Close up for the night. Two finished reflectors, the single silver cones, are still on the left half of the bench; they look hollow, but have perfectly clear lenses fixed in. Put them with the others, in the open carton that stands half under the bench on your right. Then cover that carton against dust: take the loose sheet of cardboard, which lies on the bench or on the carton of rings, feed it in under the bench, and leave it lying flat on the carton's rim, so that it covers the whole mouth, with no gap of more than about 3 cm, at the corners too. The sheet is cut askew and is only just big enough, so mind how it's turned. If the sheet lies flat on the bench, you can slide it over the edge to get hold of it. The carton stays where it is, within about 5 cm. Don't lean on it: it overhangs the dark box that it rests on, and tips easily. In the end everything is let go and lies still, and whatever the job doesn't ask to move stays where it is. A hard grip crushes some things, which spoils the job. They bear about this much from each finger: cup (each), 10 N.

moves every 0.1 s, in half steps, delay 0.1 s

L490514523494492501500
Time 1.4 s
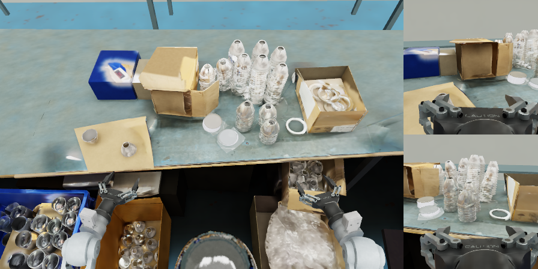C557 R588734356480529593598499522101e596738199 L423732364527525593596502472101e395732209

L481526548486484499500
L482530558484482500500e439492575
L480532558484482502500e432478577
L480536556482482502494
L480534558482482502494
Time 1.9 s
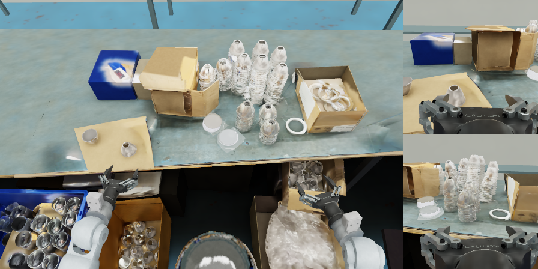C557 R588734356480529593598499522101e596738199 L417740379510539591599499490098e384731226

L480532558484482502493e453482593
L478534559484482500500e449466594
L485524534490490501500
L487520529490490501500
L485522534488488501500e472468563
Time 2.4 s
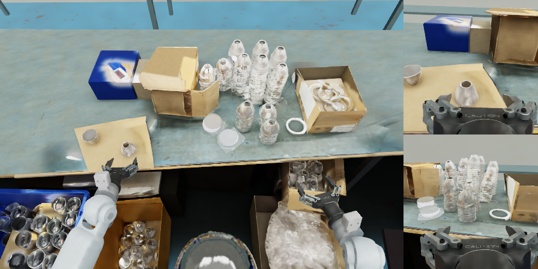C557 R588734356480529593598499522101e596738199 L414746389499549587600499502094e377729243

L484518538490488501500e464452564
L486516520494492503500
L491514515494494501495
L492514517494494501495e483468534
L492510519496494500500e477456532
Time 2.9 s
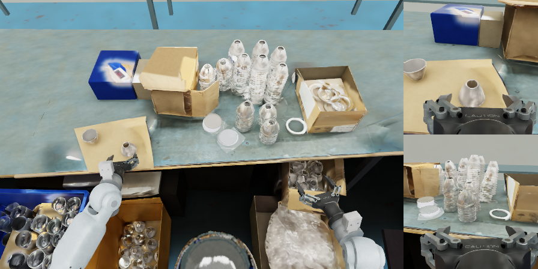C557 R588734356480529593598499522101e596738199 L412749396493554584600498509090e373724254

L489512513494496503500
L493510511496496500500
L491508513496496500500e490478523
L493510513496496500500e487468526
L487506511496494502500
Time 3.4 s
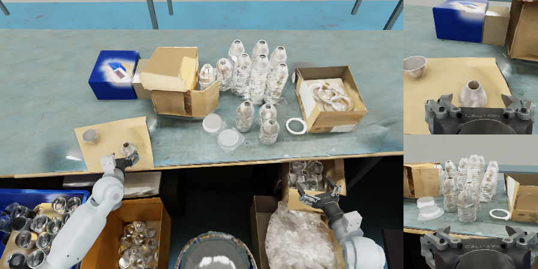C557 R588734356480529593598499522101e596738199 L410751400490556582599500513089e371718260

L496508504
Le496490504
Le494484501
hold
hold
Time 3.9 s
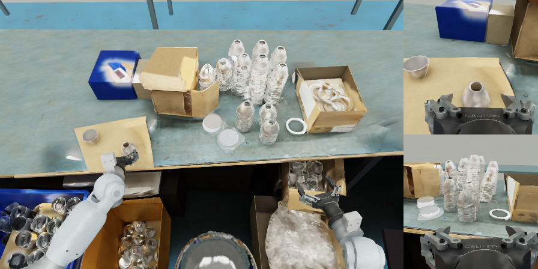C557 R588734356480529593598499522101e596738199 L410752400488558581599500514089e370716263

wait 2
L497514510
L496528521
L497544526500500500495e504506520
L495548531500500500495e504502524
L493546529498500500495
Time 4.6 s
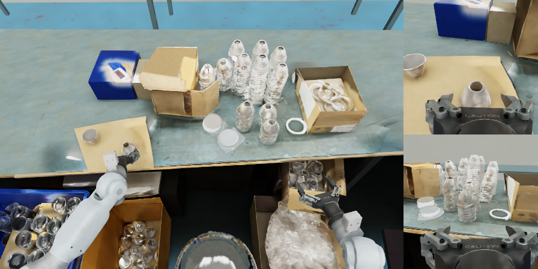C557 R588734356480529593598499522101e596738199 L409758405488557581599500514086e371718266

L495542527498500500495
L496536524500500500495
L496534522500500500495e504502518
L497520512500500498495e499494512
L496508502498500500495
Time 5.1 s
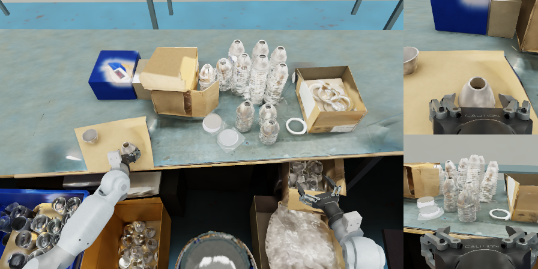C557 R588734356480529593598499522101e596738199 L408766411488557581599500514078e373721270

L500502500498500500495
L500500500500500500495
L502500500500500500495
L502502500500500500495
L502500500500500500495
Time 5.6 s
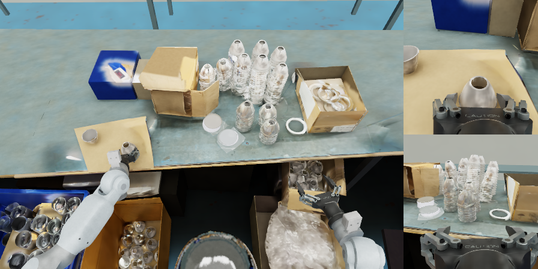C557 R588734356480529593598499522101e596738199 L407767411488558581599500514071e373721270

L502500500500500500495
L500500500500500500495
L500500500500500500495
hold
hold
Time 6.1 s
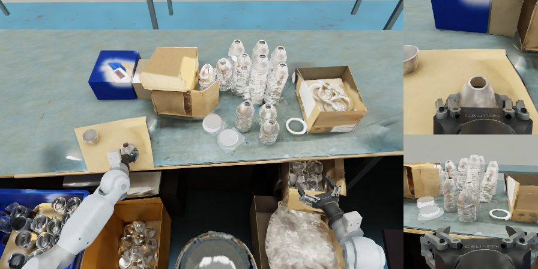C557 R588734356480529593598499522101e596738199 L408767411488558581599500514066e373720270

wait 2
L502484498500500500495
L501470494500500500508
L501452492
L501448490e482460498
L501450492e482456498
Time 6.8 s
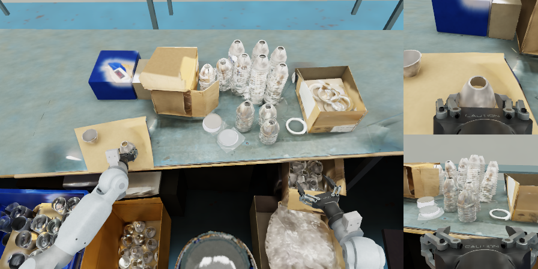C557 R588734356480529593598499522101e596738199 L408759409488558581599500515066e372718270

L499458490
L501478494
L502490500
hold
hold
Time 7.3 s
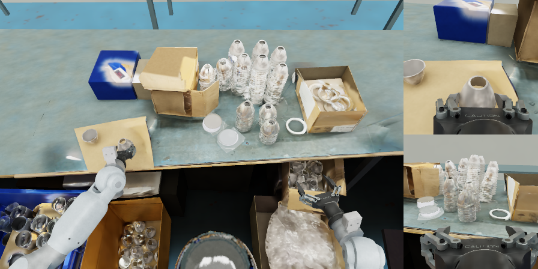C557 R588734356480529593598499522101e596738199 L408754408488558581599500514066e370713271

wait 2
L530500499500506500500
L560500498500512500500
L576502496500514500500
L574502496500514500500
L576504498500514500500e506504521
L574502498500514500500e506500523
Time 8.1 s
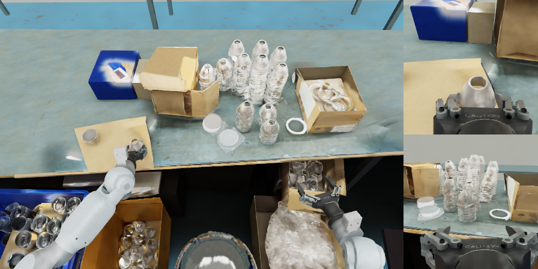C557 R588734356480529593598499522101e596738199 L425754408497558582600501503066e372717274

L574504496500514500500
L574504496500514498500
L574504496500514498500
L574502498500514500500e511502529
L576504496500514500500e509498533
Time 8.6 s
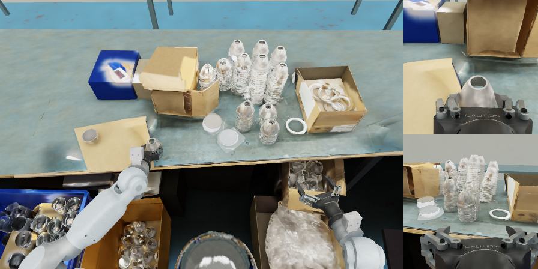C557 R588734356480529593598499522101e596738199 L444755407507558581600500491066e376720281

L574502496500514500500
L574504496500514500500
L574502496500514500500
L574504496500514500500e516498537
L574502498500514500500e514490539
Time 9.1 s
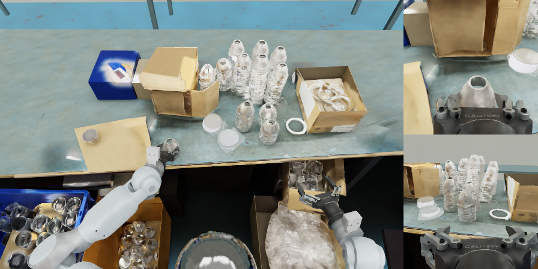C557 R588734356480529593598499522101e596738199 L462755406517557580598501479066e380723289

L572504497500514500500
L574508496498514500500
L572506497498514500500
L572502499500512498500e518488540
L570510499500512500500e516482541
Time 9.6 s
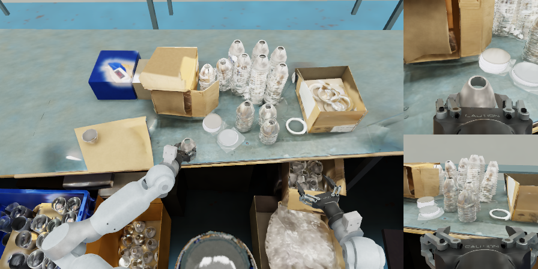C557 R588734356480529593598499522101e596738199 L481756406527557577594500467066e386724297

L562516500500512502500
L540516498500508500500
L520524500
L512532501500502500500e499484512
L514540497e497480514
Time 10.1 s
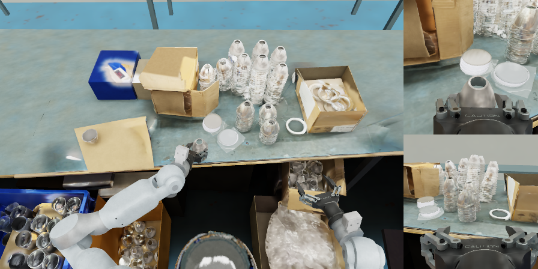C557 R588734356480529593598499522101e596738199 L492761405532557576592500461066e389722303

L502524502
L500522500
L502520500
L500522498e496488504
L500520498e494484505
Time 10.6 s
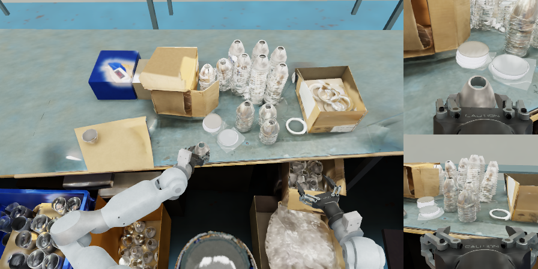C557 R588734356480529593598499522101e596738199 L493766405532557576592500461066e389721305

L496516500
L496520500
L498516500
L498512500498502500514
L500504500498502500513
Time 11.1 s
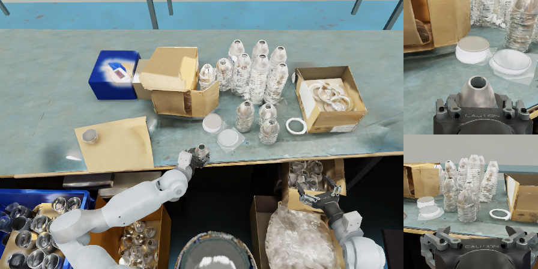C557 R588734356480529593598499522101e596738199 L493769405532557575592500460069e389719305

L496502502500500500510
hold
L496502500
hold
hold
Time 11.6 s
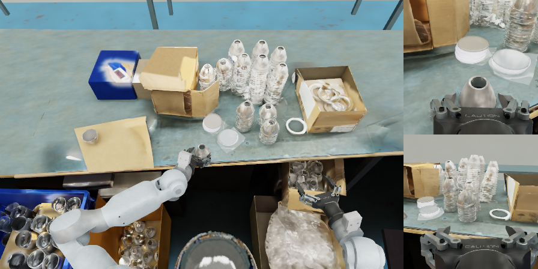C557 R588734356480529593598499522101e597738200 L492769406532557575592501460078e388719305

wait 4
R473506511498498498500 L495482486
R446512524496496498500 L489464473
R426510528494492499500e556480535 L486444465500500500506
R428510527494492499500e568470537 L484436463502500500506
R426514526494490497500 L469440469502502500506
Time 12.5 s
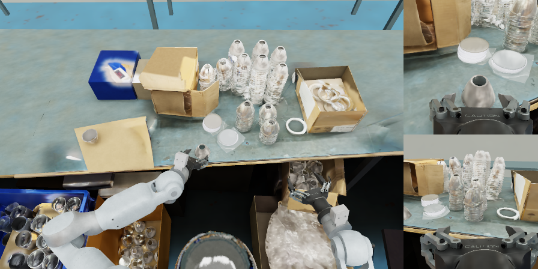C557 R578737361478533592597498524101e604736206 L488761399531558575592501461083e383715301

R428514527494492499500 L455452474
R428510527496492498496e554486561 L438462488
R426510528496492498500e561474568 L437470492502502498500e455448450
R428514525494492497495 L431474497e458448448
R428512527494492499500 L431478495500502502500
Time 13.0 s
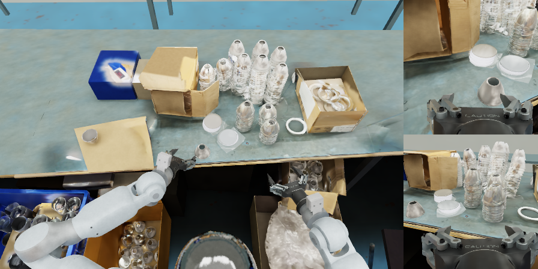C557 R561741368473539588596498530098e616734222 L473752396533558575591500460085e373704290

R431510529496492498500e533496585 L433478495
R433510529496492498500e533490589 L432474499
R432512527494492497500 L430478501
R431514529494494499500 L428480501
R431510531496494498500e510500594 L426482506502494500500
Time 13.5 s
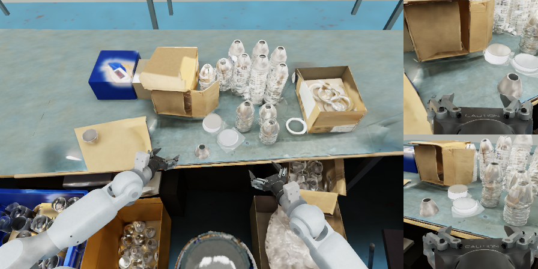C557 R544744375469543585594499535097e620736242 L456748394534558574591500458085e366695276

R433512529494492499500e516482597 L426484508502492500500
R435510531496492496500 L428488507502490500500
R435512531496494496500 L425490510502486500500
R430514527494494499495e493488593 L429494511500486500500
R435512529494494497500e491484591 L427494513500484500500
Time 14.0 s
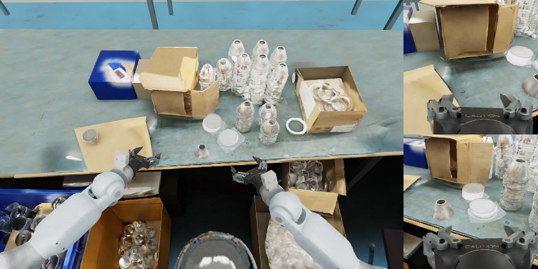C557 R527748382465549580592499540096e619736265 L438746396527558577595500467085e364688267

R435510531496494496500 L427496515500480500505
R433512531496492498500 L425498516500478500505
R433516529494492499500e474486581 L429498515502480500500
R437514531494494497500e474480581 L425498518502480502500
R437510533496494496500 L427500517500480500500
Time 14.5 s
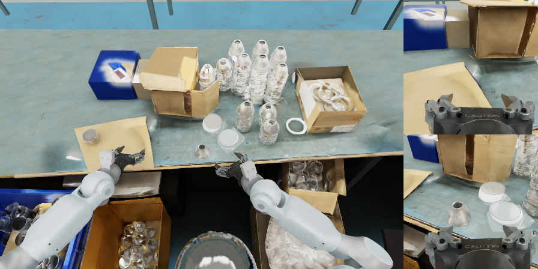C557 R510751389462553575589500545092e613734285 L419745400512557581599500485089e363686263

R435512531496494496500 L427500517500480500500
R437516531494496497500e461484570 L423500518500478500500
R437514531494494497500 L426500520500478500500
R464506522 L428500519502480502500
R489504507 L430502521502482500500
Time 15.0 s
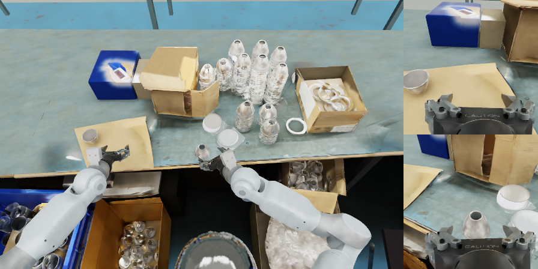C557 R495754395459557571587500550092e605730300 L400746405497557582600500503089e363686263

R500504500e518460518 L430506521500480500500
Re522450522 L428506521500480500500
R507498505 L432504521500482500500
L428504521500480500500
Re516460516 L459500516500488500500e503520510
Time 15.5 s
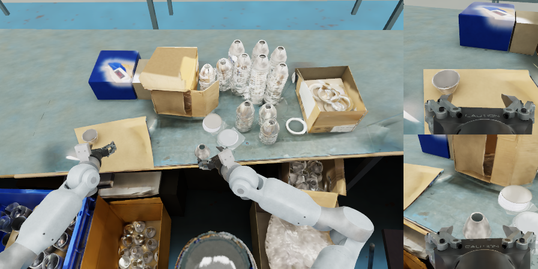C557 R495754396459557571587500550092e607725303 L382748409484558580598500520089e364688265

Re520444522 L465500514500490500500e503520508
R508498503 L461500514502490500500
L457500514502488500500
R502504500e514454517 L473502509500492500500
Re514444521 L481500508500494500500
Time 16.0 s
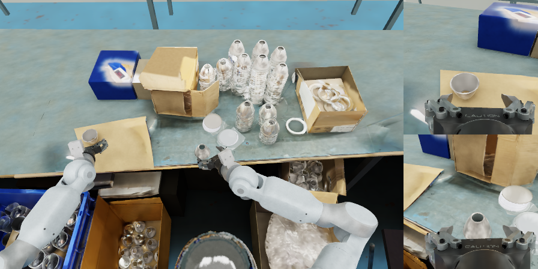C557 R495755395459558571587501550092e608720306 L374749412477558578596500528089e364691267

R504496504 L481498508
L483498508500494500500
L485498508
Re510456515 L489498507502496500500
Re508454515 L487498507
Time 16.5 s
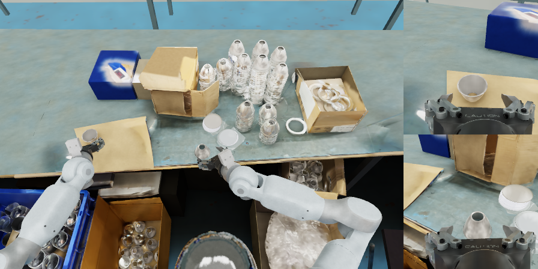C557 R495755395459558571587501550092e610714308 L369749413474557577595501532089e364692269

R502496502 L487500507500496500500
L488500505
L496496504
Re503478508 L500496502
Re503480506 L502496502
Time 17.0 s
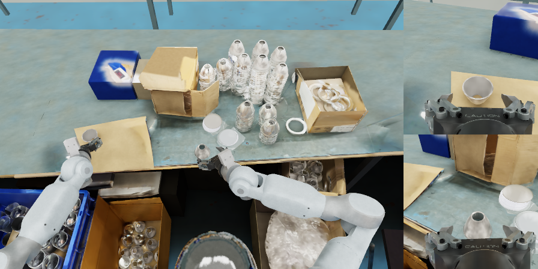C557 R495754395459558571587500550092e610710309 L367750414472558577594501534089e365692269

L502496502
L502496502
L502498502
hold
hold
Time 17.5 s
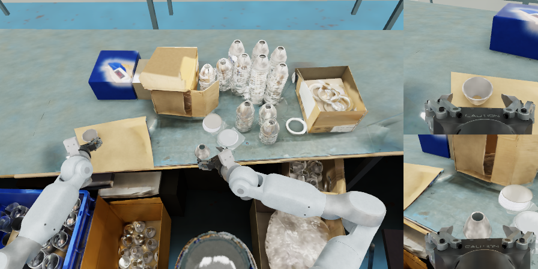C557 R495754395460558571587500550092e610709310 L367749414472557577594501534089e365693270

hold
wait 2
R495514511500500500495 L497510514
R490528521500502500495 L493520529
R485542530500502500495 L486530540
R483550532500500500495 L480534542
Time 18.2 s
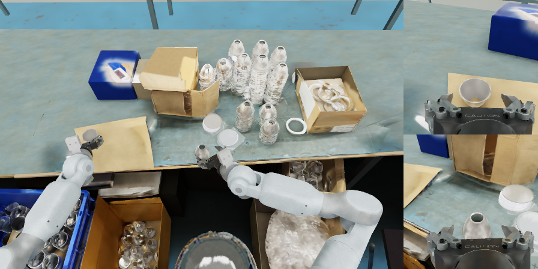C557 R493759400459557572587500549087e608710312 L366753420473557577594500533089e366696275

R487548531498500500495 L482532538
R489544527498502500495 L481530534
R489538525500502500495 L481526530500498500495
R488538519500500498495 L483526528500498500495
R495524513500500498495e489500509 L489514515500500500495
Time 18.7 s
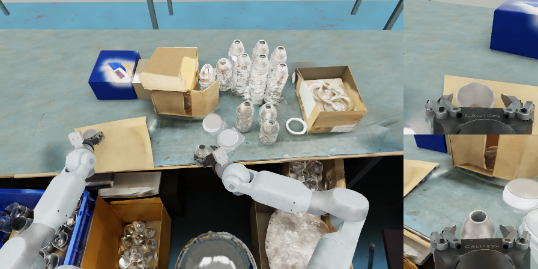C557 R490768406460557572587500549080e603713314 L364759428472557577594500534086e369701281

R498510504500500500495 L494506503498500500495
R500500502500500500495 L494500499498500500495
R500500502500500500495 L494500499500498500495
R500500500500500500495 L496500498500498500495
R500500500500500500495 L498502498500500500495
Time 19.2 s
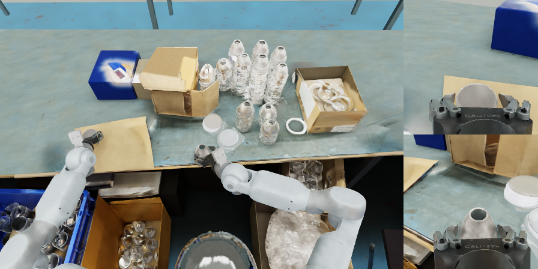C557 R490769406459557571587500549072e602713315 L363760429472558577594500534078e369702282

R500500500500500500495 L500502500500500500495
R500500500500500500495 L498502500500500500495
R500500500500500500495 L498500500500500500495
R500500500500500500495 L500500500500500500495
R500500500500500500495 L500500500500500500495
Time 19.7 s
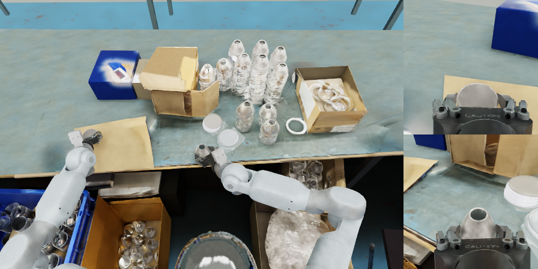C557 R490769406459557571587500549067e602713315 L363760429472558577594500534072e369702282

L500500500500500500495
R500500500500500500508
R502486498 L502486496500500500508
R503470494 L503470494
R505452493 L503452492
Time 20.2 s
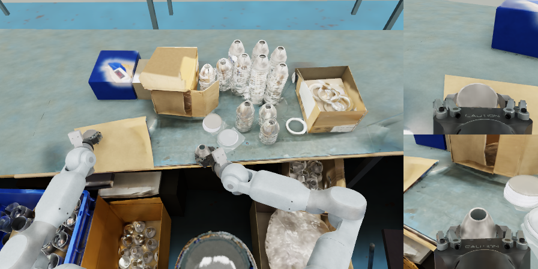C557 R490767405460558571587500549067e603712315 L363758428472558577594500534072e369701282

R503444492 L505446491
R503448492 L505450491
R501454492 L505456493
R502474496 L504474498
R500488500 L500488500
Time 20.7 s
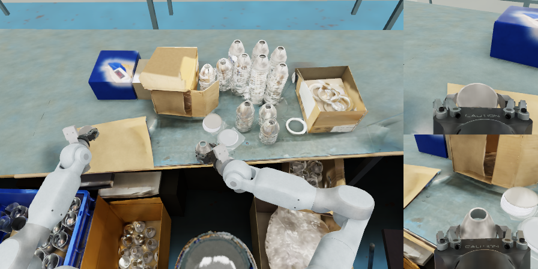C557 R491757403460557571587500549067e606709314 L364748426472558577594500534072e368698279

hold
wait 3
R519498486500502500500 L530498497500504500500
R539498470500504498500 L557500492500510500500
R552500458498506498500 L575502490500514500500
R549502453 L571504489500512500500
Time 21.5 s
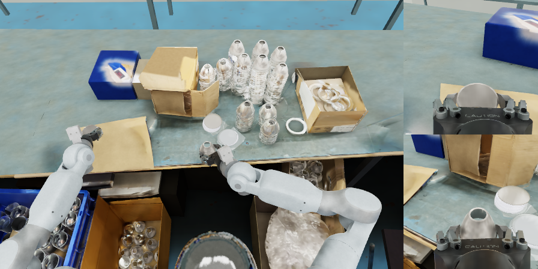C557 R498756399462558572588499547067e611707310 L372747425476558578596500529072e367698279

R552502455498504500500 L573502490500512500500
R554504456498506500500 L573504490500512500500
R554506456498506500500 L571504489500512500500
R558508460500508498500 L573504488500512500500
R561510464500510498500 L573502490500512500500
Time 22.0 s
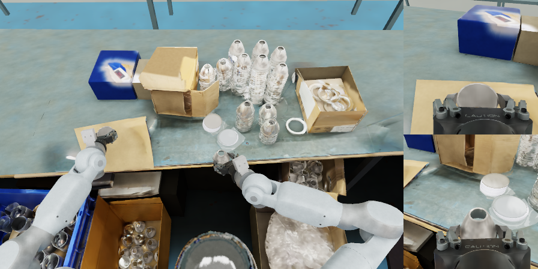C557 R515757388468559574591499540067e622705297 L392747422485557581598500518072e367698278

R559516464498508500500 L575502490500512500500
R563518467498510500500 L573504490500512500500
R563520469498510498500 L575504490500512500500
R561522472498510498500 L573504488498512500500
R564524475498512500500 L575504488498512500500
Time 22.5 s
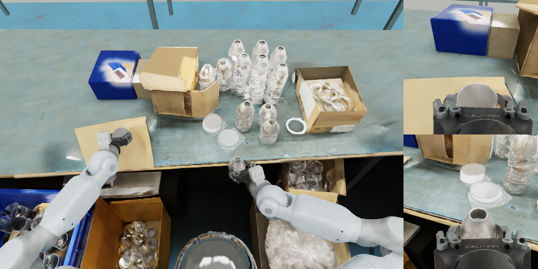C557 R530760382475559576594498533067e630702286 L408748420493558581600500509072e368700280

R566524475498512500500 L573502490500512500500
R566524475500512498500 L575502490500512500500
R564524477500512498500e517498448 L573502490500512500500
R564528475498512500500e517498448 L575500490502512500500
R566524477498514500500 L571500491500512500500
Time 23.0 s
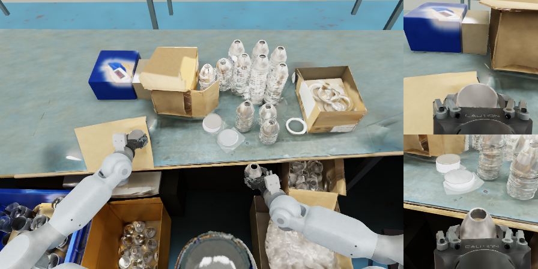C557 R547765377483560579597498522067e635699273 L426748417501557582600501499072e370702284

R566522477498514498500 L573502490500512500500
R564520479500512500500 L571500491500512500500
R566524477498512500500 L575502488500512498500
R568528477498512498500 L573500490500512500500
R564528479498512498500 L573500490500512500500
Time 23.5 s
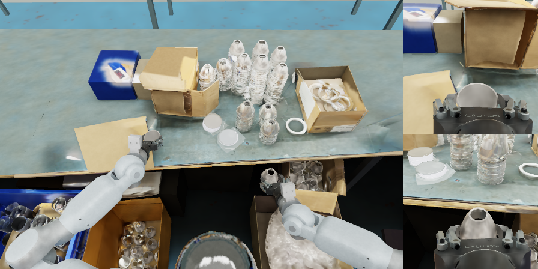C557 R564769373493560580599497511067e638694262 L444749415509558581599500489072e373706289

R566530481498512498500 L571500491500512500500
R569530483498512498500 L571500491500512500500
R571532483498512498500 L573500490500512500500
R569532485498512498500 L573500490502512500500
R569534487498512498500 L571502489502512500500
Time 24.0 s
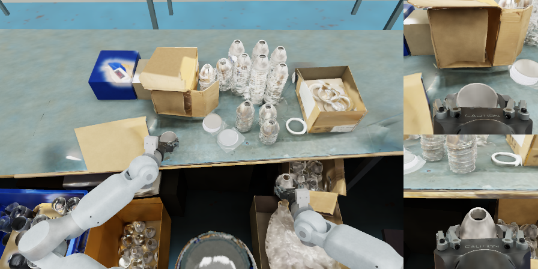C557 R580775369502561580600496500067e639689255 L462749412518557580598500478072e378709296

R569534487498510500500 L571502489500512500500e517498530
R571534487498510498500 L571500491500512500500e520494534
R573534487498512498500 L571500491500512500500
R567534487498512498500 L571504489500512500500
R571536487498512498500 L571500491500512500500
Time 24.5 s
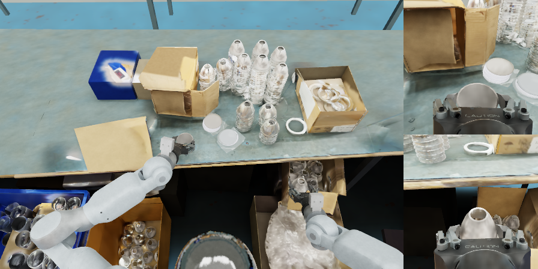C557 R599783367510561579599496490067e640686251 L481749409527557577594500467072e383710304

R567534489498510498500 L567508491500510500500
R563532488498510498500 L562512494500510500500e523494532
R539520492500506500500 L538512494500506500500e512484523
R516512494 L518522498
R504506496 L512534499498502500500
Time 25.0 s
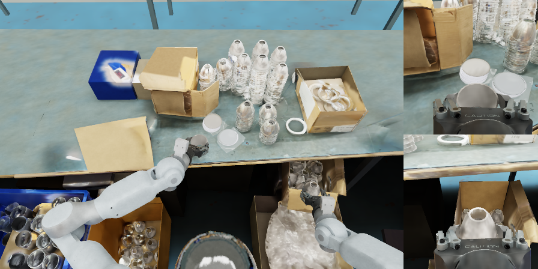C557 R608787366515561578599495485067e640685250 L492751408531557576592500462072e387710309

R502506496 L512538497
R502506496 L506522501
R502506496 L506522499e501492506
L502518500e499488506
L500518500
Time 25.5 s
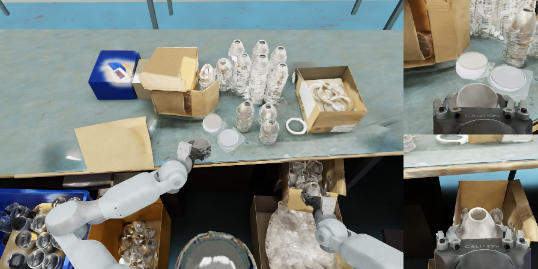C557 R608788365515561578599496485067e640685250 L494758407532558575592500461072e388711310

L498518502
L500518502
L502518498
L502514498
L502508500500502500514
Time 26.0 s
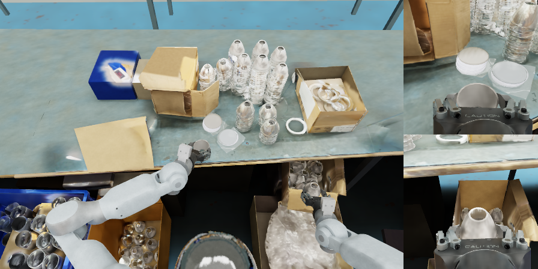C557 R609788365515561578599495485067e640685250 L493761408532558575592500461072e388711310

L502504500500502500513e498492502
L500502500500500500510
hold
hold
hold
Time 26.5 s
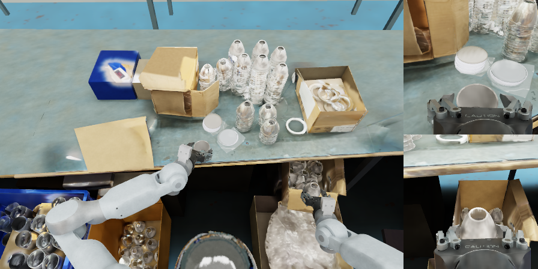C557 R609788365515561578599495485067e640686251 L494761408532558575592500460084e387710310

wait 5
R508514515498500498500 L493482489
R515528529494500497500 L487462475
R522538542494500497500 L485442467502500500506
R529538551496500498500 L486438461502500500506
R531544551494502497500 L473440471502500500505
R534542553494502497500 L464440482502498500500
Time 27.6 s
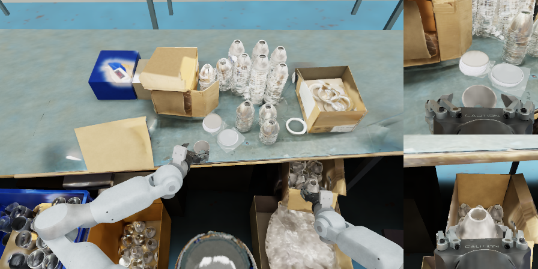C557 R613799374516566574599492486067e639693258 L488750400531558575592500461090e382705305

R528542553494500497500 L449448497500496500500
R533544551494502497500 L448452505500496500500
R527546551494502497500 L439460514502492500500
R529546549494502497500 L442466518502492500500
R527546549494500497500 L440478522500492500500
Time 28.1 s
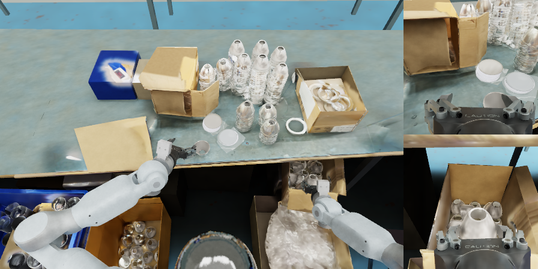C557 R618811385517570569599489487067e635702268 L474740402527558577594500467090e376699298

R529548547494502497500e478548536 L435482529500492500500e481472476
R527550548494502497500e474550537 L433492533500492500495e484476478
R525554544492502497500 L431498535500490500495
R527554544491502495500 L435508537500490500495
R527550546494500497500 L436508539500490500500
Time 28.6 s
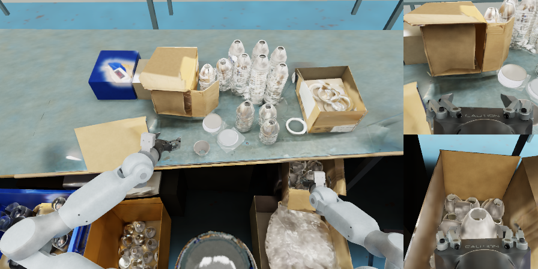C557 R623825396519574564598486488067e628713279 L458738410521558579597500474086e372695293

R525554544494500497500 L436510539498490500500
R530554541491502495500 L436512539498490500500
R524554542491502495500 L436510539500490500500
R526552542493502495500e443546548 L436512539500490500500
R526556538494502497500e433548551 L436516539500490500495
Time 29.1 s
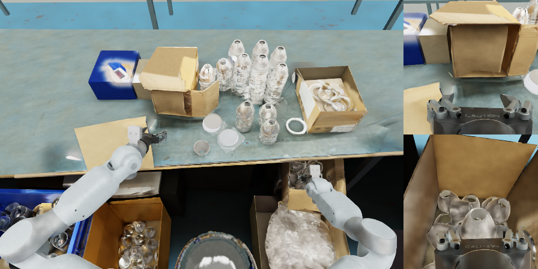C557 R627839407520578559598482490067e616723293 L442741420515558580598500482085e372695292

R524558536492504497500 L436516539500488500495
R525552532491504495500 L438518541500488500495
R523540532494502497500 L444520540500490500500
R526520515498502496514 L442522540498490500500
R528504499500504496511 L442522540498490500500
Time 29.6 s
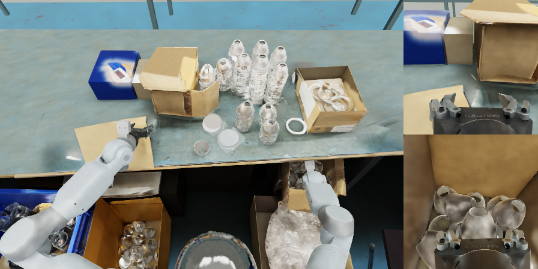C557 R628852415521581555598481491070e599732305 L427745430507558581600500492080e373695293

R518498496500502498507 L442524542500490500500
R504498500 L444524542500488500500
L444528540498488500495e512498523
L446526542500490500495e512498523
L442526542500490500495
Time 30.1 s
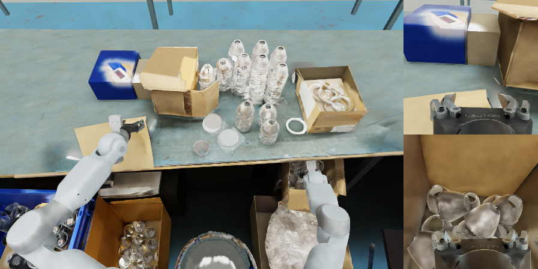C557 R630851414522581555598480490078e597733306 L413751441499558581600500501076e376697298

L442528542498488500500
L442526542500488500500
L444526540500488500500
L464518522498492500500
L472516521500494500500
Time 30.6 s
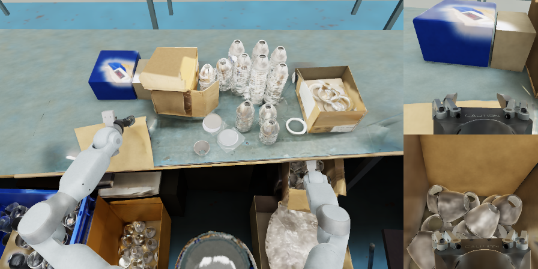C557 R631851414522581555597480490078e597733306 L400757450491559580599500511074e380698304

L470516525500496500500
L466518524500494500500
L475510515
L485508514500498500500
L485510514498498500500
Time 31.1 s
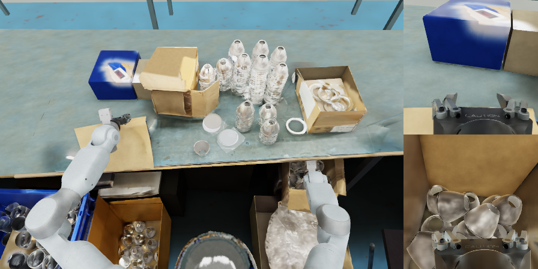C557 R631851414522581555597480490078e597733306 L394759455489559580599500514074e382700307

L485508512498496500500
L487504511
L491504509
L489504509500498500500
L491504509
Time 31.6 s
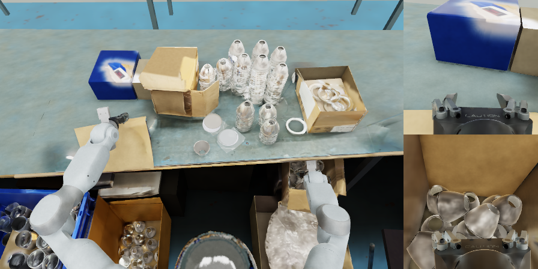C557 R631851414522581555597480490078e597733306 L390761457486559579599500517074e384700310

L493504509
L495500507
hold
L504498502
L504500502
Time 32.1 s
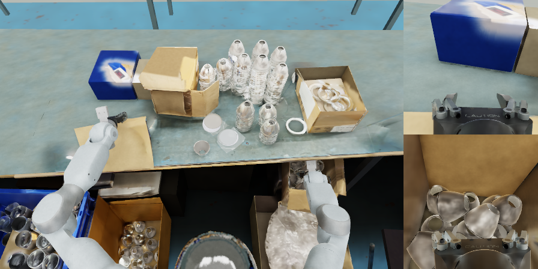C557 R631851414522581555597480490078e597733306 L389762458486559579599500517074e385700311

L504500502
L504500500
hold
hold
hold
hold
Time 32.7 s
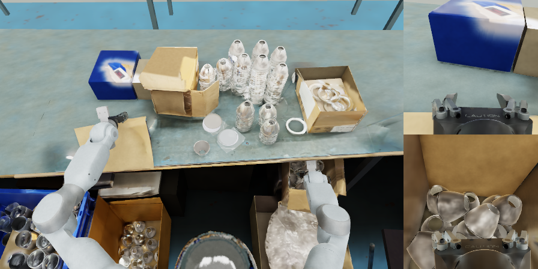C557 R631851414522581555597480490078e600731304 L390762458486559579599500517074e385701311

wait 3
R497482488502502500500 L500512500500498500500
R494464479504502502500 L500522500
R481452468507498505500 L502532500
R464450465507496507500 L500532502
R462446466509496507500 L500532500
R466442465509498505500 L502530500
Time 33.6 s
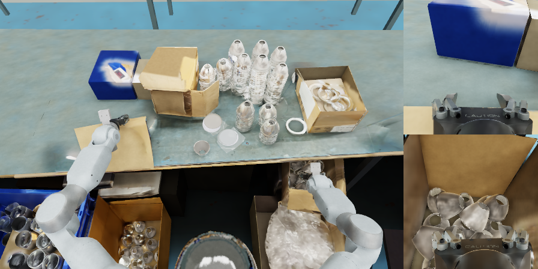C557 R630839407522578559597481488078e616724292 L389768458486559579598500518074e385702310

R468444461509498505500 L502520482
R468444463509498505500 L502508462
R470446461509498505500e538476440 L501502450
R470444461509498505500e534478440 L507506449
R472446459509500505500 L511510449
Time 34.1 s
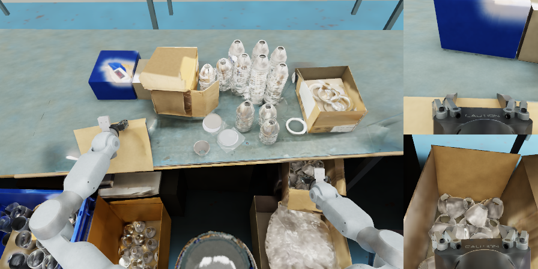C557 R626825396520574564598485487078e628715278 L389769450485558580598500518074e381703304

R470444461509500505500 L511510447
R468446459509498505500 L508512445
R470446459509498505500 L508514445e477506456
R471448457506500503500 L507492469498502500494e485506473
R469448457508500503500 L507472491498502500494
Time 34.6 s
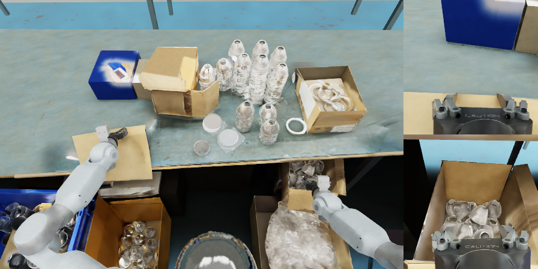C557 R620809385519569570598488485078e635705265 L390768439486559579598500518071e374701294

R465448457509498505500 L504450496500502504493
R467450455507498505500 L501434488505504508500
R455454470506496503500 L502450464506510516495
R440458482504494504500 L506470443506514521500
R431462493504492504500 L509484433506516523500
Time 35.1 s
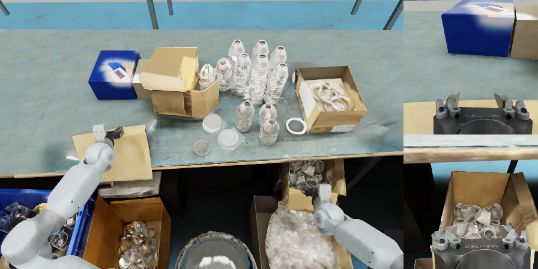C557 R611799377515567573599492487078e638698258 L389757433484554582599511512064e370697287

R434462499504490502500 L513488430504516524500
R430464505502490502500 L511486431504516522495
R430464507502490504500e498512496 L513484432506516521495
R429466509502490504500e498518498 L511488431506516523494
R428472503502490502500 L513492430506516523500
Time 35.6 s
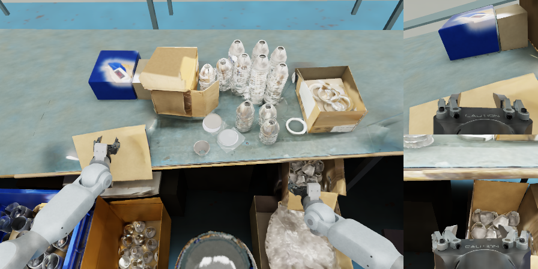C557 R596790377508565575600493495078e638698258 L390752415485546588595532500059e365690271

R426470506502488502500 L509494431506516523500
R426468508502488504500 L507496429507516525500
R431464511502490504505 L507498429507514525495
R429466509502492504505 L509500429507514525495
R429466511504492504505 L509502429507514525495
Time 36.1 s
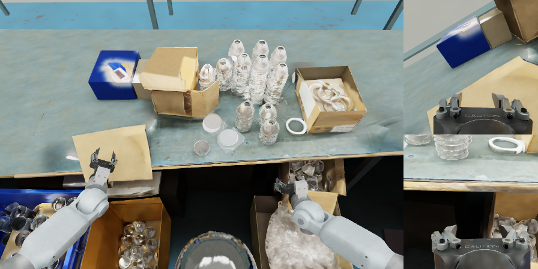C557 R579783378501565576600494503081e637702261 L391750398487535593584554491054e363682258

R427468512504490504500 L507504429507514527500
R431466511502490502500 L507506429509514527500
R429466513502492502500e486536520 L505508429509514527500
R429466513504492504500e484542522 L503512429507514527494e505458487
R429470511502492504500 L503512431509514529494e506460495
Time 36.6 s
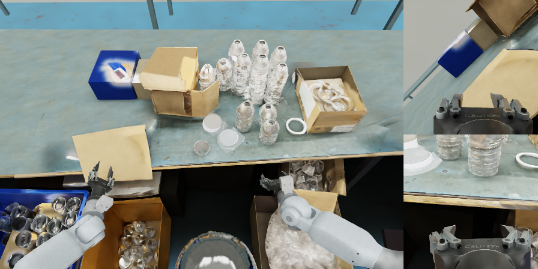C557 R561776381494563577599496511083e634708266 L391751380491525597566574487050e363674249

R433470511502492504500 L504512439511514531494
R427466513504492504500 L502520439509512531500
R431468513502492504500 L499528448507510533500
R429468513502492504500 L496532458510508535500
R433468517504492502505 L497540472510508535500
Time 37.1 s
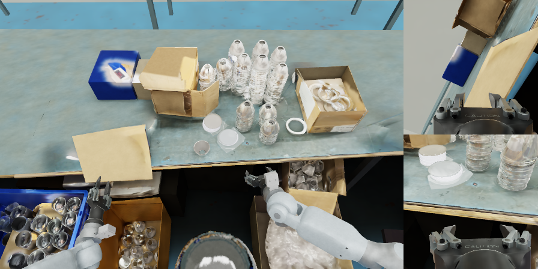C557 R545769383488562578598497517083e629716274 L392755366497512599538592490045e364672251

R429470515502490504505 L494546481510508535500
R431472515502490504505 L493548491512506535494
R433472517502490502500 L494554497510504535494
R431474515502488502500 L496550500509506533494
R431474517502486504500 L494544501509506531500
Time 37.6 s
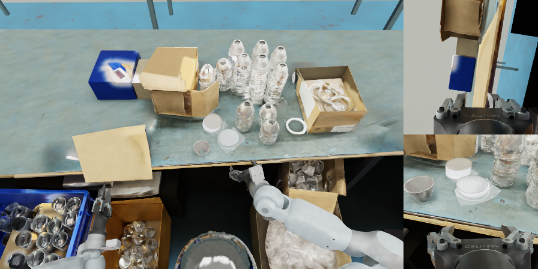C557 R528762387480560577596498527088e623721285 L392766364501502600508600498039e363682258

R433476517502486502500e479488550 L492528499504502518500
R434476519502486502500e479482554 L496512498
R434474521502486502500
R436476519500486502500
R459486512500492502500
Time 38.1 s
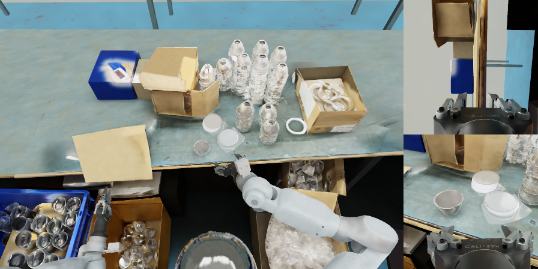C557 R511756391469559574592500539088e617719296 L391769364502500600500600500038e363687261

R465488512502494502500e491472533
R461488510502492500500e492464537
R459482512502490500500
R475490509
R481494506500496500500
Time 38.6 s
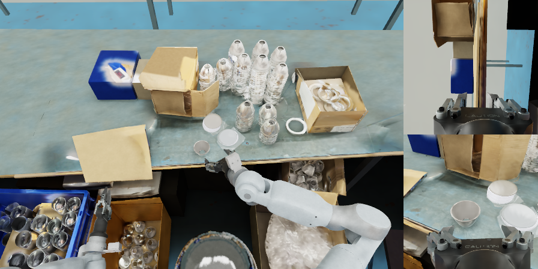C557 R503753393464558573590500545088e614715303 L391769364502500600500600500038e363687261

R478494504e496468522
R478494504500496502500e496462524
R485492508
R486496505500496500500
R482494504
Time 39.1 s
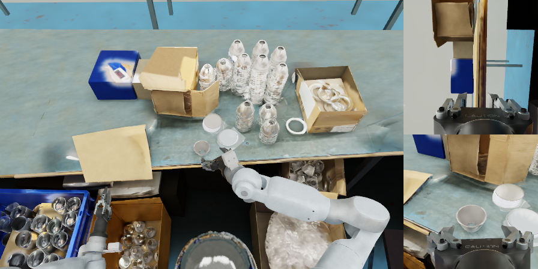C557 R498752394461558572588500547088e613710307 L391769364502500600500600500038e363687261

R484494506500496500500e496474517
R486496503e498468516
R497496506
hold
hold
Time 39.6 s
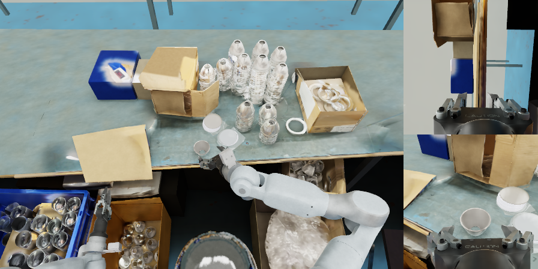C557 R496751394460558571587500549088e611707310 L391769364502500600500600500038e363687261

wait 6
R491510511
R484520524
R479530534
R480536540
R482536538e474500523
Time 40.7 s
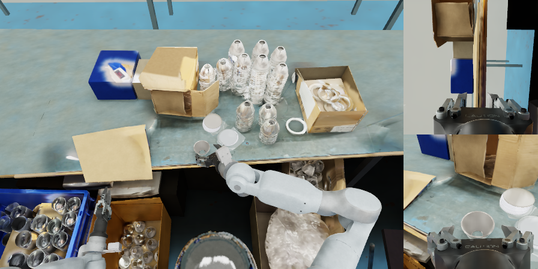C557 R492755400459557571587500550088e607708313 L391769364502500600500600500038e363687261

R486532536e476496521
R489524531502500500495
R489522529502500500495
R496518517500502500495
R499508506498500500495
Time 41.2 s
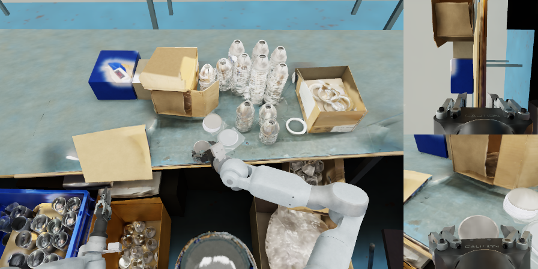C557 R488761407459557572587500549084e602709317 L391769364502500600500600500038e363687261

R502504500500500500495
R504500502500500500495
R502500500500500500495
R504502500500500498495
R502502500500502498495
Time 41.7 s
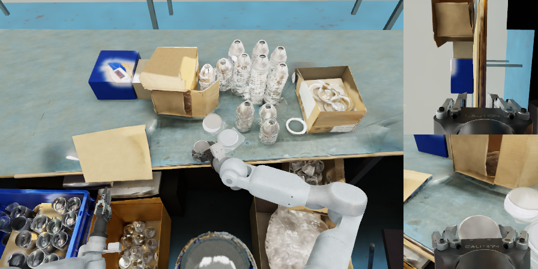C557 R488762408459557571587500549077e601709317 L391769364502500600500600500038e363687261

R500500500500500500495
R496500498500498502495
R500500500500500500495
R502500502500502500495
R500500500500500500495
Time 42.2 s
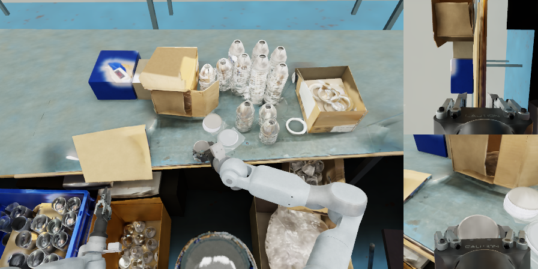C557 R488762408460557572587500549072e602709317 L391769364502500600500600500038e363687261

R498500498500500500495
R502486496500500500508
R503470494
R505452493
R508444495
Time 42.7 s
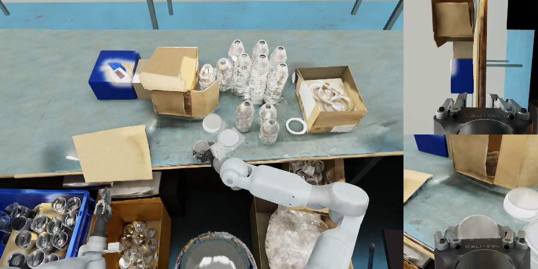C557 R489758406460558571587500549072e603707317 L391769364502500600500600500038e363687261

R505448493e510464503
R506452495e511462505
R504472498
R502490500
hold
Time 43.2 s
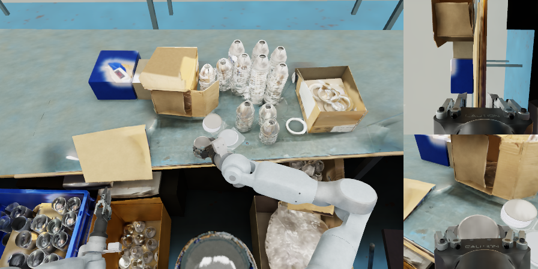C557 R489749405459557571587500549072e605702317 L391769364502500600500600500038e363687261

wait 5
R521500488498504500500 L494500519
R542502474496508500500 L490500537500502500500
R553500466496510502500 L490496557502504500491
R550500463496508504500 L493496565502502500491
R552500460496508504500 L496496561502500500490
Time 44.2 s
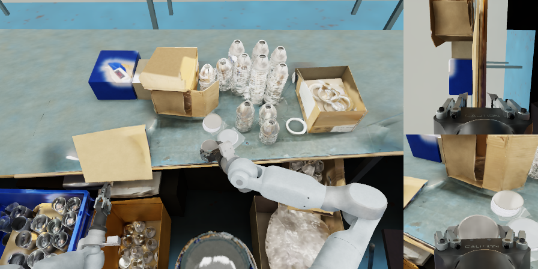C557 R500750399464559572590502544072e612701311 L389770374503500600500600500031e363689262

R554500460496510502500 L500496554502500500495
R554500462496510502500 L499498530500500500471
R555500464496508504500 L499496512500500500473
R557504466494508503500 L498498500500500500483
R557508468494508503500 L498498500500500500495
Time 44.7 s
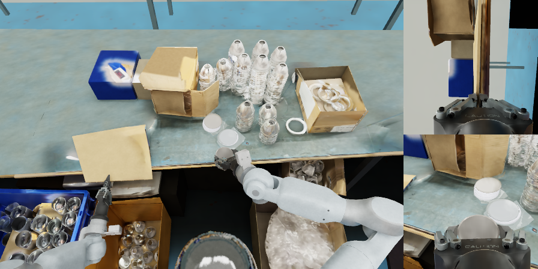C557 R515751390469562572593505535072e622700300 L390769380503500600500600500005e364692264

R557508472496508502500 L498498500500500500495
R559512472496508502500 L498498500500500500495
R558514474496508502500 L500478496
R560518476496506502500 L499458492
R560520478496506502500 L501444490
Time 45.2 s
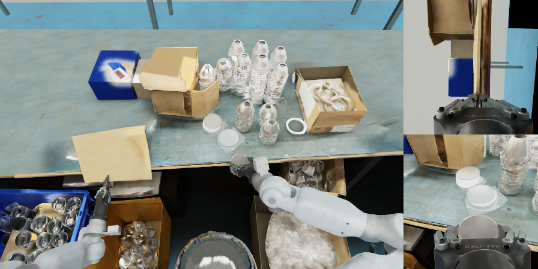C557 R533754383473564572596508528072e631697284 L389766378503501600500600499005e363688262

R562524480496506502500 L505438491
R560524480496506502500e522496437 L506460497
R564524479496506502500e520496438 L504480502
R560522480498506502500 L504490504
R562522482498506500500 L504490504
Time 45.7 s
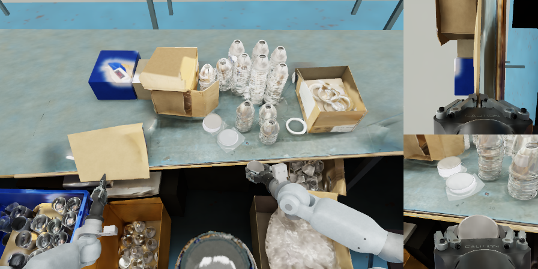C557 R548760378476565572597510523072e637693270 L389761377503501600500600499005e363683259

R560522482496506500500 L504490504
R564524481496506502500 L502490504
R567524483496506502500 L500492504
R568526481496508500500 L500494502
R565526483496508500500
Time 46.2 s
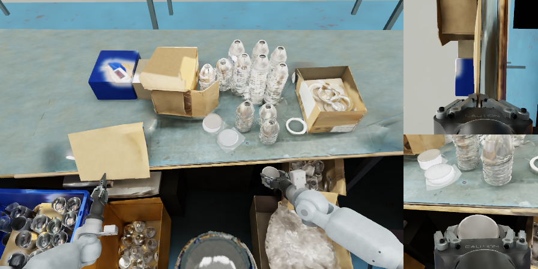C557 R563765374478567571598512518072e639688258 L389760378503500600500600500005e363683259

R565528483496508500500
R567528485496508500500
R567528485496508500500
R567530487496510502500
R567530487496510502500
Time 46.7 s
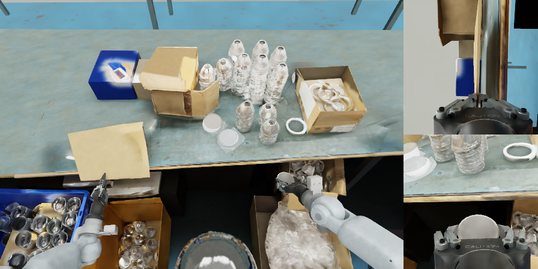C557 R578771370482569570598514511072e640683249 L389759378503500600500600500005e363683259

R567532485494510501500
R567532487496510500500
R565532487496510500500
R565534487494512501500
R540520494498508500500
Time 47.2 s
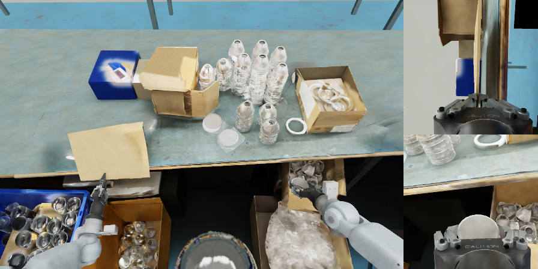C557 R594778367487572569599516502072e640681245 L389759378503500600500600500005e363683259

R536516494498506500500
R535518492498506502500
R542520494498506500500
R527516493
R522510496498504500500
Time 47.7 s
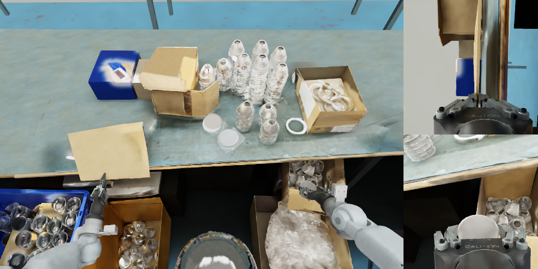C557 R602782365490572568599516498072e640680244 L389759378503500600500600500005e363683259

R522510496
R520510498
R518510496498504500500
R516508496
R516508496
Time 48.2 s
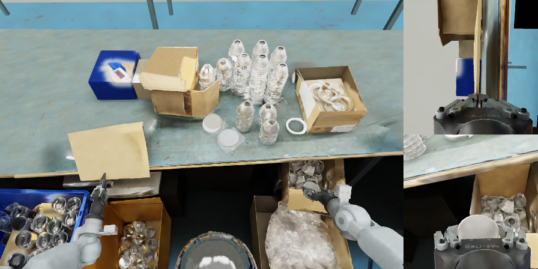C557 R606784365491573567598517495072e640679243 L389759378503500600500600500005e363683259

R518510496500502500500
R514506499
R506504499
hold
hold
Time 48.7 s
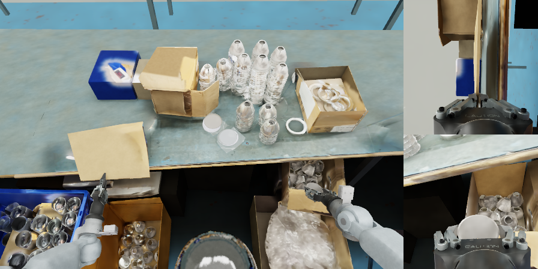C557 R608785365492574567598517493072e640681246 L390759378504500600500600500005e363683259

hold
R504512518498504502500 L527500491500506500495
R506524536498506504500 L555498484500512500495
R507532554499508506500 L568502479500514500495
R514536561499510508500 L566504477498512500495
R514538563499508508500 L566504477498512498495
R516540561499508506500 L570504477498512498495
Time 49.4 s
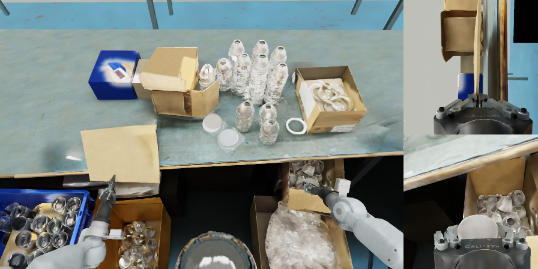C557 R610795377491575566596523486072e639688256 L406758373515499599499600501005e363683259

R516542559499510506500 L568504477498512500495
R514544557497510508500 L572504477498514498495
R516548555497510508500 L570504477498514498495
R517550552499510506500 L568504477498512498495
R517554549499510506500e480554542 L568504477498512498495
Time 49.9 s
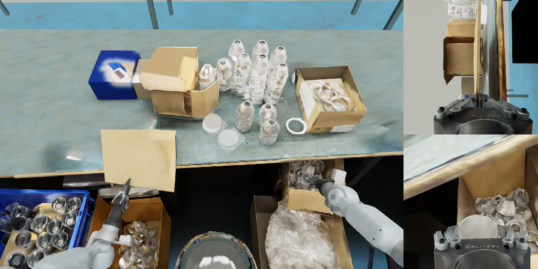C557 R612806389492575565593529479072e636698268 L420757369525499597499600501005e363684259

R515556547497510508500e478556540 L570504477498514498495
R516558543497510508500 L570504477498514498495
R518558542497510506500 L570504477498514500495
R518560540497510506500 L570504477498514500495
R516562539499510508500 L570502477498512498495
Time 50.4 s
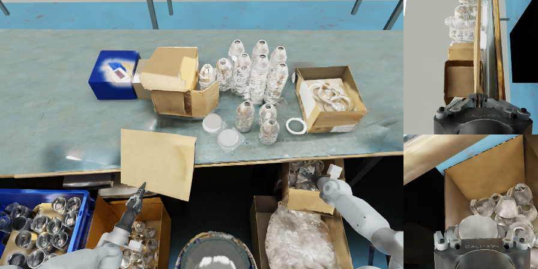C557 R615820400491576564589535471072e630710279 L437757364537499593499600502005e363687261

R518564534499512506500 L570502477498512498495
R519566532497512506500 L572502477498514498495
R515564533497510508500 L570502477498514498495
R521564528497510506500 L568502477498512498495
R522560522496510504500e445554534 L570500477498512498495e502526500
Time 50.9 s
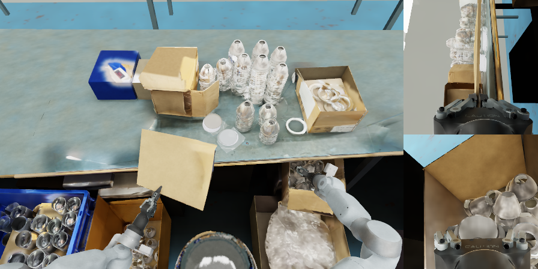C557 R617836409491577563584540463072e619722290 L454756359546499589500600501005e364691263

R518554520498508504500e441552532 L570500475498514500495e504526498
R513530511498506504500 L543496488500508498495
R512512499498504500514 L537496490500506498495
R508500499500502500511 L541502486498508500495
R500500502500500500508 L547500483498510498495
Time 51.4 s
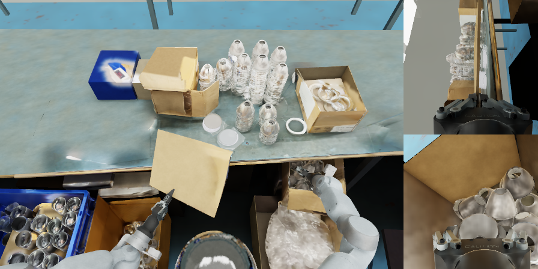C557 R619843411491578562581541459082e611729295 L466756355554500584499600501005e364695264

L527500489
L523502490
L525502489498504500495
L529500489498506498495
L521500492
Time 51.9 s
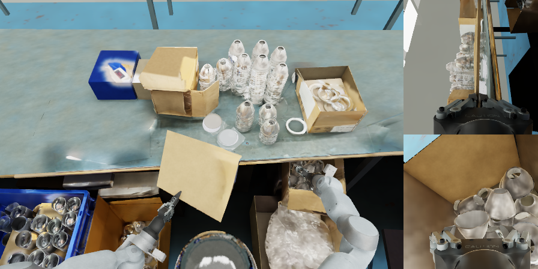C557 R619843411491578562581541459083e611729295 L472756353557499582500600501005e365698265

L521502492498504500495
L521502492
L519500492500504498495
L519500492
L512502495
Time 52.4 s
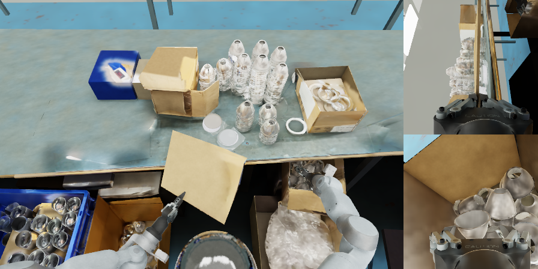C557 R619843411491578562581541459083e611729295 L475755352559499581500600501005e365699265

L506502495
L504502496
L504502496
L504502496
L504502496
L504502498
L502502498
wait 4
R497480492502498498500
R494460484502496496500
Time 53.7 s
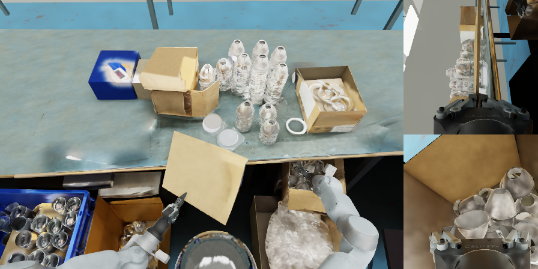C557 R619842411492578562582541460083e614727293 L476756352559499581500600501005e365700266

R490444477504492496500
R479438474504490496500
R477438468503490494500
R479438468503490494500
R476438466503488494500
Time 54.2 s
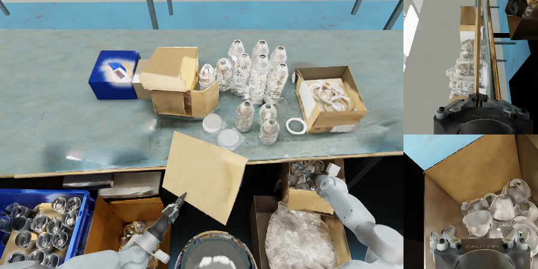C557 R618827404493577564587536466083e625717282 L476756351559499581500600501005e365700266

R480438466503490494500
R482440462503490494500e531468447
R480442460501490494500e529468447
R479444456501490494500
R479444456503490494500
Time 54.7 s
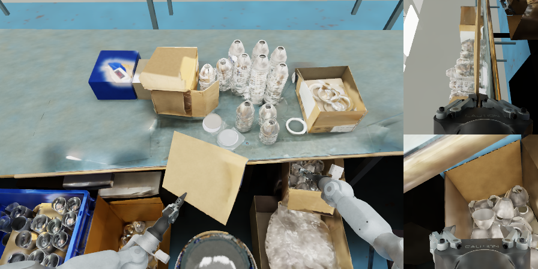C557 R615812395493576565592531474083e634707270 L476756351559499581500600501005e365700266

R483448451503490494500
R483450449501490494500
R483452448501490494500
R482454446503490492500
R476458446507488489500
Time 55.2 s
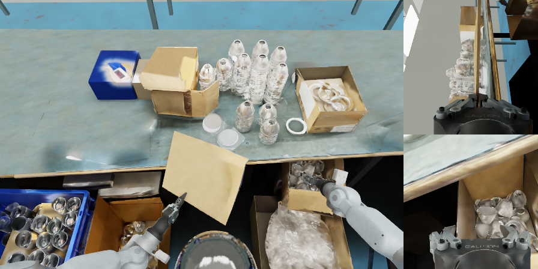C557 R612798384493574567595525483083e638696259 L476756351559499581500600501005e365700266

R466464445511484487500
R453474449514480484500
R445480451518478482500
R439482454520476482494
R443484454522478482494
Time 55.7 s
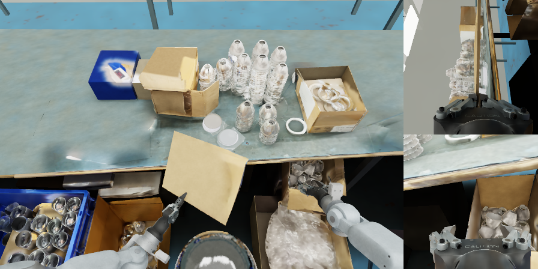C557 R602789374492563577600510503082e640687251 L476756351559499581500600501005e365700266

R445486457522478482493
R443490456520478482500
R446486459520478482495
R446488459520478482500
R448486461522480482494
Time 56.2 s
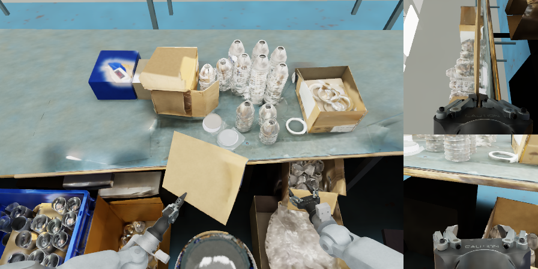C557 R589783366485547587597488523073e640685248 L476756351559499581500600501005e365700266

R448488459522480482500
R446488459520478484495
R446488461520478484500
R448488463522480482495
R446488461522478482500
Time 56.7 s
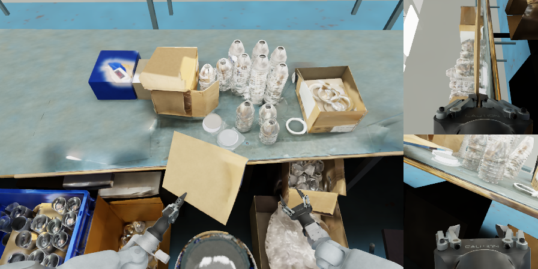C557 R576777358475530592586463535067e640686249 L476756351559499581500600501005e365700266

R448488461520478482494
R452488463520480482500
R450488463520480482495
R450488463522480482500
R452488465522480480495
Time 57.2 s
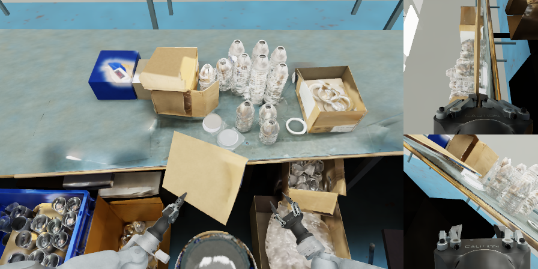C557 R562771350460515591570441540060e640689249 L476756351559499581500600501005e365700266

R452490465520478480500e499514492
R452486465522478480495e499512490
R454486466522480480500
R452486467522480482495
R453482469522480482500
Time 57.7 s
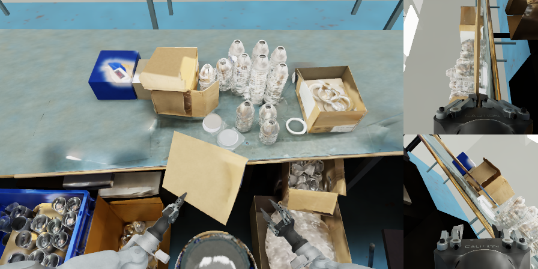C557 R549767341445505583548421537054e639692249 L476756351559499581500600501005e365700266

R453484469522480482494
R450484467522478482500
R450484467522478482495
R451482469524480479500
R449480469524480479495
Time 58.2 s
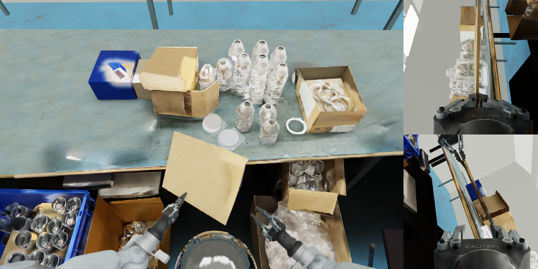C557 R537762333430499571526407525047e639693249 L476756351559499581500600501005e365700266

R449478469522478482500
R472484483513488491500
R476486486511490491500
R470488481515486486500
R470484483515488488500
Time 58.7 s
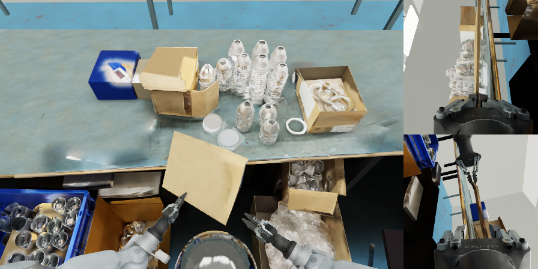C557 R527758327420499560511401512044e639692249 L476756351559499581500600501005e365700266

R485492491507494493500
R487494491506494495494
R485494489507492493494
R485492489507494493495
R487492491508496495500
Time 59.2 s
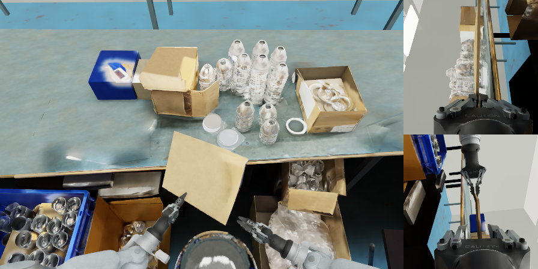C557 R523757324416499555504400505038e639692249 L476756351559499581500600501005e365700266

R489494491506494495500
R489496493506494495500
R487494493506494495500
R491496493504496496500
R496496496
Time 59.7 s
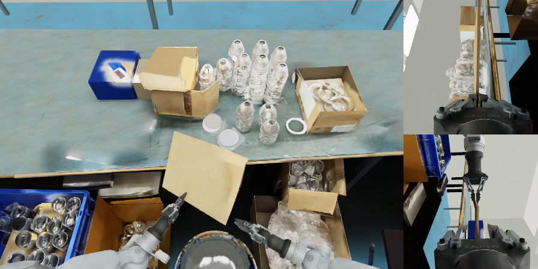C557 R520755323414500551500400500038e639692250 L476756351559499581500600501005e365700266

hold
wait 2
R485500508500506500500
R467502513500510500500
R455498513498506502491
R461500512498502502491
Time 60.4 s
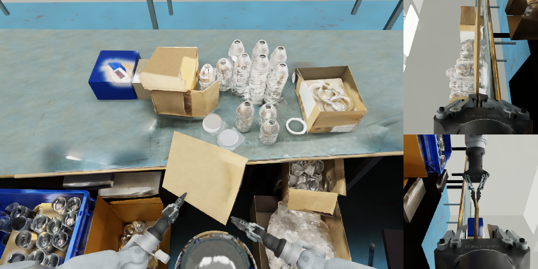C557 R515756325416501555499400500036e639696251 L476756351559499581500600501005e365700266

R469498515500502502494
R477498512
R481498510
R485500510
R485498510
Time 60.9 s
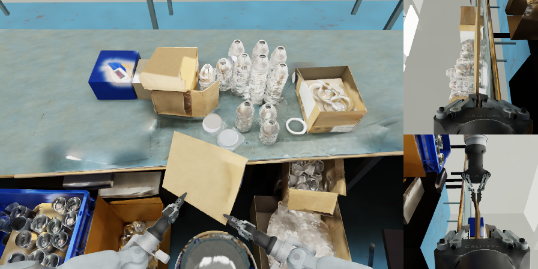C557 R509756328417500555500400500030e638702253 L476756351559499581500600501005e365700266

R487500509
R487500509
R487500509
R493500507
R498500502500500500470
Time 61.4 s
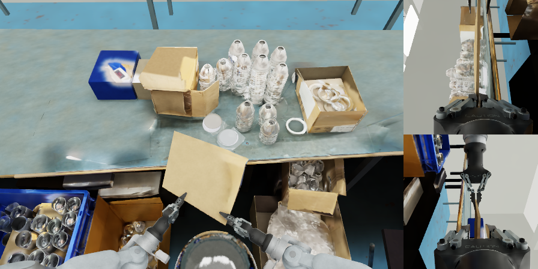C557 R506755330417500555500400500030e637705255 L476756351559499581500600501005e365700266

R500502500498500500470
R500502500498500500480
R500500500500500500495
R500502500500500500495
R500502500500500500495
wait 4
L502500500500500500540
L502500500500500500540
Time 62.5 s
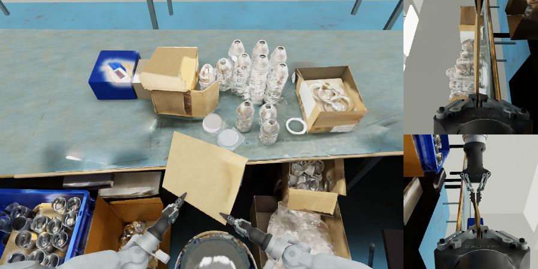C557 R506756330417500555500400500006e637705255 L476756351559499581500600501012e365700266

L500502500498500500533
R496492498 L496508500498500502513
R496490498 L496506502
R498492498 L496506502
R500496500 L496504500
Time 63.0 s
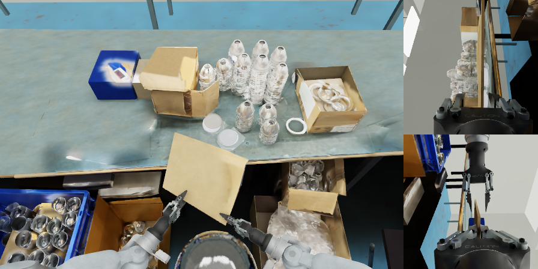C557 R506756330417500555500400500006e637705255 L477755351560499580500600501044e365699266

hold
hold
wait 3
R520504478500502500495 L491502487500500500506
R538506456500506500495 L481502474500500500506
R537514452498506500495 L483502474498500500505
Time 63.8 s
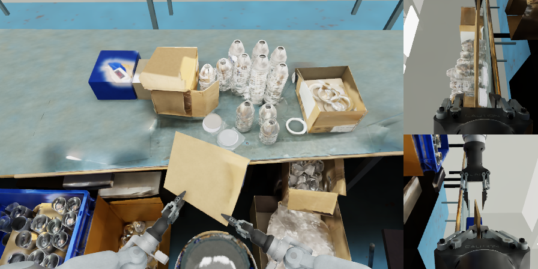C557 R511756325418499558500400499006e638701253 L474756349559500581500600500049e364697264

R533510448498504502495 L479498474500500500509
R541510446500506502495 L473496471500500498508
R544516441498506500495 L470500467500500500506
R544516441498506500495 L467498475500500500509
R546516441500506500495 L462496482500500500508
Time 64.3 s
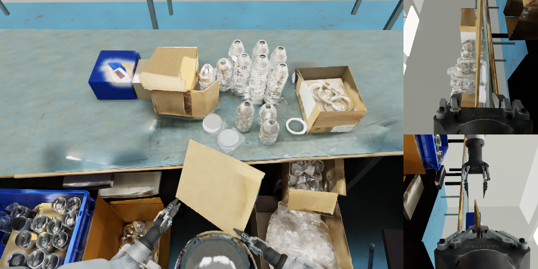C557 R521757313421497561502400498006e639694248 L467755342559499580500600500059e363690261

R546516441500506500495 L458496484500500500505
R546518441498506500495 L457500488500500500507
R546516441498508500495 L455500493500500502506
R544516441498508500495 L455498495500500502505
R546516441498506500495 L455496495500500500507
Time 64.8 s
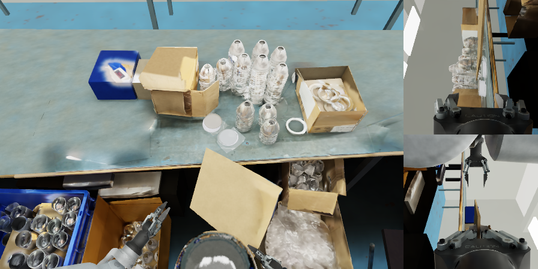C557 R533760298426495567504400496006e640688246 L456754339560499580500600501070e363681258

R548518441500506500495 L455498497500500500506
R548518443500506500495 L453498497500498502505
R546520443498508500495 L457498496500498502506
R548520443498508500495 L461498496500500500505
R546520443498508500495 L464498498
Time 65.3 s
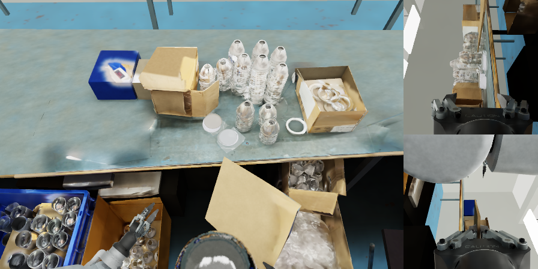C557 R544762286430493571505400495006e640688245 L446753339560499580501600500078e363675256

R554526454496512498495 L476500498
R558532460496518498495 L492502499
R559534464496518498495
R564538477496524498495
R577546486494532497495e478502384
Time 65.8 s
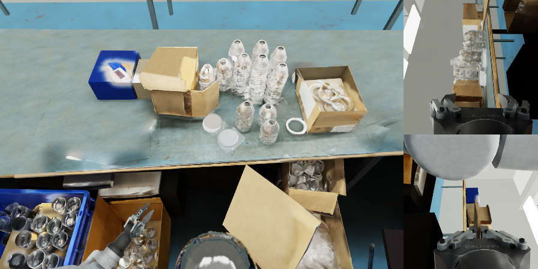C557 R555767279439493579505400495006e638691237 L443753339559500580500600500079e363673255

R585550489491534495495e474500388
R588554497489536493495e474502404
R575552506491534493495
R548536513496524496495
R546538517494524499495
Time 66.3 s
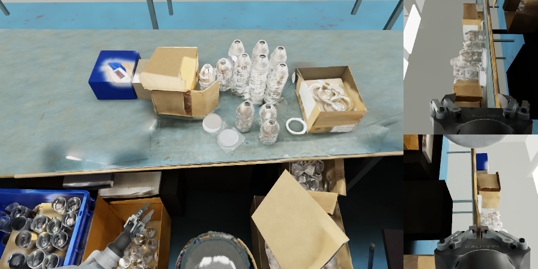C557 R572778279463500593501400501006e633694217 L443753338559499580500600501079e363673255

R551540527494528499495e467516435
R545536526496526496495e463514429
R542530534498524496495
R539534546498524498495
R538532552498524498495e465532457
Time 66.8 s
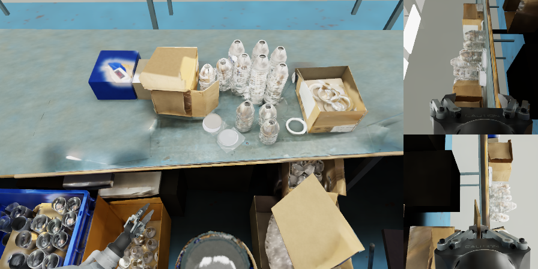C557 R583788288484505599500400505006e626699206 L443753338559499580500600501079e363673255

R526526560500520498495e464534459
R517518569500518498495
R510512573502516498495
R506508574504512500495
R502510574502510502495
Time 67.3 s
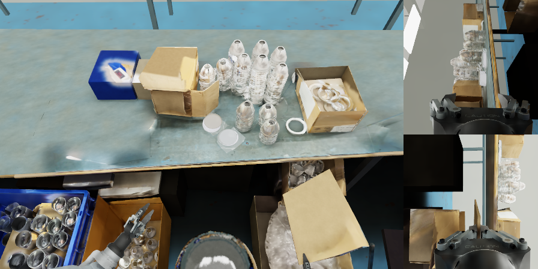C557 R588793304500505600499400505006e619709201 L443753338559499580500600501079e363673255

R500510574502510500495e476548496
R495508573502510500495e469554495
R500506574504510500495
R502506576504510500495
R500510574502510500495
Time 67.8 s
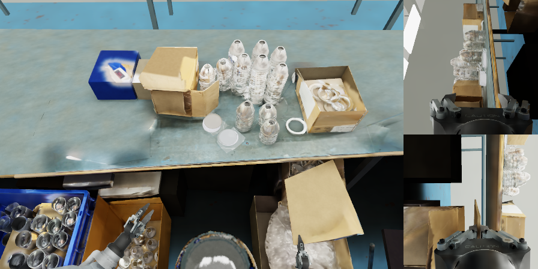C557 R588796322509504600499400504006e613722201 L443753338559499580500600501079e363673255

R497512573502510500495
R495508573504508500495e461560512
R497510573502508500495e457562512
R504510574502510500495
R504506576504510498495
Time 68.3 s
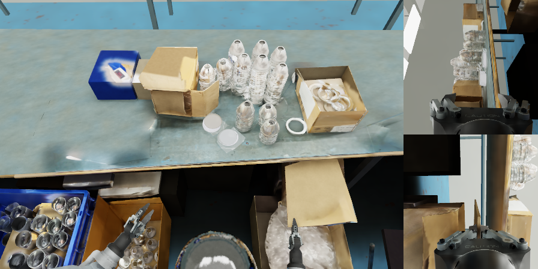C557 R587800340517503598499400503006e604736206 L443753338559499580500600501079e363673255

R498508575504510498495
R495514573502510500495e449560531
R497512573500508500495e445558532
R504510574502510500495
R506508576504510498495
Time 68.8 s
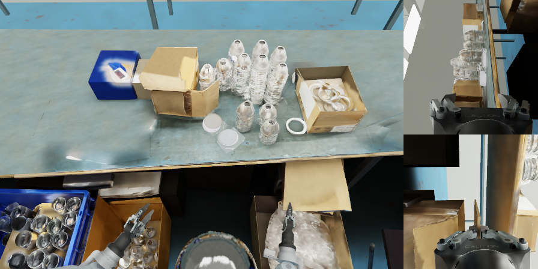C557 R587802358525501597498400502006e593750215 L443753338559499580500600501079e363673255

R500510574502510500495
R495512573500510500495e443548548
R496512575502508500495e435546551
R501510572502510500495
R507514566502510498495
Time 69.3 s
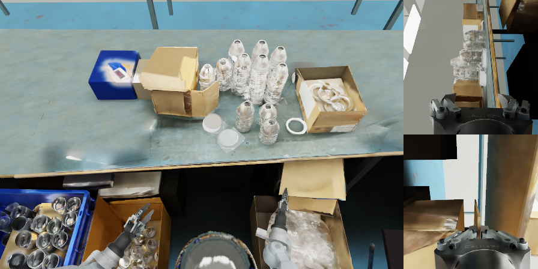C557 R587805376534500594498400501006e582761228 L443753338559499580500600501079e363673255

R500516556502506500495
R498518540500504500495
R498522524e468514523
R497522514e471510515
R503524508
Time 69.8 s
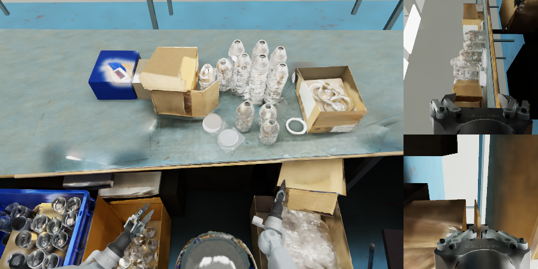C557 R586810385537499593498400500006e575765238 L443753338559499580500600501079e363673255

R505512506
R501508506
R499510506
R501514506
R501514506
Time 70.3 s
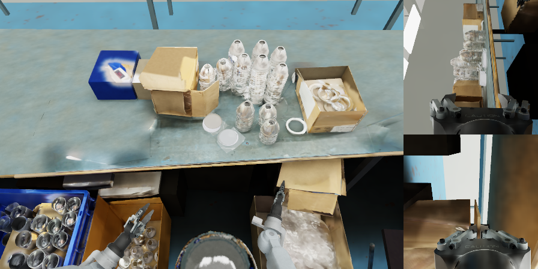C557 R587813386537499593497400500006e573766240 L443753338559499580500600501079e363673255

R501516506
R498512504
R498506502
hold
hold
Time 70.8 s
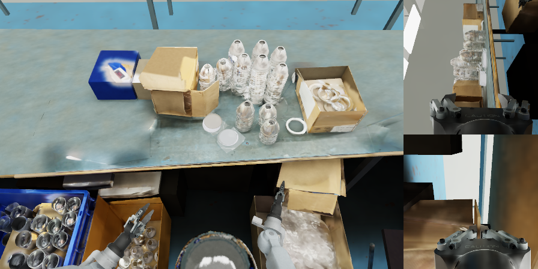C557 R588815386538499593497400500006e572767241 L443753338559499580500600501079e363673255

hold
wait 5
R500500502500500500521
R500500500500500500521
R500502500500500500517
hold
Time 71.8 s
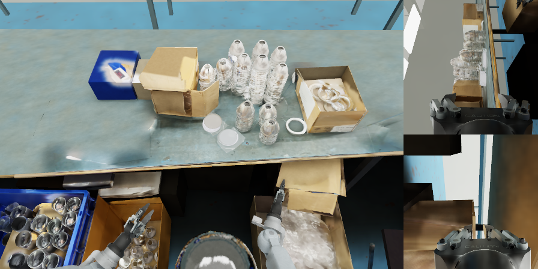C557 R587815387537498593497400499025e572767242 L443753338559499580500600501079e363673255

R500504498
hold
hold
R500508498500500500515
R500512498500500500515
R492508479500500500510
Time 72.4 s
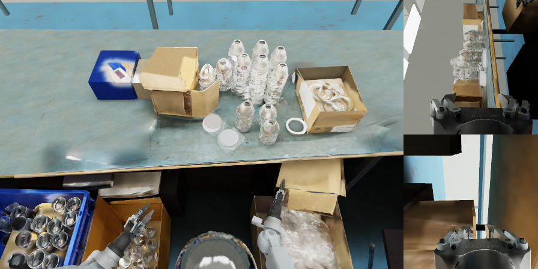C557 R587816386537499593497400499037e572767240 L443753338559499580500600501079e363673255

R486502461
R478504442
R476502438
R471496437498500500507
R474490438498500500507
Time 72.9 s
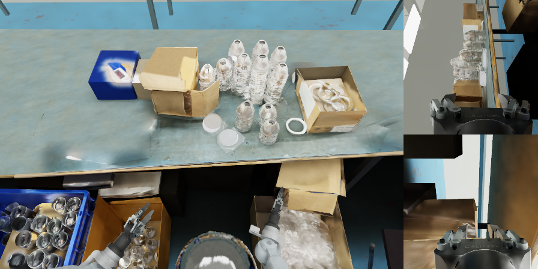C557 R583816374538499593497400500040e570765232 L443753338559499580500600501079e363673255

R482490464500500500505
R487488471502500500515
R487482469502500500514
R486486465500500500510
R489488475
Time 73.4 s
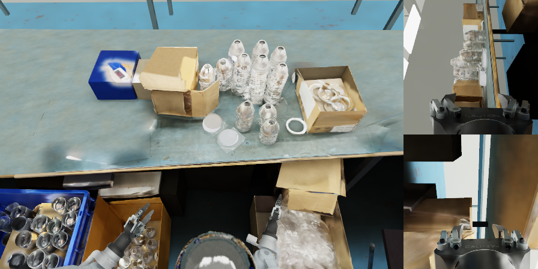C557 R579813365538498593497400499058e570763223 L443753338559499580500600501079e363673255

R492490481500498500512
R492492483500498500511
R494494484500500500508
R495492486
R495492486
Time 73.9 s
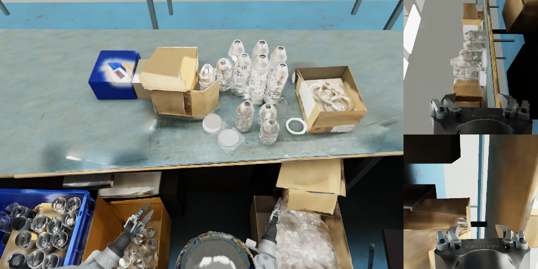C557 R577811361537498593498400499068e570761218 L443753338559499580500600501079e363673255

R493494487e488496481
R495494486e486496481
R499498492
hold
hold
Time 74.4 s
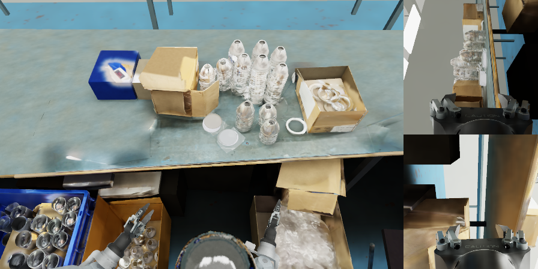C557 R576810359537498593498400499069e568761216 L443753338559499580500600501079e363673255

hold
hold
hold
hold
hold
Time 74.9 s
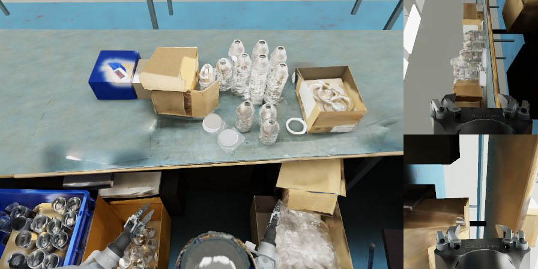C557 R576810359537498593498400499069e568761216 L443753338559499580500600501079e363673255

hold
hold
hold
hold
hold
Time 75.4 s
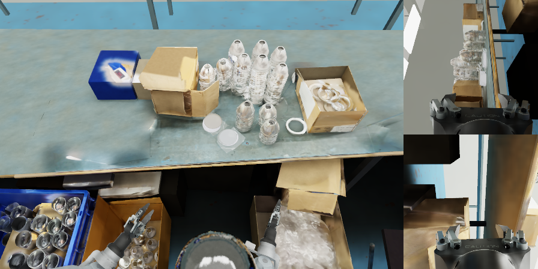C557 R576810359537498593498400499069e568761216 L443753338559499580500600501079e363673255

hold
hold
hold
hold
hold
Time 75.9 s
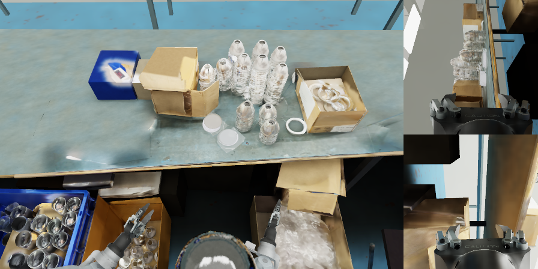C557 R576810359537498593498400499069e568761216 L443753338559499580500600501079e363673255

done
